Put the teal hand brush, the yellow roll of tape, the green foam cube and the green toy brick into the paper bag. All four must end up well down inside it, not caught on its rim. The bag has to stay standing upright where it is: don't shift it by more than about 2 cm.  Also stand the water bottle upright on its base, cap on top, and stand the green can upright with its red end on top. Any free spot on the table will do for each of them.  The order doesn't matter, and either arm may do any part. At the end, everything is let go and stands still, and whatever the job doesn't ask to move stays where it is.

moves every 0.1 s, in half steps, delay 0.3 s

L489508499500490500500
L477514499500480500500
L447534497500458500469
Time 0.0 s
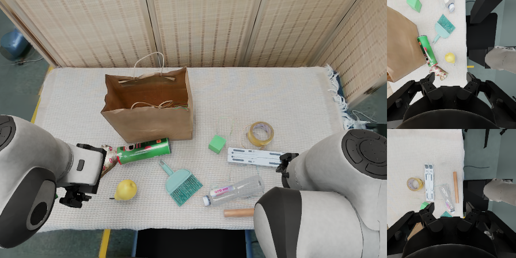C566 R554651274502600502493502400085e545569154 L430652282499600502490502401085e421570162

L426546497502438499469
L405564496500422500473
L394568497500414500482
L390572496500410500491
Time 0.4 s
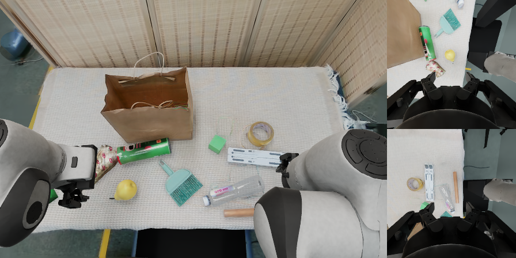C566 R554651274502600502493502400085e545569154 L420657281499600502521502402072e424569163

L391570498502410499500
L392570495500410500500
L393568497500410500500
L391568498500410500500
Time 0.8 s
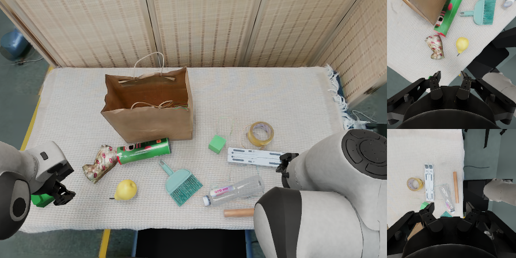C566 R554651274502600502493502400085e545569154 L398672279499600501577501436054e430566172

L391568498500410500500
L393568497500412500500
L397566498500414500500
L414554499500430500500
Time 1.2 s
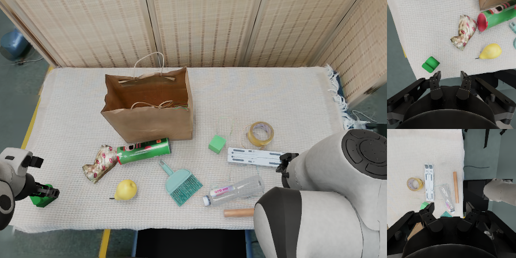C566 R554651274502600502493502400085e545569154 L378684278499600501600501492053e428562187

L429544501499444498500
L455526503500462500500
L471518502500476500500
L490506501500490500500
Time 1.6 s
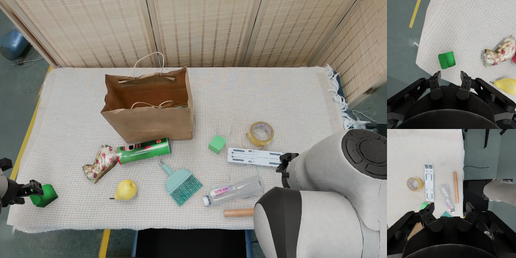C566 R554651274502600502493502400085e545569154 L359697276500600500588500548053e418561205

L496502499
hold
hold
hold
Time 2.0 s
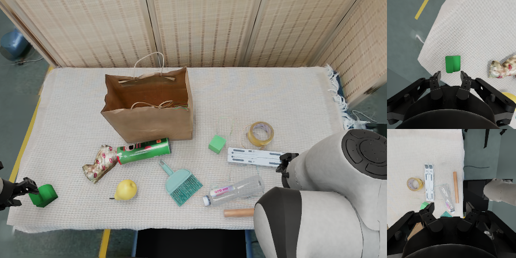C566 R554651274502600502493502400085e545569154 L354700277500600500580500560053e413562210

L495522497500496500500
L493542496
L493538498500496500500
L498530501
L501520502
L501528502
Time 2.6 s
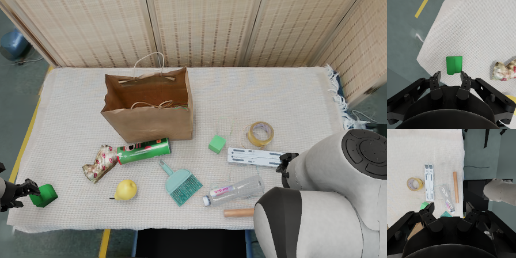C566 R554651274502600502493502400085e545569154 L353705276500600500579500562053e410563213

L501528502
L501516502
L501510502
L501512502
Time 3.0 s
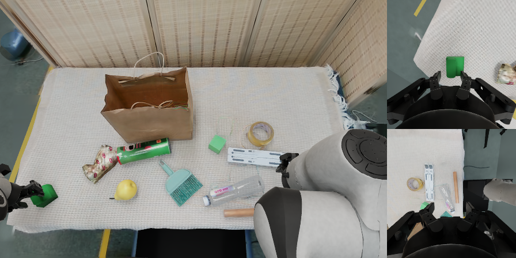C566 R554651274502600502493502400085e545569154 L353711276500600499578500562053e407565217

L501516502
L501516502
L501510502
L501504502501500502460
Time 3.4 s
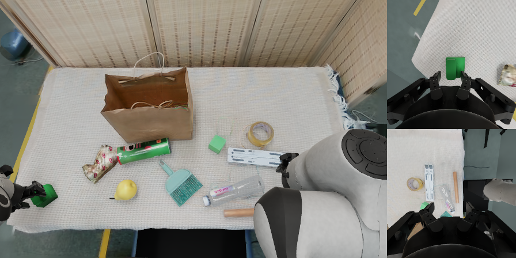C566 R554651274502600502493502400085e545569154 L353713276500600499578500562053e405565219

L501502502501500502460
L500502500500498500460
L499502498500498500460
L501506496500500500468
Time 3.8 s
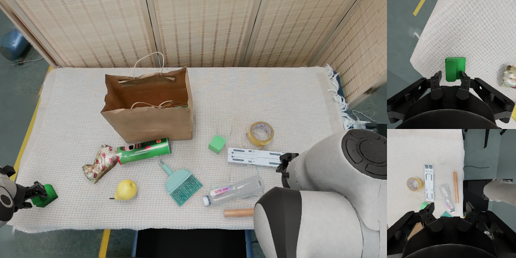C566 R554651274502600502493502400085e545569154 L353714276500600500578500562040e404566220

L501506498500500500475
L501506498500500500475
L501506498500500500475
L501506498
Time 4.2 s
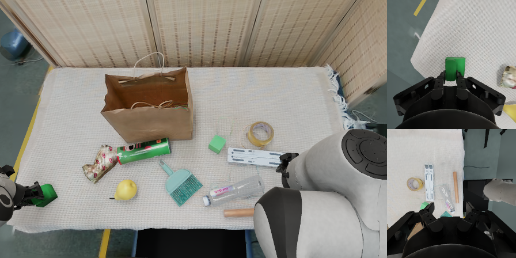C566 R554651274502600502493502400085e545569154 L353714276500600500578500563025e405565219

L501506498
L501488498
L501470498
L510434505
L519412513
L546408536500496500490
L566416551
L580422565498494501490
L578420564499494498490
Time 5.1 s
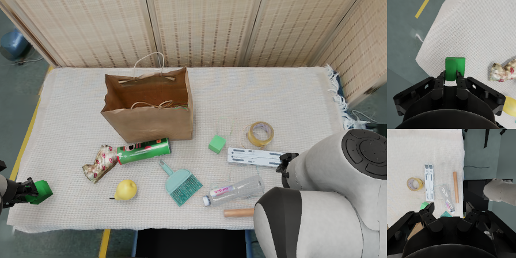C566 R554651274502600502493502400085e545569154 L355700278500600501577500563025e412562211

L576420565499494498490
L576422565499494498490
L578422564498494501490
L578420564500494500490
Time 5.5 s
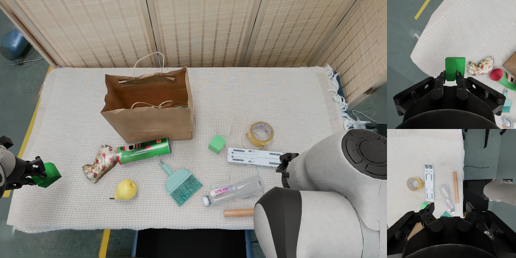C566 R554651274502600502493502400085e545569154 L371684291500600500575500566025e422561203

L575418563500492500490
L576420565500492500490
L580426565498492501490
L583434567498490499490
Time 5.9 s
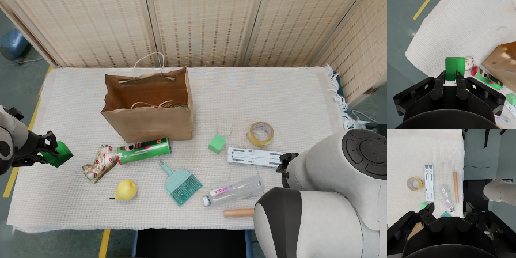C566 R554651274502600502493502400085e545569154 L387667305500600501572500569025e426561201

L587446566498486499490
L587450566499482498490
L594462563500478500490
L599470564500474500490
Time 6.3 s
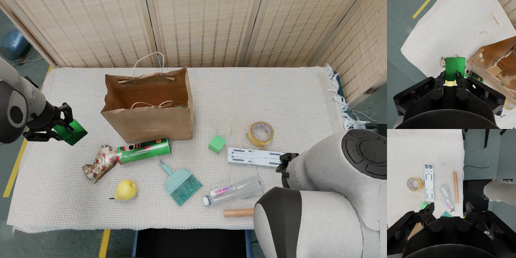C566 R554651274502600502493502400085e545569154 L404653319500600500567500574025e427561204

L603482563498470501490
L605488564498468501490
L607494564499466502490
L610498565499464502490
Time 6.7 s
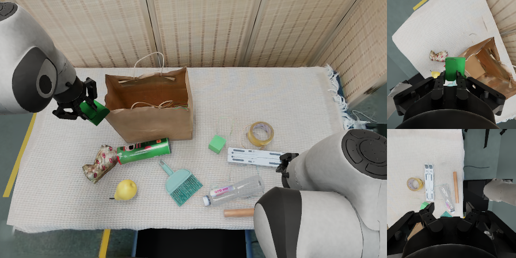C566 R554651274502600502493502400085e545569154 L427645333501600501551499586025e425563214

L610500565499462502490
L608498567500462500490
L607496564501464502490
L606496560499464502490
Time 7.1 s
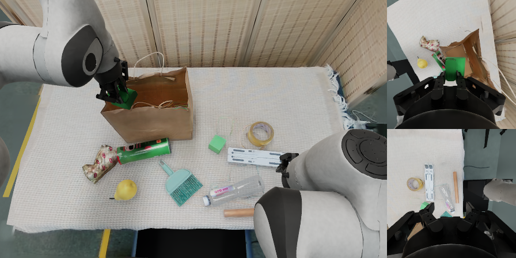C566 R554651274502600502493502400085e545569154 L450645346500600500527500596025e425567229

L588496550499470502490
L570498546500476500490
L538496530500484500490
L526496517501490502490
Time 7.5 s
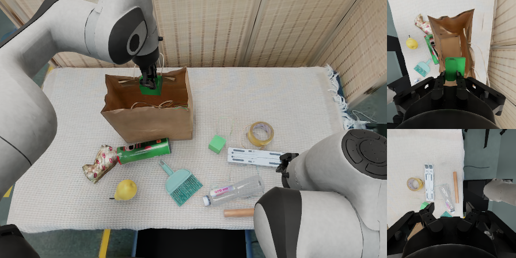C566 R554651274502600502493502400085e545569154 L472645358500600500502500600025e428575244

L511496507e520508504
L505498503e514500498
hold
hold
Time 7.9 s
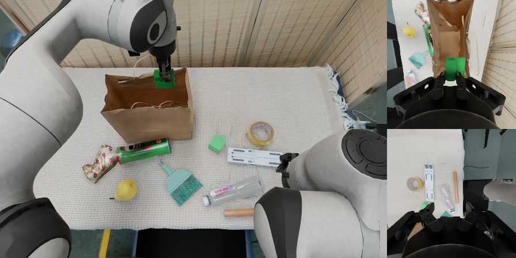C566 R554651274502600502493502400085e545569154 L477645362500600500494500600025e431580251

hold
hold
hold
hold
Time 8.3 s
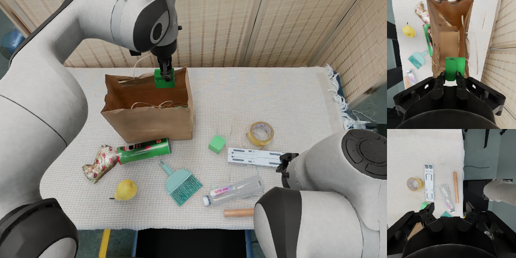C566 R554651274502600502493502400085e545569154 L478645363500600500493500600025e433581251

hold
L493522496
L488542493500502500490
L491564497
L498570501
L502570501
L501570504e520506502
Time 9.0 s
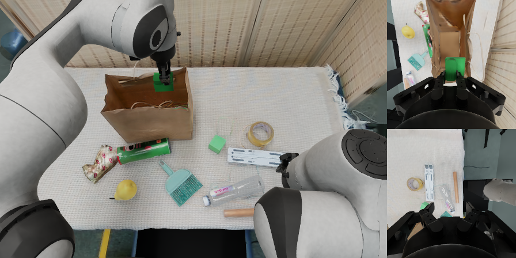C566 R554651274502600502493502400085e545569154 L476652361499600500494500600025e432580250

L499570504e524506503
L504570501
L502570501
L495572506
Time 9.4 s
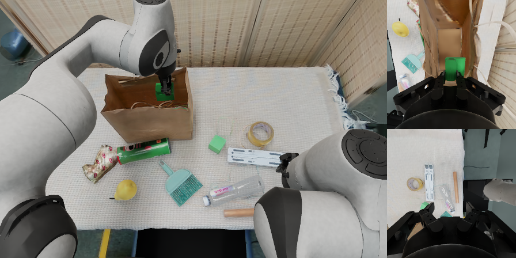C566 R554651274502600502493502400085e545569154 L476665361500600500494500600025e433581251

L495568506
L496566501e526514509
L484560501501500504490e528510504
L477554499
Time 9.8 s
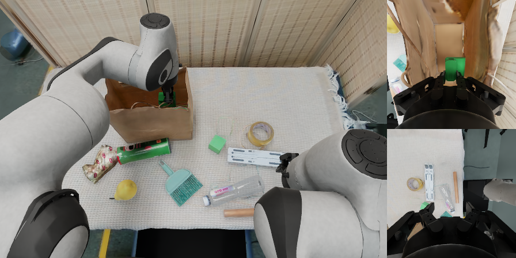C566 R554651274502600502493502400085e545569154 L476679361500600499494501600025e435583253

L462548499500500506490
L446542500500500508490
L443538498501500510490e512502498
L444536496501502510490e518502497
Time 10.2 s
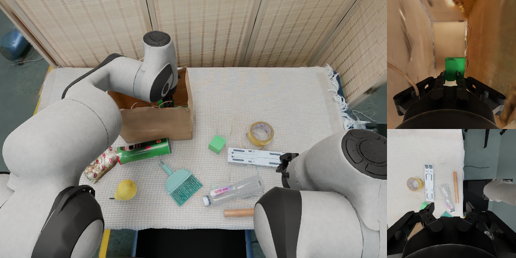C566 R554651274502600502493502400085e545569154 L472691360498600499494501600025e438585255

L442536495501502510490
L443536497501500510490
L439534498501500510490
L449530497500500508490
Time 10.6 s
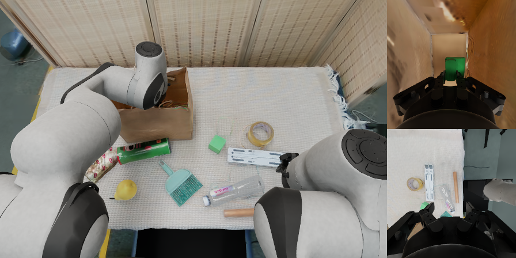C566 R554651274502600502493502400085e545569154 L460699359491600499494501600025e439586255

L466522500502502506490e519506501
L471516502502502506490e525506499
L479514500502500506490
L479514498
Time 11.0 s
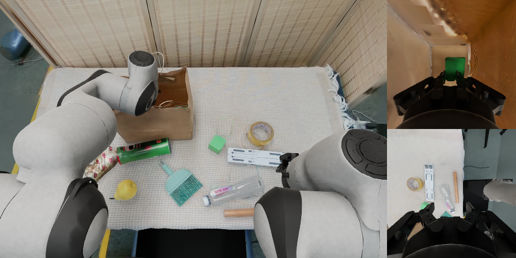C566 R554651274502600502493502400085e545569154 L449706358485599498494501600025e439587256

L478512503501500504490
L482510503
L490506503e519506501
L490506503501500504490e523506499
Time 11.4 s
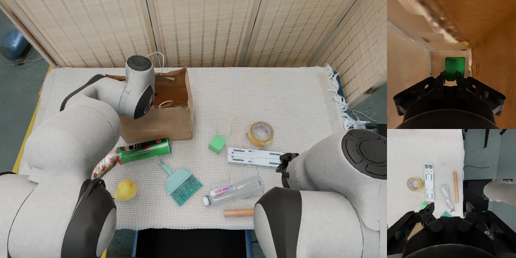C566 R554651274502600502493502400085e545569154 L444709357482598498494500600025e441587256

L490506501
L490510501
L487506504
L495502504501502502515
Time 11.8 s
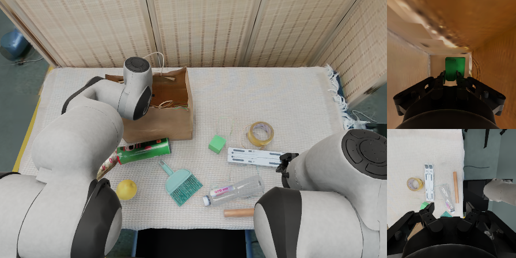C566 R554651274502600502493502400085e545569154 L442710357480598498494501600025e443588256

L503500503501502502515e518504499
L501500504501502502515e518504499
L501500502500500500508
L499500502
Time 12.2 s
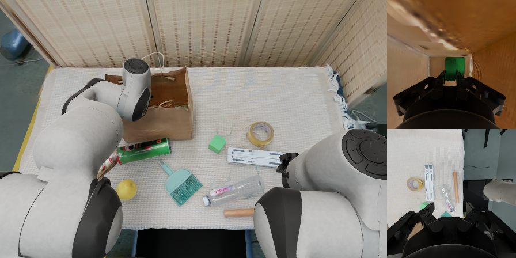C566 R554651274502600502493502400085e545569154 L440711357479598498494500600032e443588256

hold
hold
hold
hold
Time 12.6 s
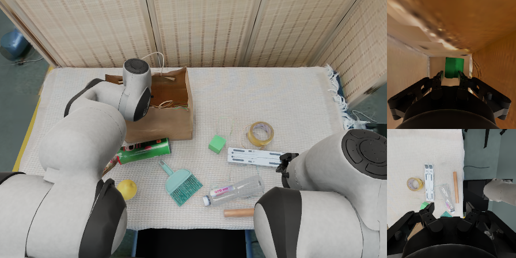C566 R554651274502600502493502400085e545569154 L440711357479598498494500600040e445589256

hold
hold
hold
hold
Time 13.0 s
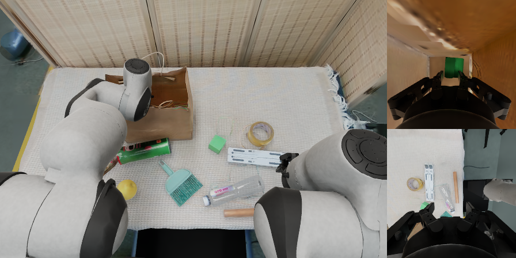C566 R554651274502600502493502400085e545569154 L440711357479598499494500600040e445589256

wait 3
L509496502
L516492504501500498500
L537478505500500494500
L551468503500500492500
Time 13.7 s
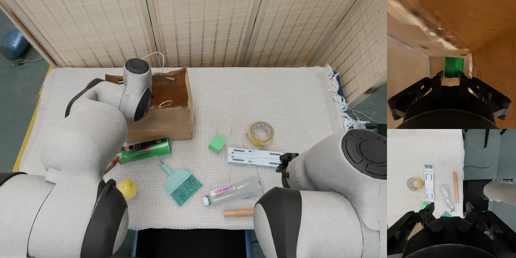C566 R554651274502600502493502400085e545569154 L440711357479598499494500600040e445589256

L570456504501500489500
L577452506500500487500
L580454507500500485500e519494486
L576452510500500485500e520498490
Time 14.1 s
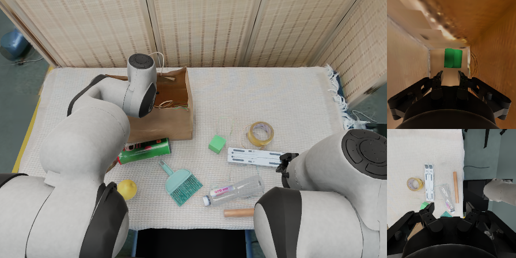C566 R554651274502600502493502400085e545569154 L449706359484599499495500600040e446588255

L576450508500500487500
L569450506501498489500
L550434506500498492500
L537420504500500494500
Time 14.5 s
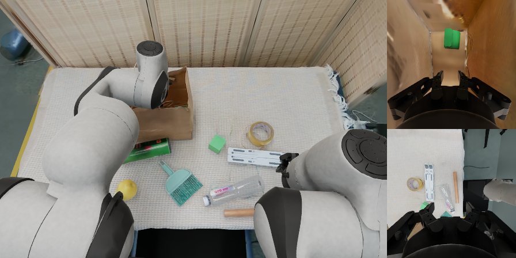C566 R554651274502600502493502400085e545569154 L466696360494600500495500600040e449586252

L519402501
L508394500
L495398489500498500500
L492406480
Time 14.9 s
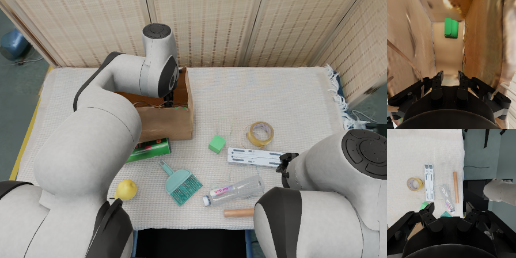C566 R554651274502600502493502400085e545569154 L477679362500600500495500600040e448583249

L486430448505498496540e479446431
L483448424508498493540e464434409
L476476394514496490540
L467490385515496489531
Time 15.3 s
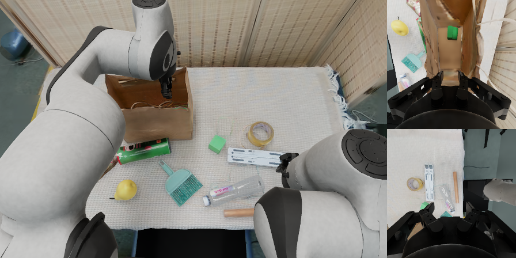C566 R554651274502600502493502400085e545569154 L476659358501600501494499600043e443576240

L459512391517496488522
L458524402515496489513
L448544426515496489500
L445556435515496489500
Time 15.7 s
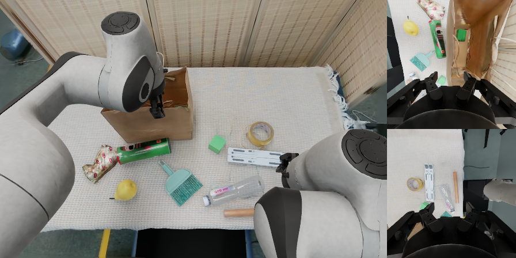C566 R554651274502600502493502400085e545569154 L471656336510599510491491599079e431565220

L434576453517496488500
L428590463517496488500
L428600476517496488500
L428602478517498488500
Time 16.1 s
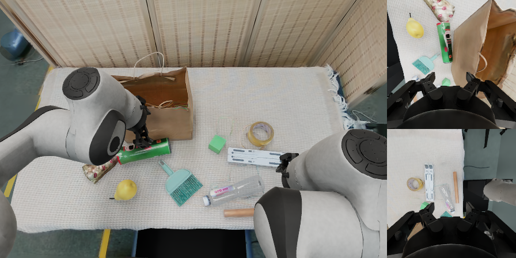C566 R554651274502600502493502400085e545569154 L459667323517596520487482597083e418561208

L432600481517498488500
L434598482515498489500e538506562
L446582487514498490500e565508562
L447576489512498490500e588510561
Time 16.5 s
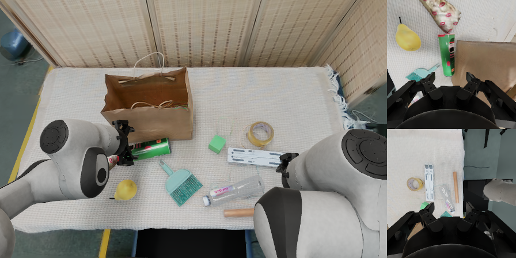C566 R554651274502600502493502400085e545569154 L445685318523592530483473595083e416562208

L448570488512496492500e585512554
L459560487513498494500e572512545
L476536497511498497500e549510529
L490516501506500498500e527506513
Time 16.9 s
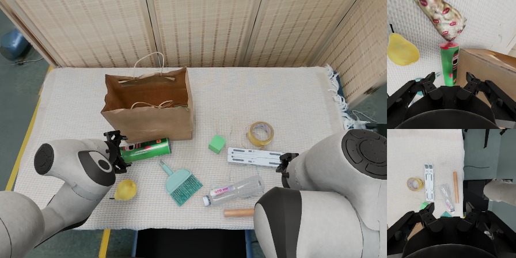C566 R554651274502600502493502400085e545569154 L437697316528590535480470593083e422563216

hold
hold
L499500496
L501500496
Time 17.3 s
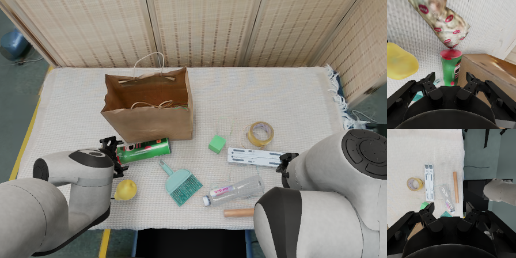C566 R554651274502600502493502400085e545569154 L433703315530587539479466592083e430564221

hold
hold
hold
hold
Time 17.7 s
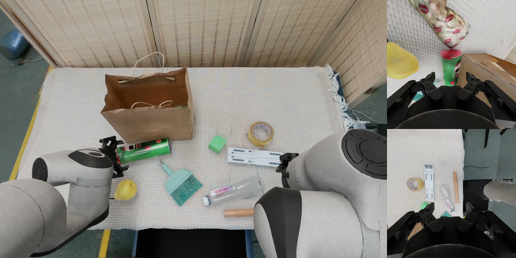C566 R554651274502600502493502400085e545569154 L433702315530587539479466592083e430564221

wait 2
L502520508
L507538517500504500500
L514556527
L518552530
L511536524502502499500
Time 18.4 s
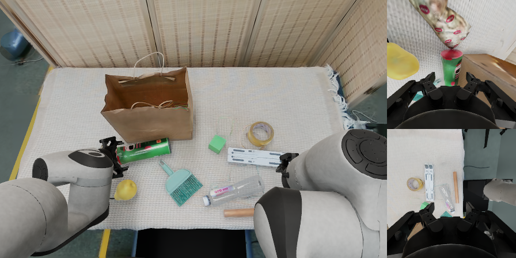C566 R554651274502600502493502400085e545569154 L433704315530587539480466592083e433565223

L507528517
L507522515
L508524514
L510520514
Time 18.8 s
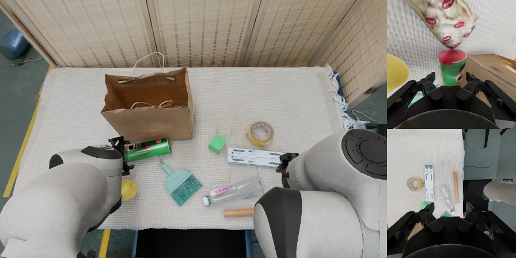C566 R554651274502600502493502400085e545569154 L436714319530588538482467592083e449572232

L506516513
L503510510
L502512508
L505512509
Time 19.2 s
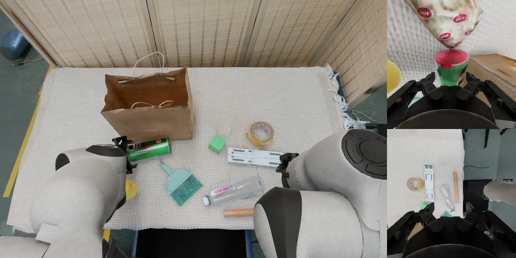C566 R554651274502600502493502400085e545569154 L437718321531587538482467592083e453576235

L505516509
L503510510
L502504506502500501460
L501500504502500499460
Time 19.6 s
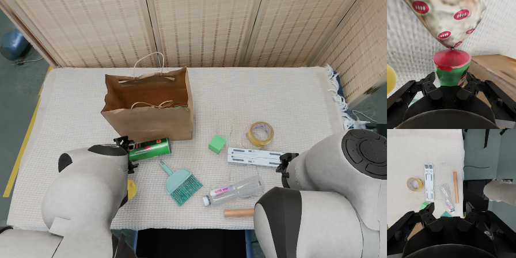C566 R554651274502600502493502400085e545569154 L438720322531587538482467592083e455578237

L501500504502500499460
L501500504500500500460
L501500502500500500460
L501500502500500500460
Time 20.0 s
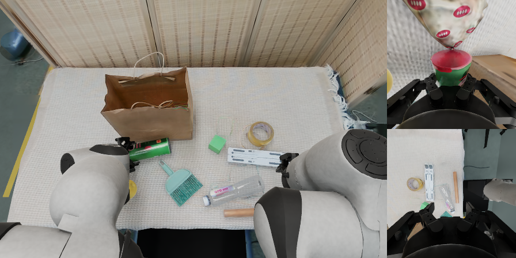C566 R554651274502600502493502400085e545569154 L438721323530587538482466592068e456579238

L501478496500500500460
L503456489
L489434485511512509490
L474432485520526519490
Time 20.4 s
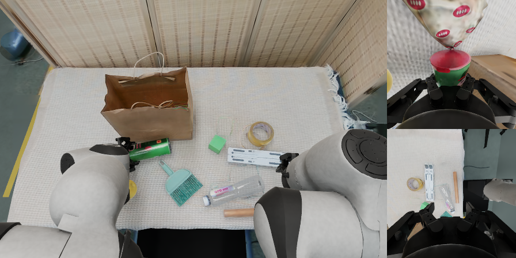C566 R554651274502600502493502400085e545569154 L438721323531587538482466592065e454577236

L455442491527534527490
L453446497530538531490
L450448501533540532490
L451450498532540530490
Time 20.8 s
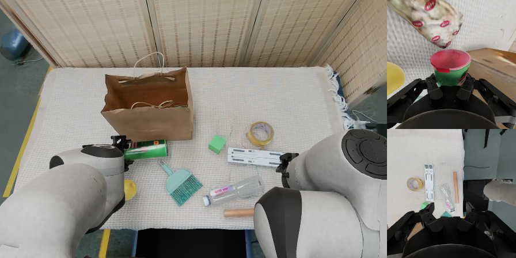C566 R554651274502600502493502400085e545569154 L435709321527586543498456590065e445570229

L451450498534540529490
L451448498534540529490
L451446498535542531490
L447444497535544533490
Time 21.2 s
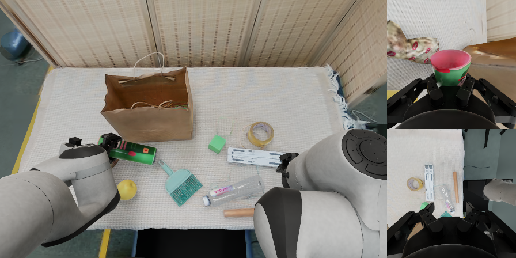C566 R554651274502600502493502400085e545569154 L425699322523581555535441573065e431565222

L443444498536544535490
L444446496535544533490
L453450496533542532490
L457452496532542530490e452510433
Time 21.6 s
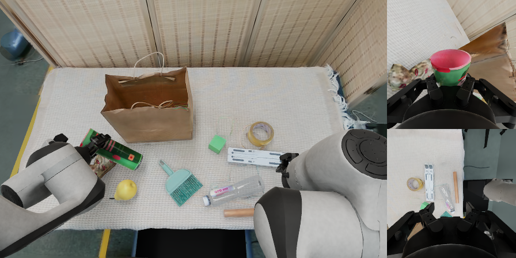C566 R554651274502600502493502400085e545569154 L415688322524571566567439542065e410563213

L453450497532542530490e459512435
L453452497532542530490
L455452497532542530490
L455454497532542530490
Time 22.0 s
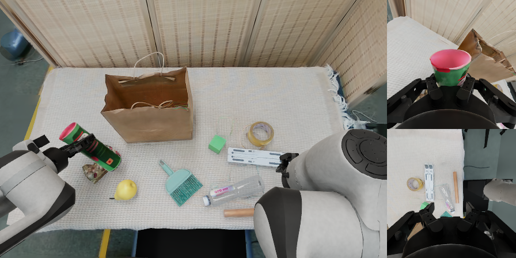C566 R554651274502600502493502400085e545569154 L404677322529560574588452504065e396565199

L454470501529538527490
L457484509525534522490
L460508520522530518490
L463528528519528515490
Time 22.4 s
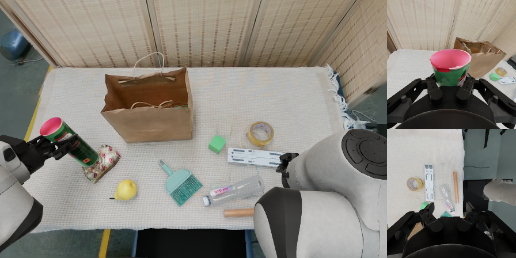C566 R554651274502600502493502400085e545569154 L394668322540550577592477468065e390568189

L469550535517522507490
L480542525509512502490
L477556528508510500490
L476566532508512500490
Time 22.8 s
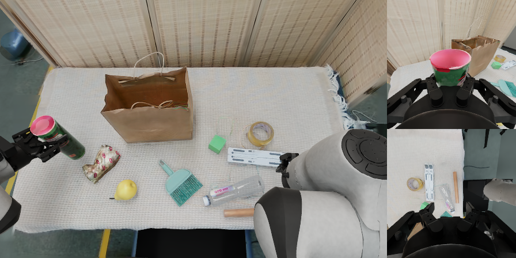C566 R554651274502600502493502400085e545569154 L386670326550544575584496447065e387570195

L470582540507512496490
L480558529506508498490
L487530519
L498508507
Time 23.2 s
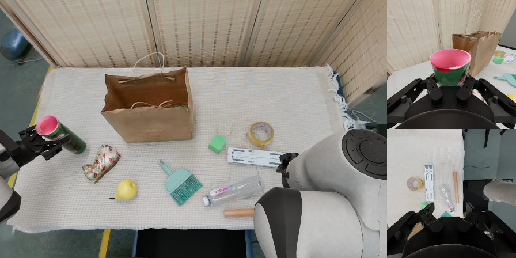C566 R554651274502600502493502400085e545569154 L382682332556539573580499439065e375577204

L503506503
L500504500
hold
hold
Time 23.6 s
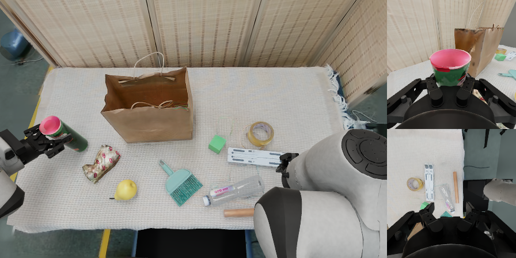C566 R554651274502600502493502400085e545569154 L379687335558537572578500437065e365585207

hold
hold
hold
hold
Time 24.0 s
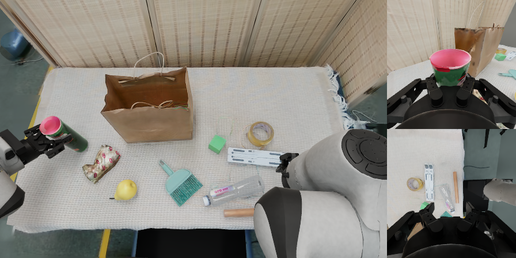C566 R554651274502600502493502400085e545569154 L379688335558538572578500438065e365585208

L500506500
L500512500
L500512500
L501512502
L501512502
L501512502
L500500500
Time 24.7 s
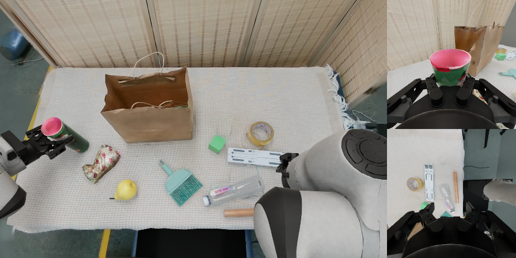C566 R554651274502600502493502400085e545569154 L379690335558538572578500437065e364587208

L500500500
hold
hold
hold
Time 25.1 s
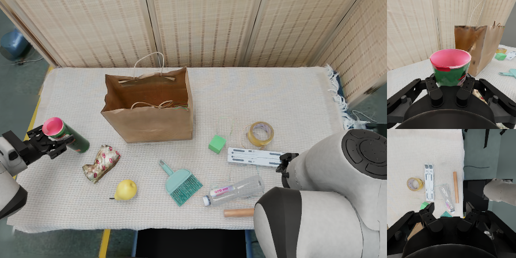C566 R554651274502600502493502400085e545569154 L380690335558537572578500437065e363588208

L500500500500500500519
L499500498500500500519
L499500498500500500519
L499500498500500500513
L495496491
L490492486
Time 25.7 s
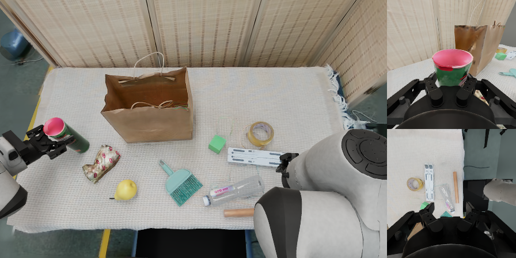C566 R554651274502600502493502400085e545569154 L380690336558537572578500437077e363587208

L476480470
L469470459
L463464446
L462462443
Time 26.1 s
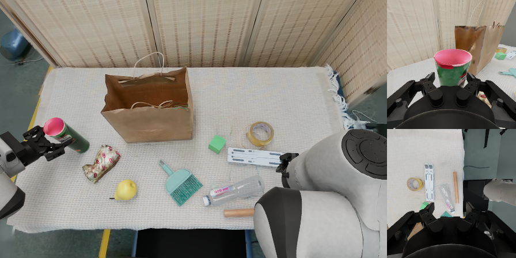C566 R554651274502600502493502400085e545569154 L377689333558538573578500438084e366585206

L468454451
L473444460
L487448477e540472480
L493456485e531480484
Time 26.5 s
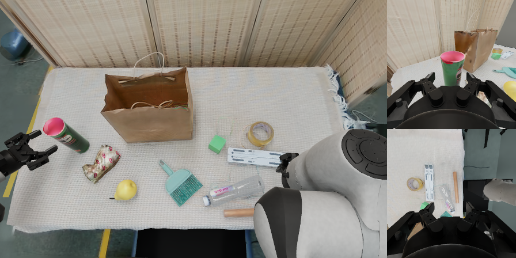C566 R554651274502600502493502400085e545569154 L370682324558537573578500438084e371579200

L500478494
L501494496
hold
hold
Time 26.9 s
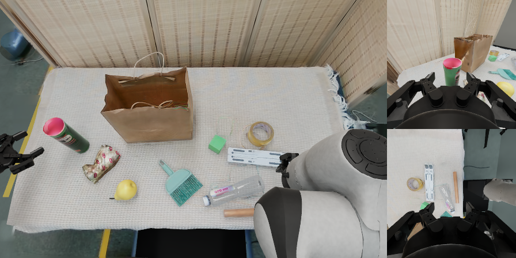C566 R554651274502600502493502400085e545569154 L366673320558537573578500438084e379574197

hold
hold
R496508507500496500500
R490514516500492500500
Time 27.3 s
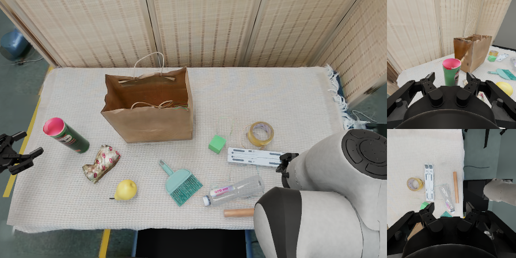C566 R554651274502600502493502400085e545569155 L367672319558537572578500437084e379573196

R479536540500480500500
R471550555498470501500
R461568577498464501500
R457574584498458501500
R454578589498456501500
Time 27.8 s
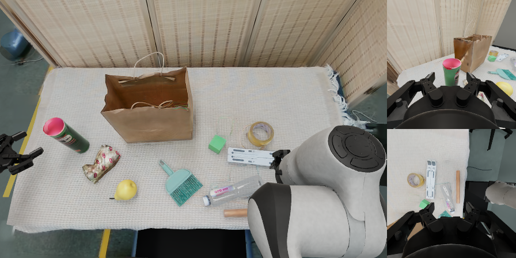C566 R551655279502600502504502400085e546567160 L367673319558537572578500437084e379574196

R455578587498456501500
R456574591501456502500
R456576589501456502500
R453576587498456501500
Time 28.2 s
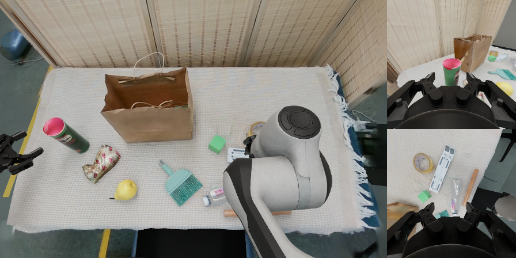C566 R541673298502600501539500408085e547562188 L367673319558537572578500437084e379574196

R453578587498456501500
R455572587498458501500
R458570582498460501500
R466556567498466501500
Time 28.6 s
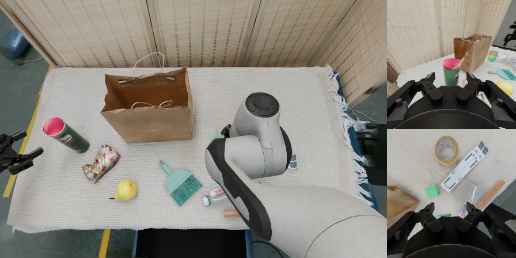C566 R532687313501600501564500423085e545564211 L367673319558537572578500437084e379574196

R471546557500472500500
R483528534500482500500
R490518522500490500500
R497506509
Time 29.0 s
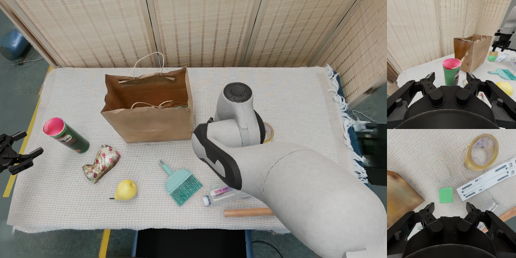C566 R524701328501600500582499443085e542572231 L367673319558537572578500437084e379574196

R499500504
hold
hold
hold
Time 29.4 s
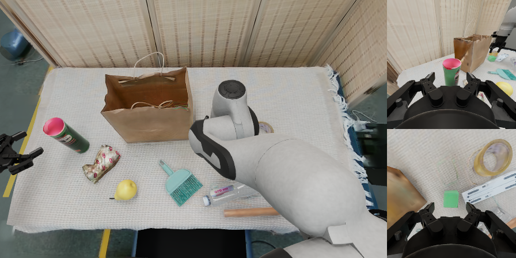C566 R522704332501600500586499449085e541575236 L367673319558537572578500437084e379574196

hold
R501516496500502500500
R500530492500506500500
R498544494
R499542498500504500500
R498534501
R501526502
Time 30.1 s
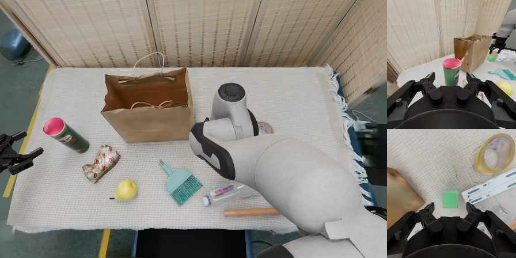C566 R522708330501600499585499447085e541576237 L367673319558537572578500437084e379574196

R501520502
R501518502
R499516502
R499514502
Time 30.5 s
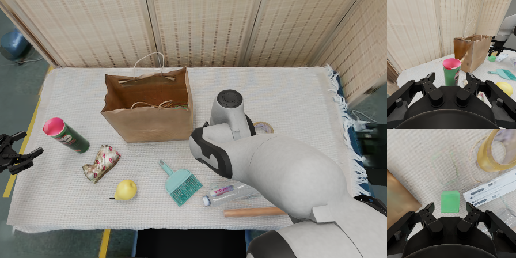C566 R522714330500600499584499446085e540578241 L367673319558537572578500437084e379574196

R501514502
R501514502
R501510504502500499460
R501504504502500499460
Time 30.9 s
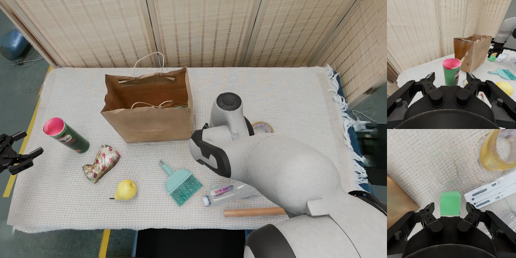C566 R522718330500600499584499446085e540580243 L367673319558537572578500437084e379574196

R501500502502500499460
R500500500500500500460
R500500500500500500460
R500500500500502500460
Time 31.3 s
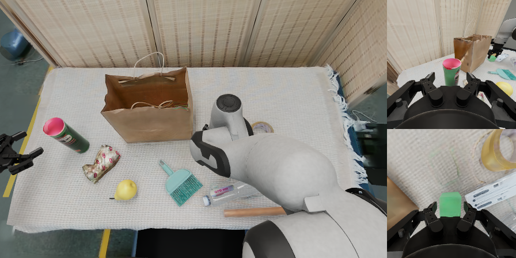C566 R522719330500600499584499446068e540581243 L367673319558537572578500437084e379574196

R500502500500500500460
R500500500500500500460
R500500500500500500460
hold
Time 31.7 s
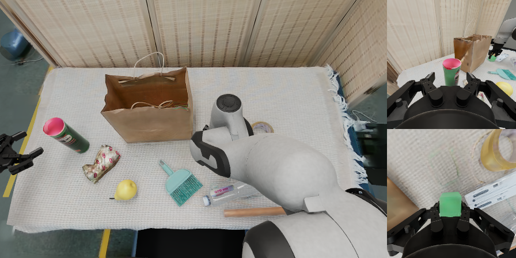C566 R522719330501600500584499446049e540581243 L367673319558537572578500437084e379574196

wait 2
R500484500
R500466500
R499430502500492500490
R495406506500484500490
R488390516500462500490
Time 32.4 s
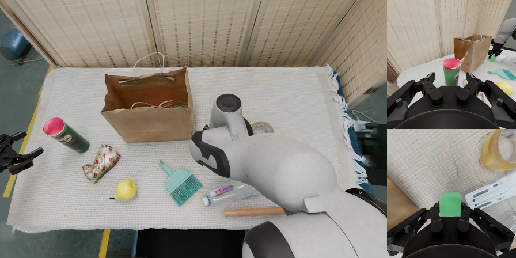C566 R522717331501600500584499446049e540579241 L367673319558537572578500437084e379574196

R485386527499444498490
R482386537499434498490
R482384539499430498490
R480382537499428498490
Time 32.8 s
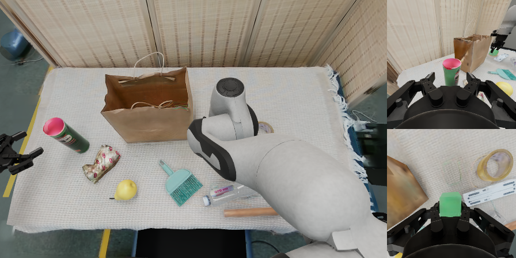C566 R520698333501600501594499465049e541574234 L367673319558537572578500437084e379574196

R482382537499428498490
R480386537499428498490
R480390537499428498490
R466406540499428498490
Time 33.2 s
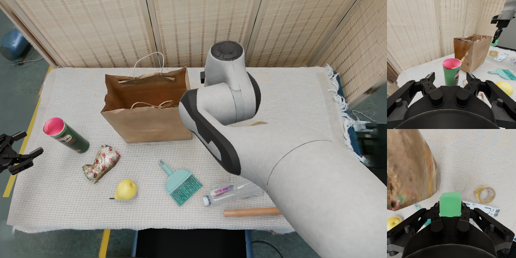C566 R516674341502600503599498517049e542571230 L367673319558537572578500437084e379574196

R453422539499428498490
R437446540502428499490
R429458540502428499490
R412480539502430499490
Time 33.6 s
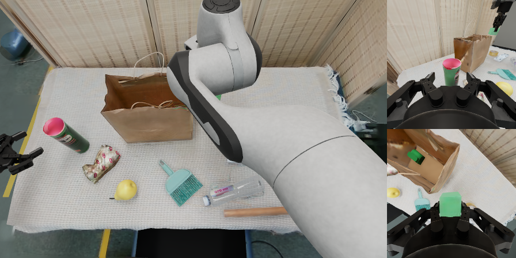C566 R508651350501600504570497571049e541573233 L367673319558537572578500437084e379574196

R401496540499430498490
R407508537500438500490
R418508533500448500490
R451502523502464499490
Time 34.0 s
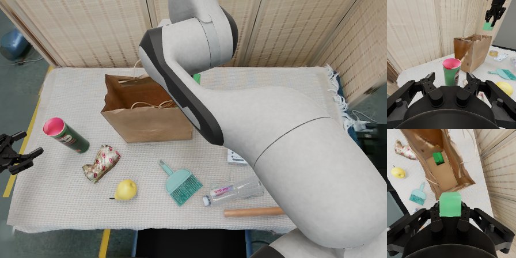C566 R490646357498600506524495597049e537581242 L367673319558537572578500437084e379574196

R469500514502478499490
R491496505500492500490
R501494502
R504496501
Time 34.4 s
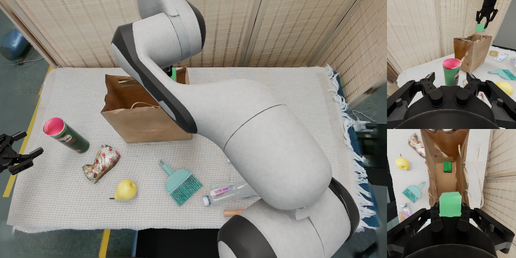C566 R477649362496600505495494600049e532590251 L367673319558537572578500437084e379574196

hold
hold
R502520499
R503542497
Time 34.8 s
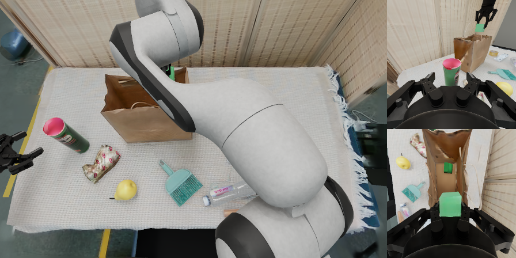C566 R476648362496600505495495600049e531591252 L367673319558537572578500437084e379574196

R503566497
R504568499
R502566499502502499490
R502566499
R502568499
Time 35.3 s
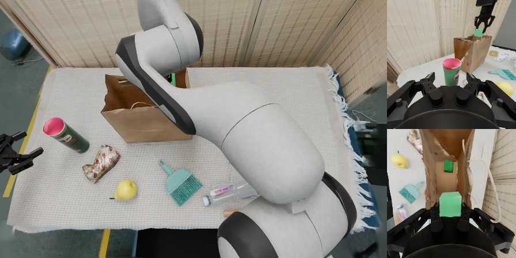C566 R477658362496600504495495600049e532591252 L367673319558537572578500437084e379574196

R502568501499500498490
R503568503
R501568502
R501568502
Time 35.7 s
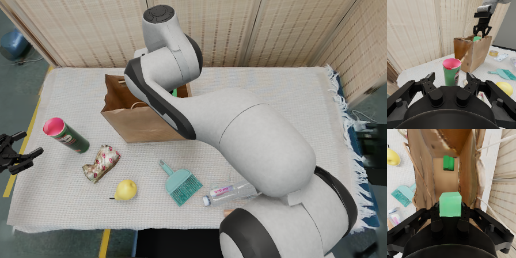C566 R477672361497600505495495600049e533592253 L367673319558537572578500437084e379574196

R500564500
R492562500
R483560499
R470552497
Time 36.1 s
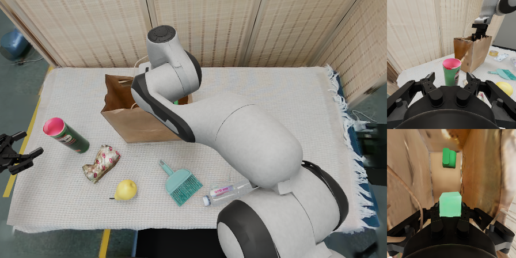C566 R477686361497600504495496600049e532596256 L367673319558537572578500437084e379574196

R461548497499502498490
R455542497
R449542499
R451538498501500498490
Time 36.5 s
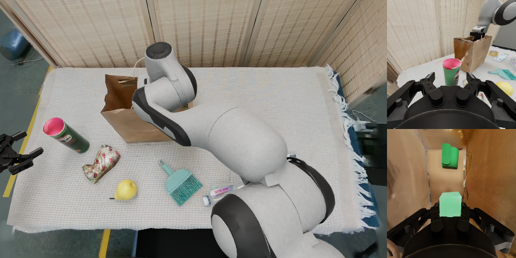C566 R472698360497600504495496600049e530601258 L367673319558537572578500437084e379574196

R458534498
R471524500
R477518501
R482514503
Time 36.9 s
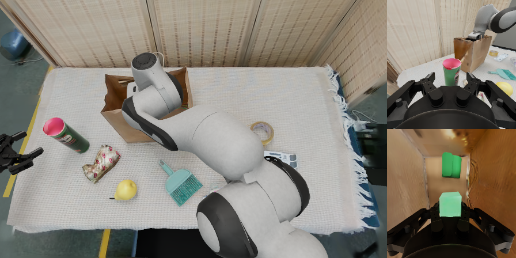C566 R461708359499600504495496600049e524608261 L367673319558537572578500437084e379574196

R481516499
R484514501
R490510501
R492506502501500498490
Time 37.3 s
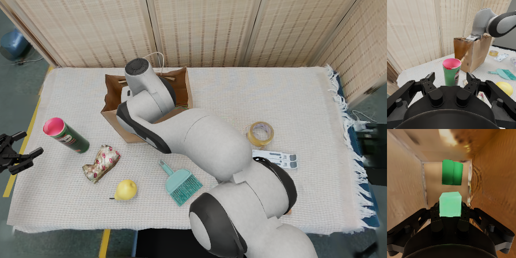C566 R457711358499600504495496600049e521612261 L367673319558537572578500437084e379574196

R492506500
R490506501
R492508500
R497506503
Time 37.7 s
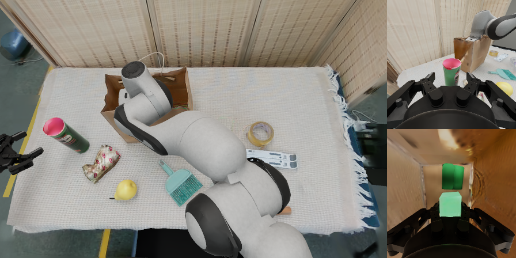C566 R454714358500600504495496600049e519615262 L367673319558537572578500437084e379574196

R499502502499500498516
R501500502499500498516
R501500502500502500516
R502500501500502500511
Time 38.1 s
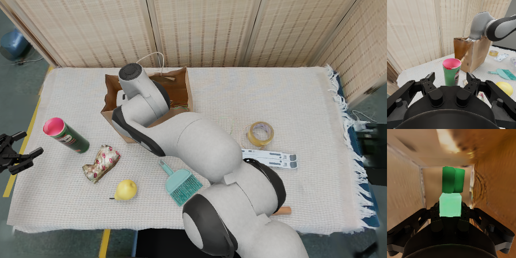C566 R452715358500600504495496600049e518616262 L367673319558537572578500437084e379574196

hold
hold
hold
hold
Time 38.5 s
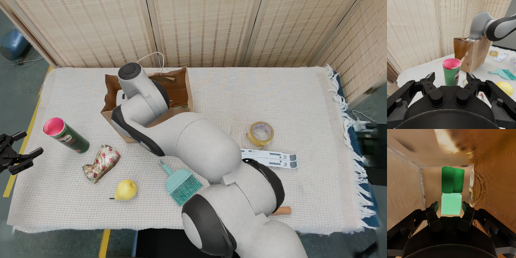C566 R452715358500600504496496600065e518617262 L367673319558537572578500437084e379574196

R508494500
R515488502
R535470504
R550458506501498502500
R567446507
R571442508499500504500
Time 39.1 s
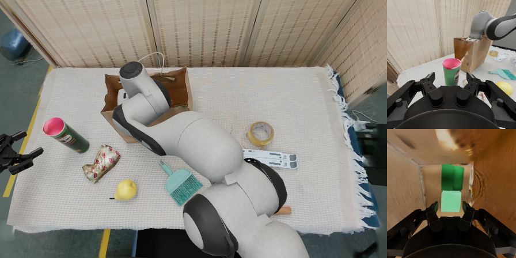C566 R455713359500600504496496600065e519614262 L367673319558537572578500437084e379574196

R567440507
R562436504
R544424501501500502483
R529412500501500502483
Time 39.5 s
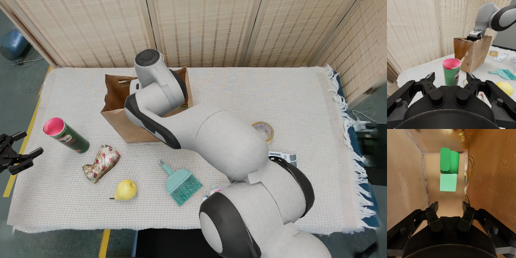C566 R470701361499600504496496600065e528603259 L367673319558537572578500437084e379574196

R512398498501500502485
R503392497499500502495
R498386499
R502388499
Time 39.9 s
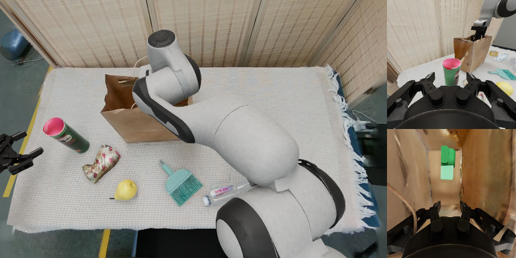C566 R477685362498600505496495600050e532596256 L367673319558537572578500437084e379574196

R531408499500504500500
R561426496500508500500
R600462493498514501500
R615484488498518499500
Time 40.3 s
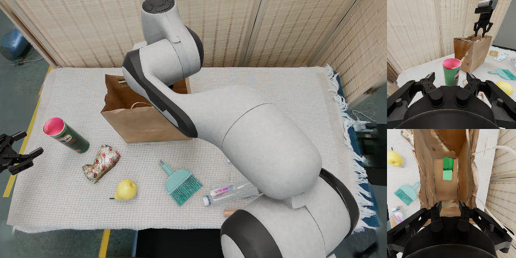C566 R478662362497600505496495600048e534590251 L367673319558537572578500437084e379574196

R617524485498518499500
R609546488500518500500
R607566486500518500500
R609572488500518500500
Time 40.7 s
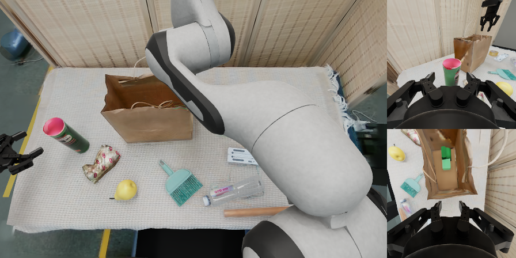C566 R502655360498600503509497600048e542582245 L367673319558537572578500437084e379574196

R607572486500518500500
R605572489500518500500
R605572489500518500500
R605572489500520500500
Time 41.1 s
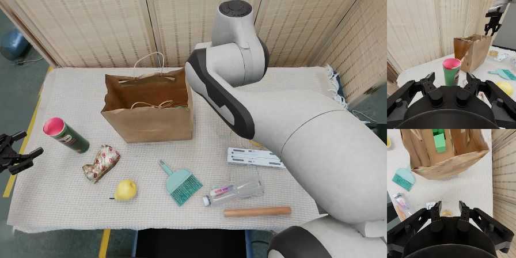C566 R522668358499600503521498598048e548579242 L367673319558537572578500437084e379574196

R605572489498518501500
R606574491498518499500
R603570494499518498500
R600568493499518498500
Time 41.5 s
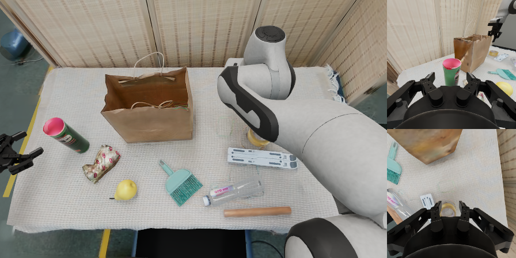C566 R545683355499600502535499594048e554579242 L367673319558537572578500437084e379574196

R581556492500514500500
R568546496500512500500
R542528500500506500500
R525518501500504500500
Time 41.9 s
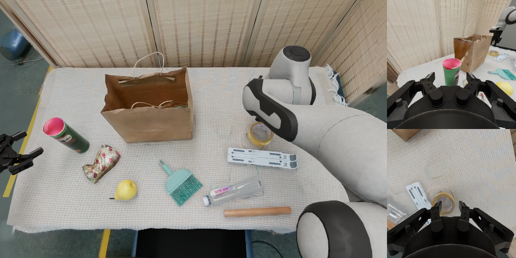C566 R566698353500600500547500588048e560583245 L367673319558537572578500437084e379574196

R507506504
hold
hold
hold
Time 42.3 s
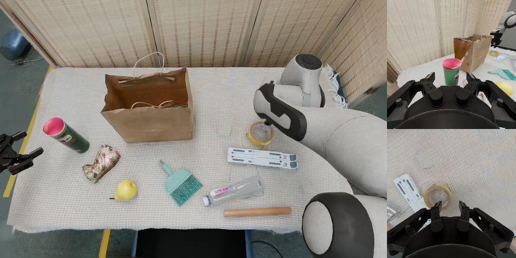C566 R575703352500600500551500586048e564586247 L367673319558537572578500437084e379574196

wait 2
R500510500
R499522498
R499542498
R499546498
R499538498
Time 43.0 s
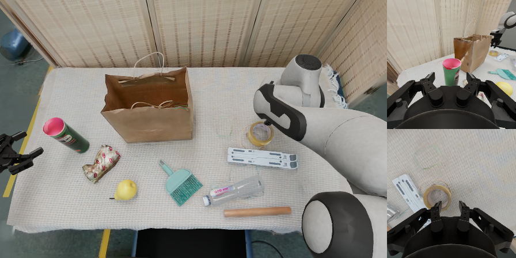C566 R575705352500600500551500586048e564586248 L367673319558537572578500437084e379574196

R499528498
R501522498
R502522499
R502518499
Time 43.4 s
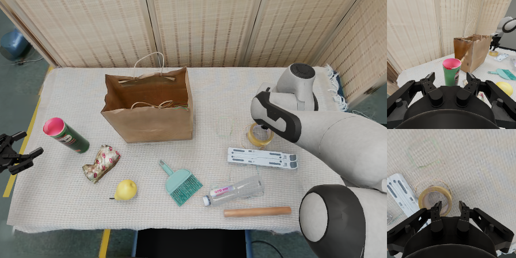C566 R574713352500600500551500586048e565590251 L367673319558537572578500437084e379574196

R500514500
R502508499
R502512499
R502512499
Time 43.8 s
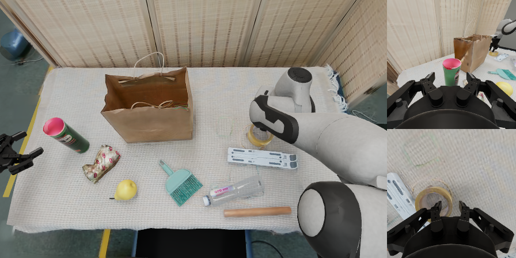C566 R574717352500600500551500586048e565591252 L367673319558537572578500437084e379574196

R500512500
R502506499499500498460
R502502499499500498460
R502500499499500498460
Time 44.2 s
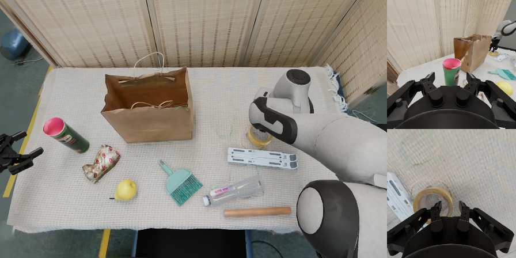C566 R574720351500600500551500586048e565592253 L367673319558537572578500437084e379574196

R502500499500500500465
R502500499500500500475
R502500499500500500484
R500500500500500500487
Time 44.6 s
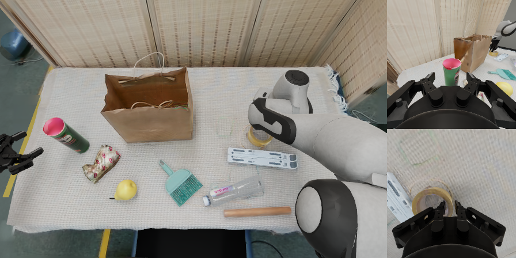C566 R574720351500600500551500586021e565593253 L367673319558537572578500437084e379574196

R500500500500500500487
R500500500500500500487
R500484500
R500468500
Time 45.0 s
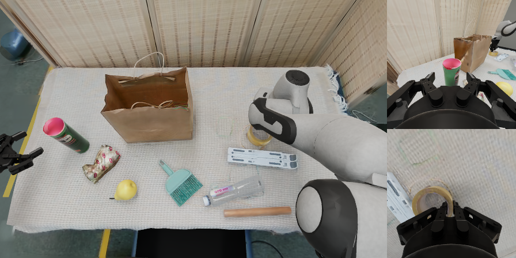C566 R574720351500600500552500586013e565592253 L367673319558537572578500437084e379574196

R492432500500498500490
R481412499500496500490
R453404504502492499490
R431410506504488499490
R413416510506486498490
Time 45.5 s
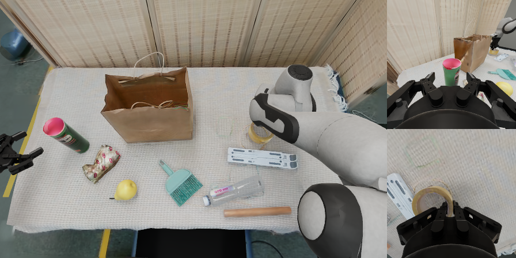C566 R573709352501600501550499586013e563588249 L367673319558537572578500437084e379574196

R413414510506486498490
R417412510506486498490
R418414512504486499490
R416414513503486497490
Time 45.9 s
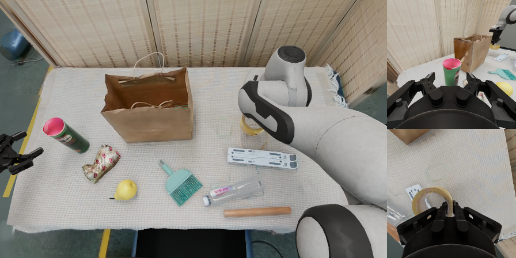C566 R558693354501600504542496590013e558581244 L367673319558537572578500437084e379574196

R416414513505486496490
R416412513506486498490
R418412512506486498490
R419412514506484498490
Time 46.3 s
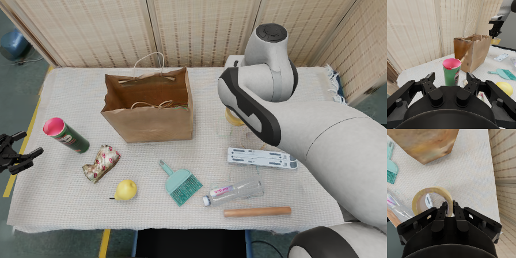C566 R540675357502600508532492594013e553577239 L367673319558537572578500437084e379574196

R417414515505484496490
R414420513503486497490
R415424515503486497490
R408444520506486498490
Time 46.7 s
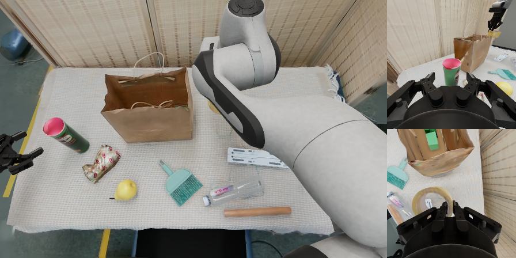C566 R522657360502599514521486597013e547575237 L367673319558537572578500437084e379574196

R403458519506486498490
R395482519506486498490
R394494522506486498490
R398510523504486501490
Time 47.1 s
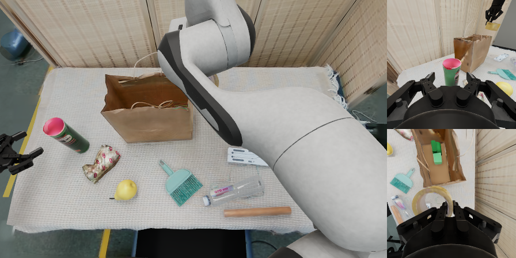C566 R503643363501598518509482598013e542577239 L367673319558537572578500437084e379574196

R406516520504488501490
R438510515504492499490
R461502510
R489496503
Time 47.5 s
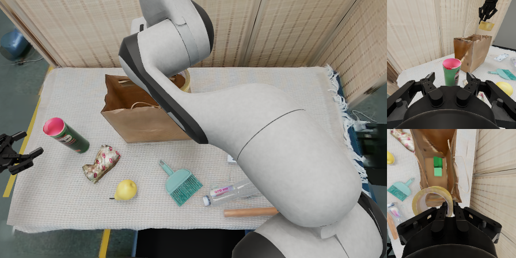C566 R478644367499598522497478598013e535584246 L367673319558537572578500437084e379574196

R501496504
hold
hold
hold
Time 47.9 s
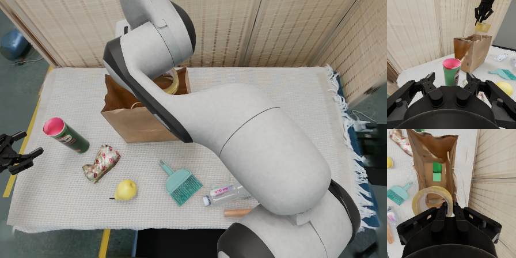C566 R473644368499597523496477597013e531588249 L367673319558537572578500437084e379574196

hold
R500520500
R502542501501498502490
R502566501
R502568501504500501490
R499566496
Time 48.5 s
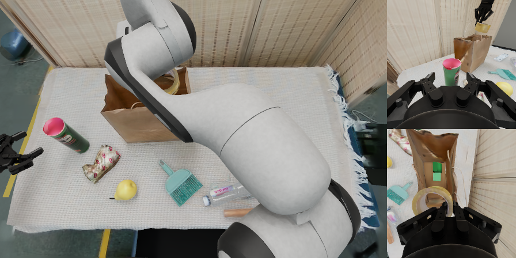C566 R474646368500597522496478597013e532588249 L367673319558537572578500437084e379574196

R496564495504500499490
R501564498504500501490
R502564501
R502568499
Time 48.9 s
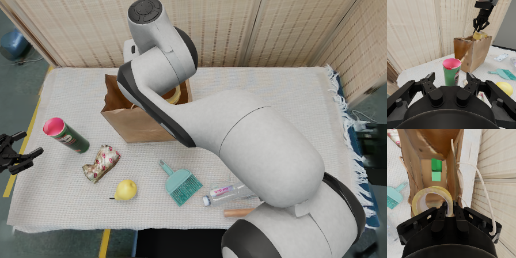C566 R474662368499597524495476597013e533588250 L367673319558537572578500437084e379574196

R501568498504500499490
R499566498
R501566496
R501566498498502499490
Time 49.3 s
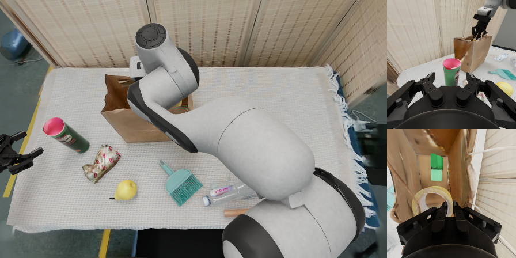C566 R474676368499597526495474596013e533590251 L367673319558537572578500437084e379574196

R504564499495502497490
R501564498495500497490
R501564498495500497490
R503562497495502497490
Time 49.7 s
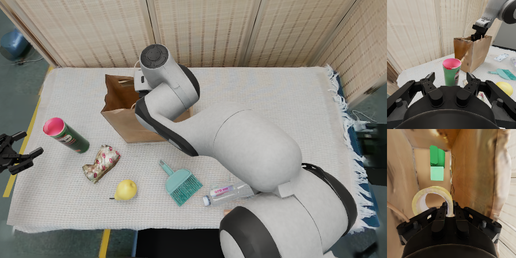C566 R475690366500597524495476597013e533593254 L367673319558537572578500437084e379574196

R502554499495502497490
R500538500497500497490
R500530500497500497490
R502526499
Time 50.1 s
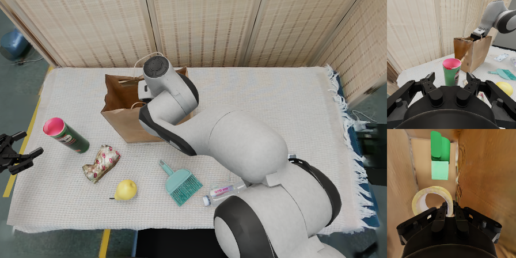C566 R475703365502598520495480598013e531599258 L367673319558537572578500437084e379574196

R500524500498502499490
R500520500
R500516500498500499490
R501512502
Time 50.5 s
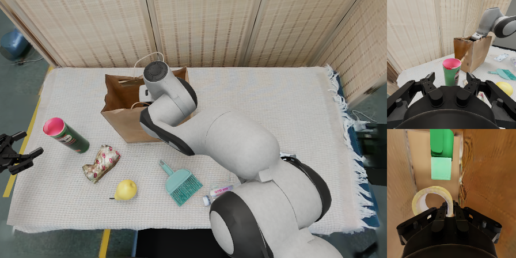C566 R475708365504598518495482598013e530602260 L367673319558537572578500437084e379574196

R502512501
R500512500
R500514500498500499490
R500510500498502499521
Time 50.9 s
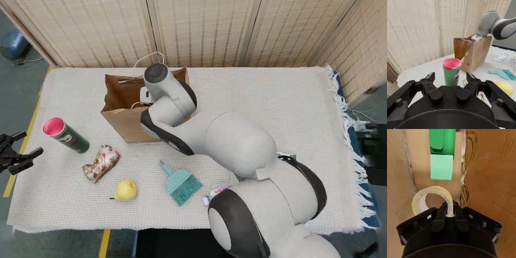C566 R475711365504598517495483598013e530604260 L367673319558537572578500437084e379574196

R501504502500502500521
R500500500500500500521
R499500498500500500512
hold
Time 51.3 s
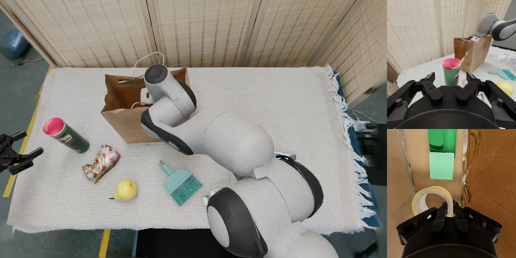C566 R476713365505599516495484599018e530606261 L367673319558537572578500437084e379574196

hold
hold
hold
hold
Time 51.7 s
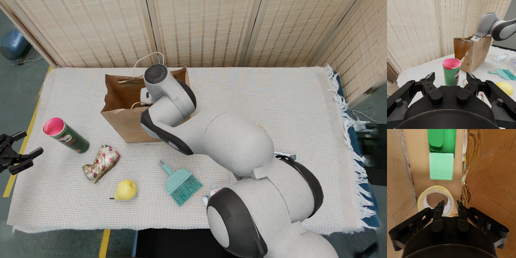C566 R475713365505599516495484599034e530605261 L367673319558537572578500437084e379574196

hold
R501490502
R501482502502500501500
R499454504505498503500
R497436503507498504500
R495416506510500505500
R495410506510500505500
R497408505508498506500
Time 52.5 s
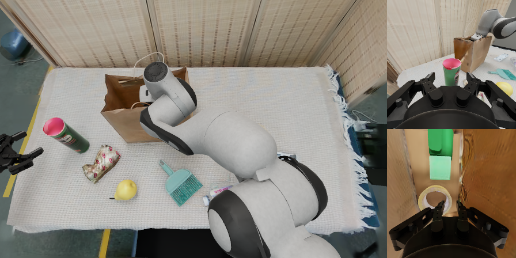C566 R475707366504598519495481598034e530602259 L367673319558537572578500437084e379574196

R497404503506498505500
R499400502
R499394502
R499390502496500501500
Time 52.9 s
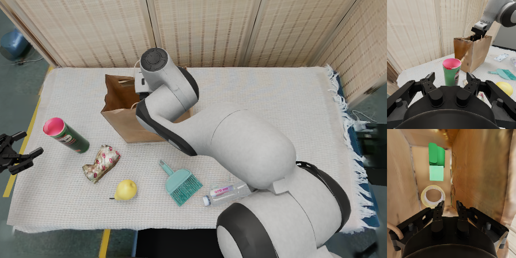C566 R474685368499596527495473596034e533592253 L367673319558537572578500437084e379574196

R501390504494500500500
R514412464492510500516
R526430427492520500516
R523470384492526500514
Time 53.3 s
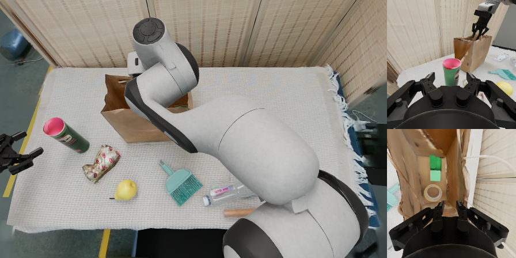C566 R474662368499597526496474597034e534585247 L367673319558537572578500437084e379574196

R511496369492530500500
R496526370490530501500
R493532379492530502500
R493542395493530504500
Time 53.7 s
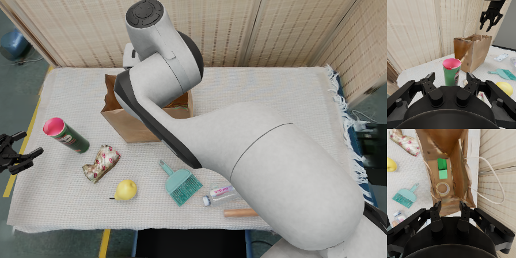C566 R478652352502598520511480597050e536576237 L367673319558537572578500437084e379574196

R492552404493530504500
R488574420493530504500
R485582431492530502500
R484600448493530504500
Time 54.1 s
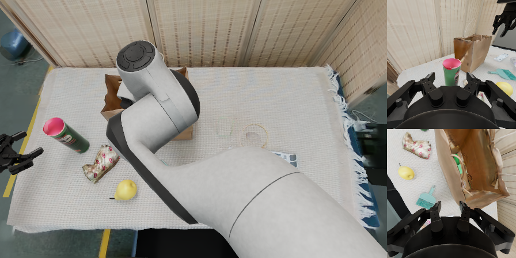C566 R476661325504599512536487592050e536568222 L367673319558537572578500437084e379574196

R481608460493530504500
R482620474494530506500
R481622479495528504500
R483602486497522503500
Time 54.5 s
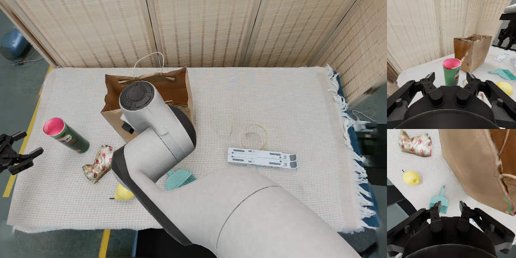C566 R474678314504600506554493584050e535568221 L367673319558537572578500437084e379574196

R486584490497518503500
R490550495499512502500
R493532498498506501500
R496510499
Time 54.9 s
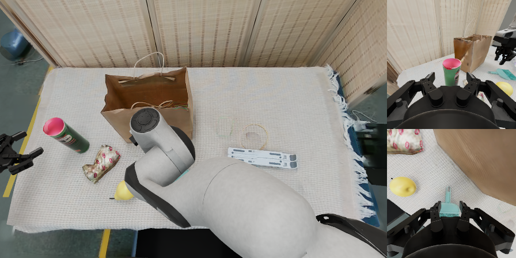C566 R471701309501600501570499572050e533573232 L367673319558537572578500437084e379574196

R496502501
hold
hold
hold
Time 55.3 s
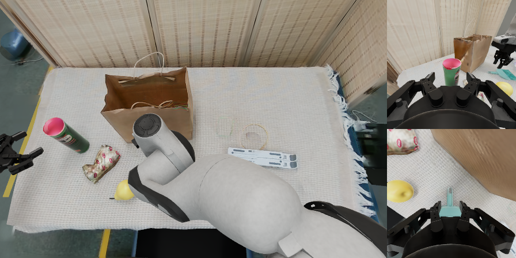C566 R470707308500600500573500568050e532576235 L367673319558537572578500437084e379574196

R501518496
R502534491
R502552493
R501550498
R500538500
R498528501
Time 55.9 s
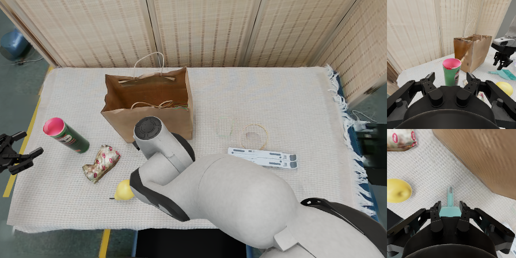C566 R470711307501600499573500568050e531577237 L367673319558537572578500437084e379574196

R498522501
R499522502
R499520502
R497516503
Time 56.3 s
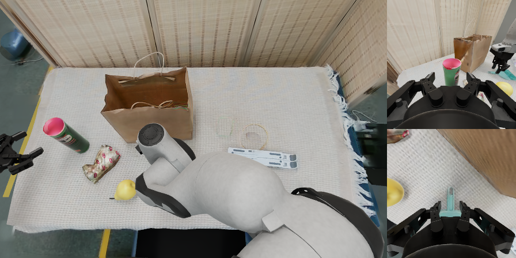C566 R470719306500600499573500568050e530581241 L367673319558537572578500437084e379574196

R496510501
R499510502
R499512502
R499514502
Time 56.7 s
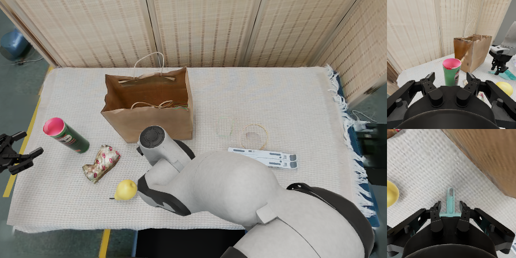C566 R470722306500600499573500568050e529582243 L367673319558537572578500437084e379574196

R498508501502500499460
R498502501502500499460
R498500501500500500460
R500502500500500500462
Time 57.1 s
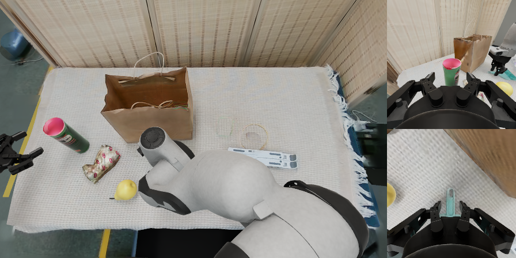C566 R470725306501600500573500568049e529584244 L367673319558537572578500437084e379574196

R500504500500500500472
R500504500500500500477
R500504500500500500477
R500504500500500500477
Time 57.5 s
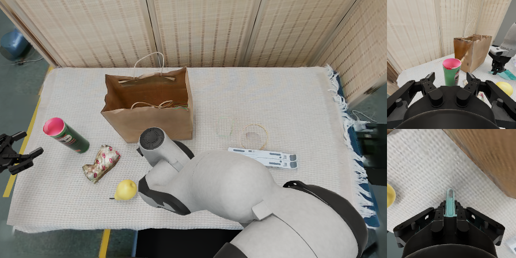C566 R470724306501600500573499568023e529583243 L367673319558537572578500437084e379574196

R500504500
R500504500
R499504498
R500504500
R500488500
R500472500
R499434502501496502490
R499406504501494504490
R500388515503488510490
R501388523507482515490
R500386534508478519490
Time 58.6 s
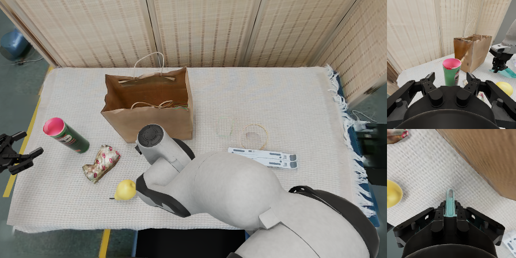C566 R469714308499600501572499570023e531579239 L367673319558537572578500437084e379574196

R500384534508476519490
R495382533508474520490
R495382533508474520490
R497384532508476520490
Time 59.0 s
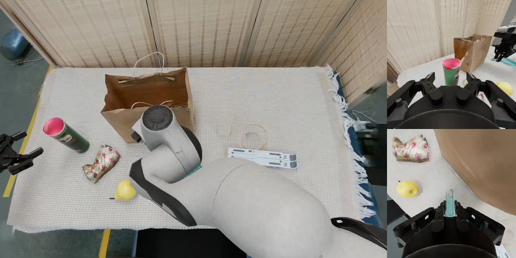C566 R469690315487599507560502580023e537571228 L367673319558537572578500437084e379574196

R497382532508476519490
R495382533510474520490
R495382533508474520490
R495388537508474520490
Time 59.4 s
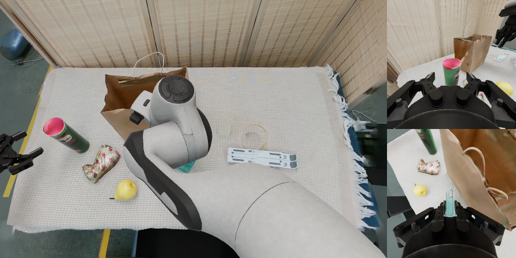C566 R469669321474596510546503589023e539567220 L367673319558537572578500437084e379574196

R493390540508474519490
R486408550506474519490
R478422559504474522490
R470450580504474522490
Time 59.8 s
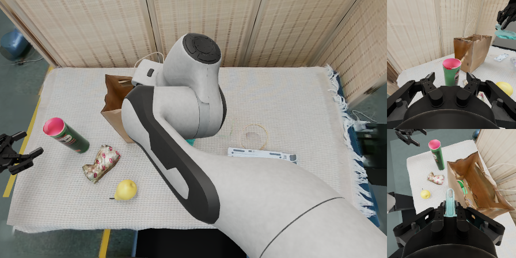C566 R468645329459590511529501596023e541565217 L367673319558537572578500437084e379574196

R465464590504474522490
R455480593502476520490
R455488593499478519490
R470492568499484511490
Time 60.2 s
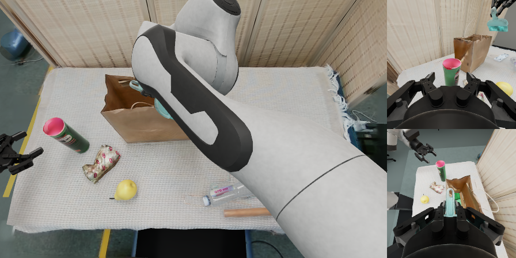C566 R462631345443582505508500600023e543573232 L367673319558537572578500437084e379574196

R482490543500490506490
R493486512
R496488501
hold
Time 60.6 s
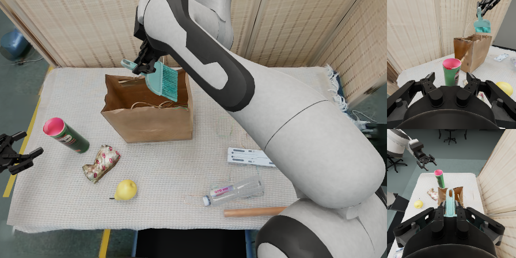C566 R456631360435576498497500600023e544586249 L367673319558537572578500437084e379574196

hold
hold
hold
hold
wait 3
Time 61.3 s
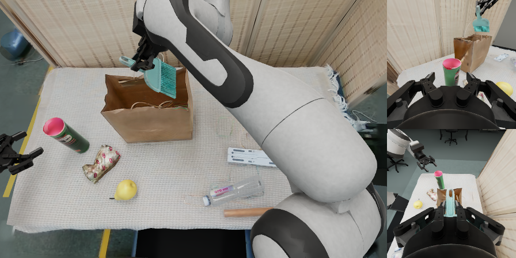C566 R456630361435576498496500600023e543588251 L367673319558537572578500437084e379574196

hold
R501522498
R503544495
R501566498
R499568498
R499568498
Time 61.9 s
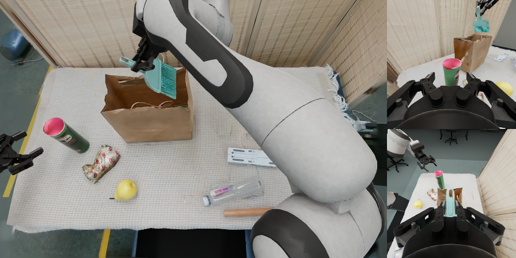C566 R456632360435576497496500600023e543588251 L367673319558537572578500437084e379574196

R500570500
R501570502
R498568501
R498568501
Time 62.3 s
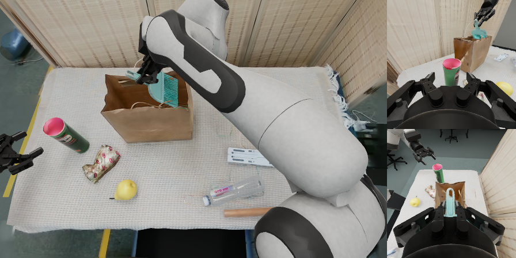C566 R456646360435576497496500600023e544589252 L367673319558537572578500437084e379574196

R498570501
R501570502
R501570502
R500568500
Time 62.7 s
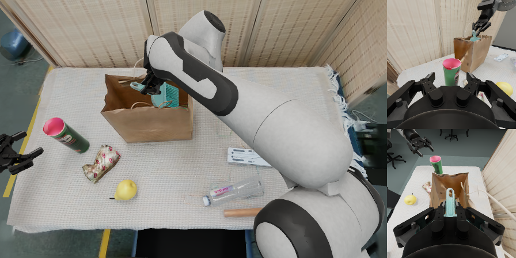C566 R456661359435576497496500600023e545591254 L367673319558537572578500437084e379574196

R498568501501498498490
R496566499502498491490
R492562500502500485490
R487556500503502474490
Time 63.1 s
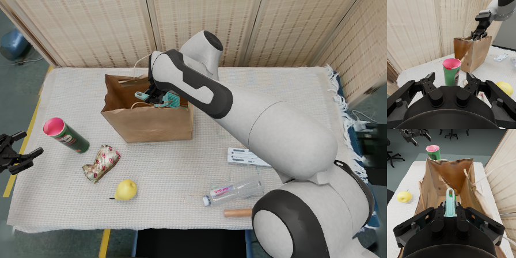C566 R456677359435576497495500600023e544596258 L367673319558537572578500437084e379574196

R487556500503502468490
R484554501502500464490
R485554500501500462490
R490552501501500462490
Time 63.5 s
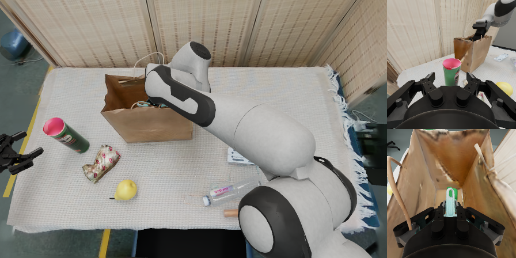C566 R455688358446584498495500600023e540599259 L367673319558537572578500437084e379574196

R487544500503500468490
R492532500501500477490
R497526503502502480490
R499522502501502483490
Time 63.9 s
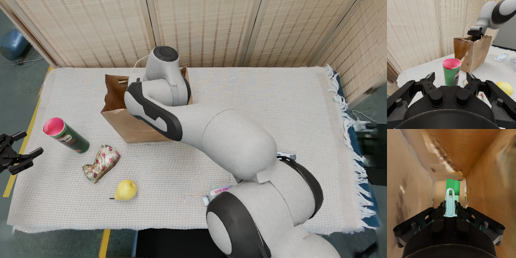C566 R451700357473596498495500600023e527605260 L367673319558537572578500437084e379574196

R494520500502500485490
R494518500500500487490
R499514502501500489490
R499510502500500494490
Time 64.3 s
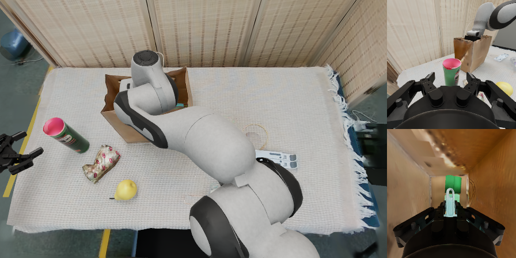C566 R450705357485599500495500600023e521609260 L367673319558537572578500437084e379574196

R496512501500500494490
R498514499500500492490
R496512499500500492490
R496506501501500496515
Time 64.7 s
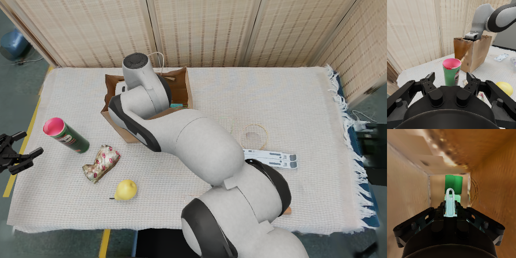C566 R450707357491600500495500600023e517612260 L367673319558537572578500437084e379574196

R501502502499500498515
R502502501500500500515
R500502500500500500509
hold
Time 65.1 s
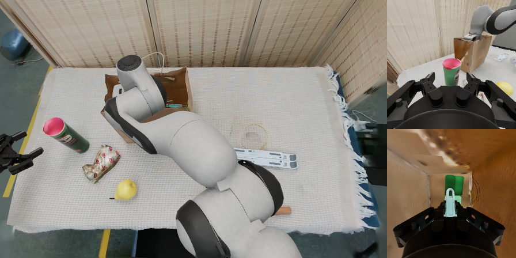C566 R449708357495600500495500600029e515614260 L367673319558537572578500437084e379574196

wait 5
R507496502
R515490502
R535474504
R550462506502500499500
R565450507504500499500
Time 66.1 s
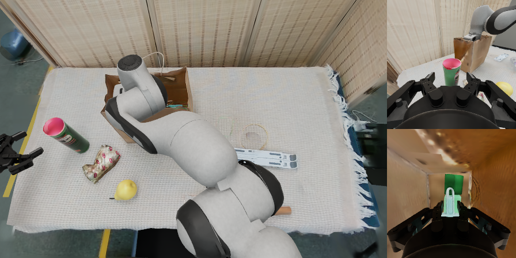C566 R450708357495600500495500600038e516613260 L367673319558537572578500437084e379574196

R571448506
R573446505501498498500
R571444508501498498500
R557436503
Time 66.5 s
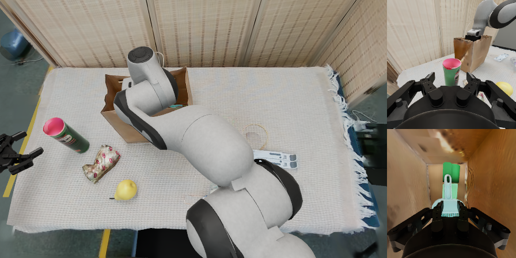C566 R463699360496600502496497600038e522604258 L367673319558537572578500437084e379574196

R547426503502500499500
R525408499
R510400497
R503398489499506502500
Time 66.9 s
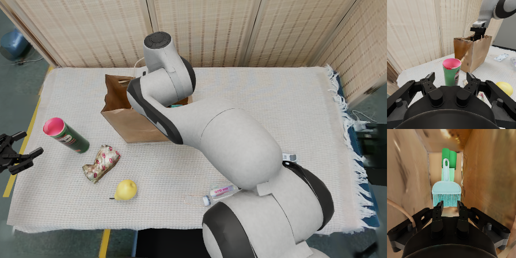C566 R475688362498600504495496600038e527596255 L367673319558537572578500437084e379574196

R507402483499512502500
R523416460498528501540
R533426442498542501540
R548444417500560500538
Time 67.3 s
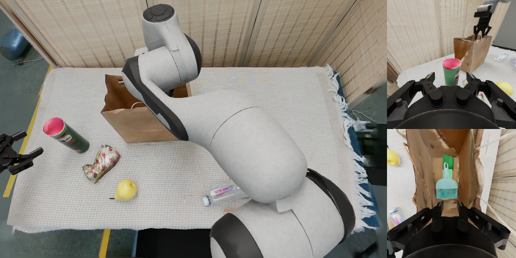C566 R478665361497600505500495600038e531587248 L367673319558537572578500437084e379574196

R558454403500572500528
R562472393498578501519
R558480395498580501510
R558500401498580501500
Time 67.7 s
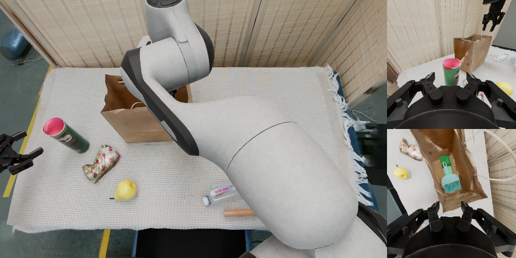C566 R486652349499600505535496594063e534577236 L367673319558537572578500437084e379574196

R556510403500580500500
R552532411501580502500
R549544414501580502500
R546566419501580502500
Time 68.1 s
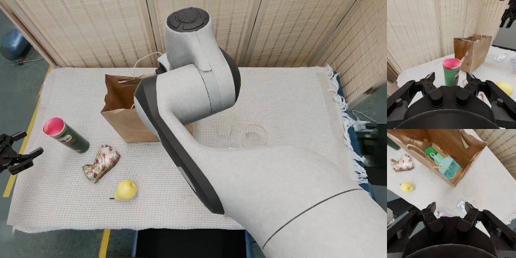C566 R498649328502600503582497557078e539565216 L367673319558537572578500437084e379574196

R546576423501580502500
R542590426501580502500
R541596429501582502500
R540600431501582502500
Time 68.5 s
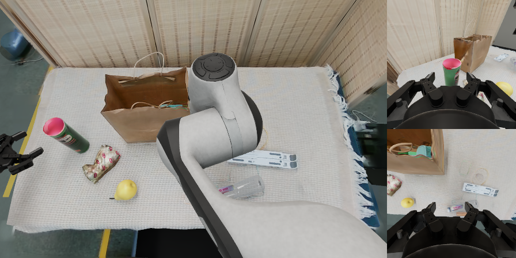C566 R510662309503600501600497493078e543561200 L367673319558537572578500437084e379574196

R540600431502580501500
R540596433502578501500
R537594435502576501500
R529578445501562502500
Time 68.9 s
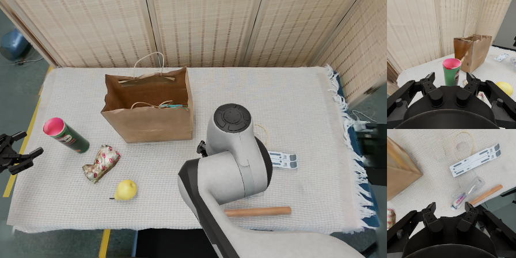C566 R519682294502600499577498436078e544561195 L367673319558537572578500437084e379574196

R525564457501550502500
R514538477501532502500
R508524485500520500500
R501508496500510500500
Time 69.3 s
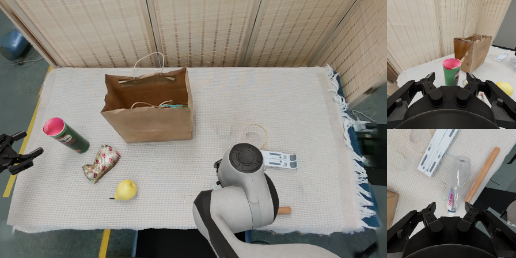C566 R526699283500600499539499408078e543561195 L367673319558537572578500437084e379574196

hold
hold
hold
hold
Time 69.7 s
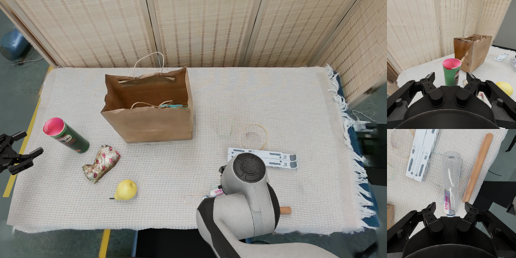C566 R527702281500600500531499405078e543561196 L367673319558537572578500437084e379574196

R501520496
R502540491500504500500
R502558493
R501554498
R501538502
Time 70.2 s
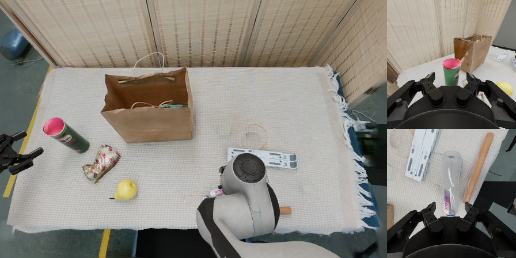C566 R527705280500600499529499404078e543561200 L367673319558537572578500437084e379574196

R501530502
R501526502
R499526502
R501520502
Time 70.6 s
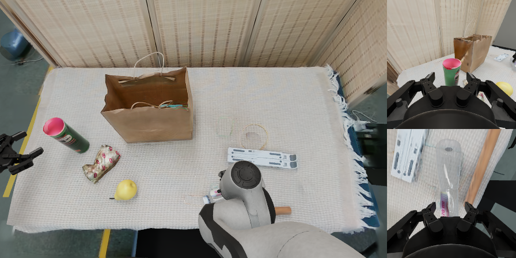C566 R528714279500600499529499404078e543563209 L367673319558537572578500437084e379574196

R501514502
R502510501
R501512502
R501514502
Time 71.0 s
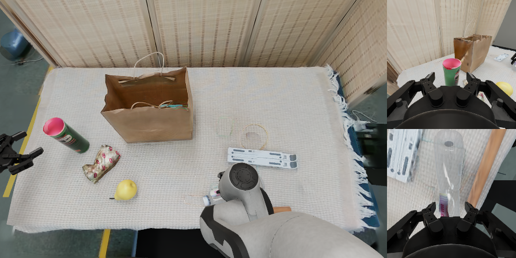C566 R527719279500600499529499404078e543565215 L367673319558537572578500437084e379574196

R501514502
R501508502500500500460
R501502502500500500460
R500500500500500500460
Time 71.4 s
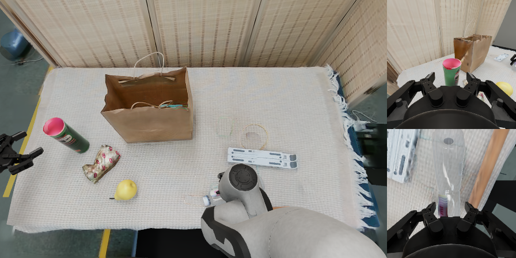C566 R527722279500600499529499404078e544566218 L367673319558537572578500437084e379574196

R500500500500500500460
R500500500500500500460
R499500498500500500460
R499500498500500500460
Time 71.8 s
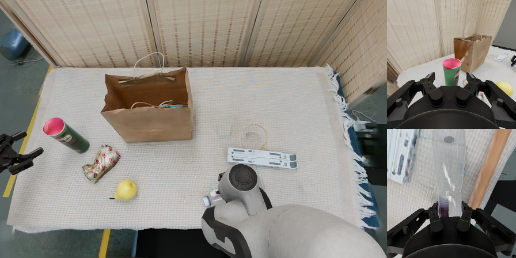C566 R527722280500600499529499404054e544566219 L367673319558537572578500437084e379574196

R500478500500500500460
R500456500499500502490
R499434504494500521490
R496434507488500537490
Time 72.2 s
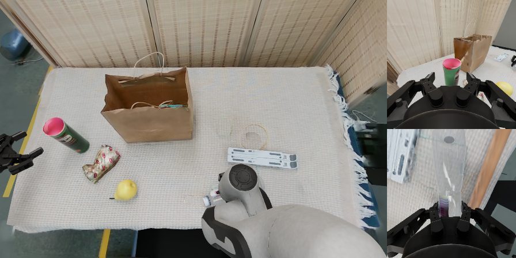C566 R527721280500600500529500404053e544565216 L367673319558537572578500437084e379574196

R493440512483500555490
R491438519483498560490
R494440521483498560490
R494446516483498555490
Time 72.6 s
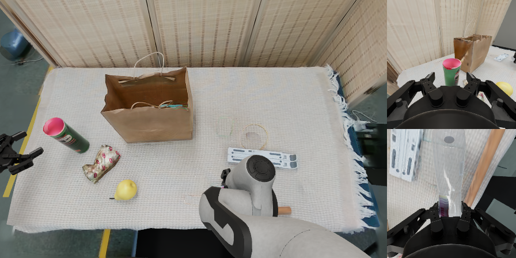C566 R527711280484599494529499404053e544563208 L367673319558537572578500437084e379574196

R493448519484498557490
R496446520483500555490
R496444520482500558490
R496444520483498555490
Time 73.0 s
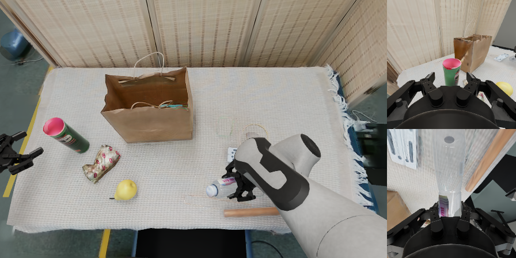C566 R526699284446582482530499405053e549563211 L367673319558537572578500437084e379574196

R498444520483498555490
R498446520483498555490
R498466515484498557490
R500490513483498555490
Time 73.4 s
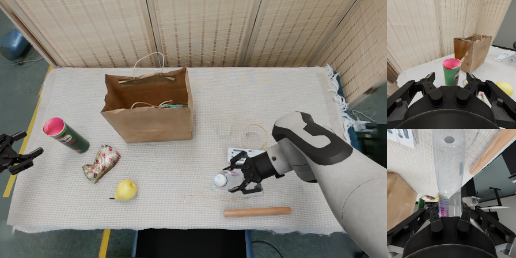C566 R525687287418551474530499405053e556568223 L367673319558537572578500437084e379574196

R500516506485498546490
R500524506490498535490
R501510504494500516490
R501496504
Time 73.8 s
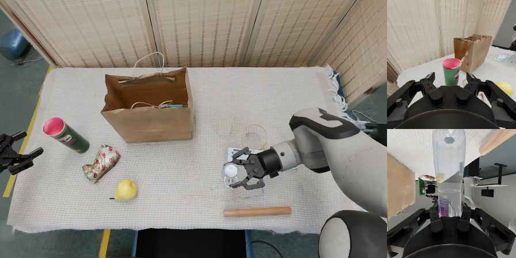C566 R524683289406512469531500405053e565579239 L367673319558537572578500437084e379574196

R501488502
R500492500
hold
hold
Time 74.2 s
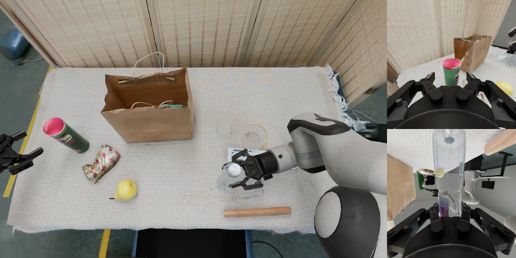C566 R525685290405500469531500405053e569587247 L367673319558537572578500437084e379574196

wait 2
R500504500
R500512500
R500514500
R500514500
R500514500
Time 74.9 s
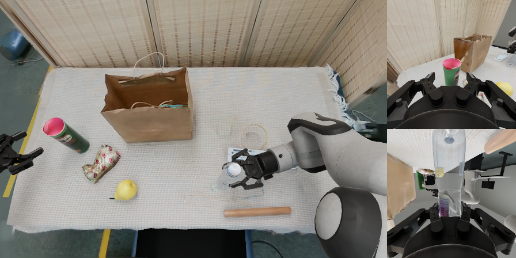C566 R525685290405500469531500405053e569587246 L367673319558537572578500437084e379574196

R500512500
R500514500
R500514500
R500512500
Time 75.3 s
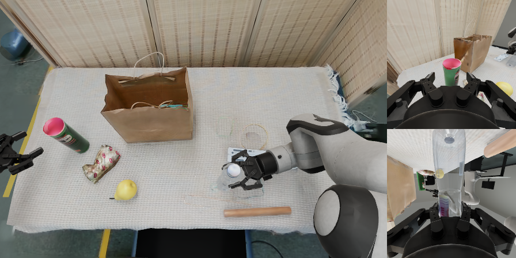C566 R525688290405500469531499405053e570588248 L367673319558537572578500437084e379574196

R498514501
R498514501
R498514501
R500500500
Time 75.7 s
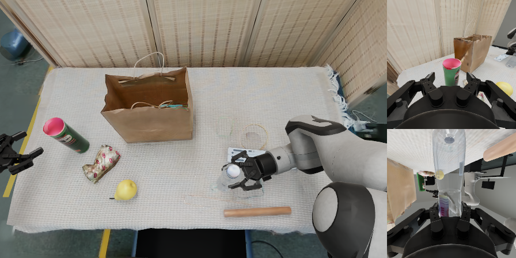C566 R525690290405500469531499405053e570590249 L367673319558537572578500437084e379574196

hold
hold
hold
hold
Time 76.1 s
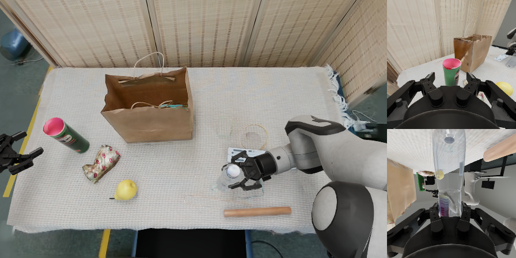C566 R525690290405499469531500405053e570590249 L367673319558537572578500437084e379574196

R500500500498500501530
R500500500498500501530
R502500501501500502530
R502500501501500502522
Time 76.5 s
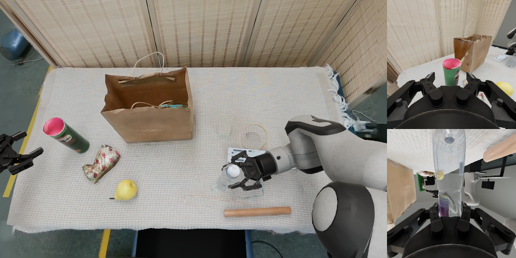C566 R525690290405500469531499405053e570590249 L367673319558537572578500437084e379574196

R514500506500500500513
R525498507
R553494517
R576492523
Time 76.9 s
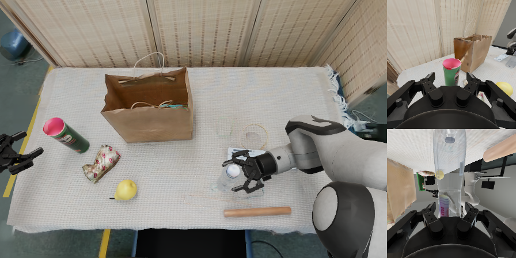C566 R525690290405499469531500405080e571590249 L367673319558537572578500437084e379574196

R585486526
R578476524
R549460517
R526450511
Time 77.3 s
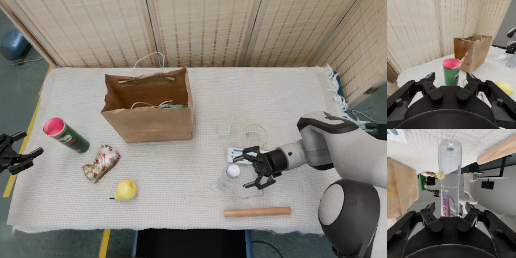C566 R539688294405500470530499405082e575592249 L367673319558537572578500437084e379574196

R507470502
R502492499
R499506498
R499504498
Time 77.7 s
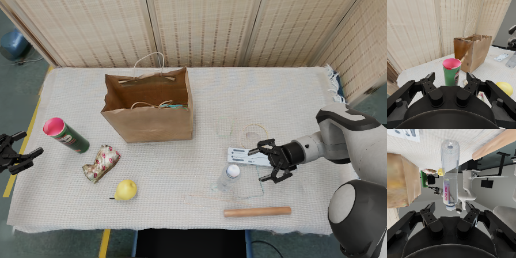C566 R546681297405500469531500405082e578593248 L367673319558537572578500437084e379574196

hold
hold
hold
hold
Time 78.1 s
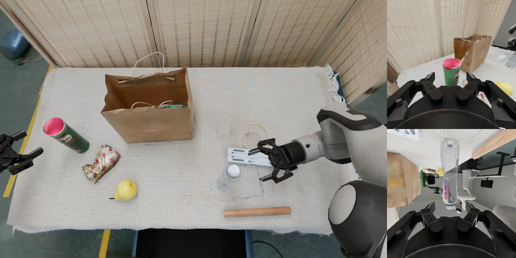C566 R546680297405499469531500405082e578592247 L367673319558537572578500437084e379574196

hold
hold
hold
hold
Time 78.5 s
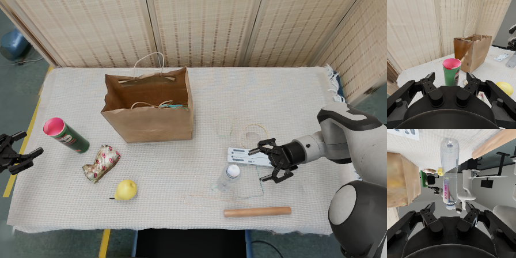C566 R546680297405500469531499405082e578592247 L367673319558537572578500437084e379574196

hold
hold
hold
hold
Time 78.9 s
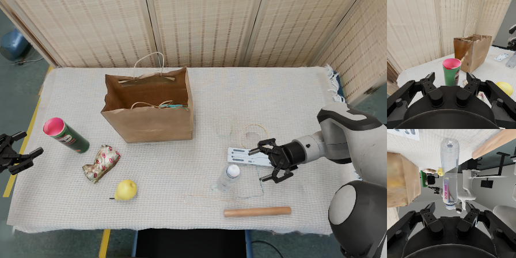C566 R546680297405500469531499405082e578592247 L367673319558537572578500437084e379574196

hold
hold
hold
hold
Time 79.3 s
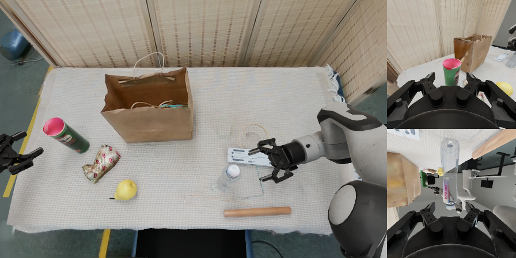C566 R546680297405499469531499405082e578592247 L367673319558537572578500437084e379574196

done
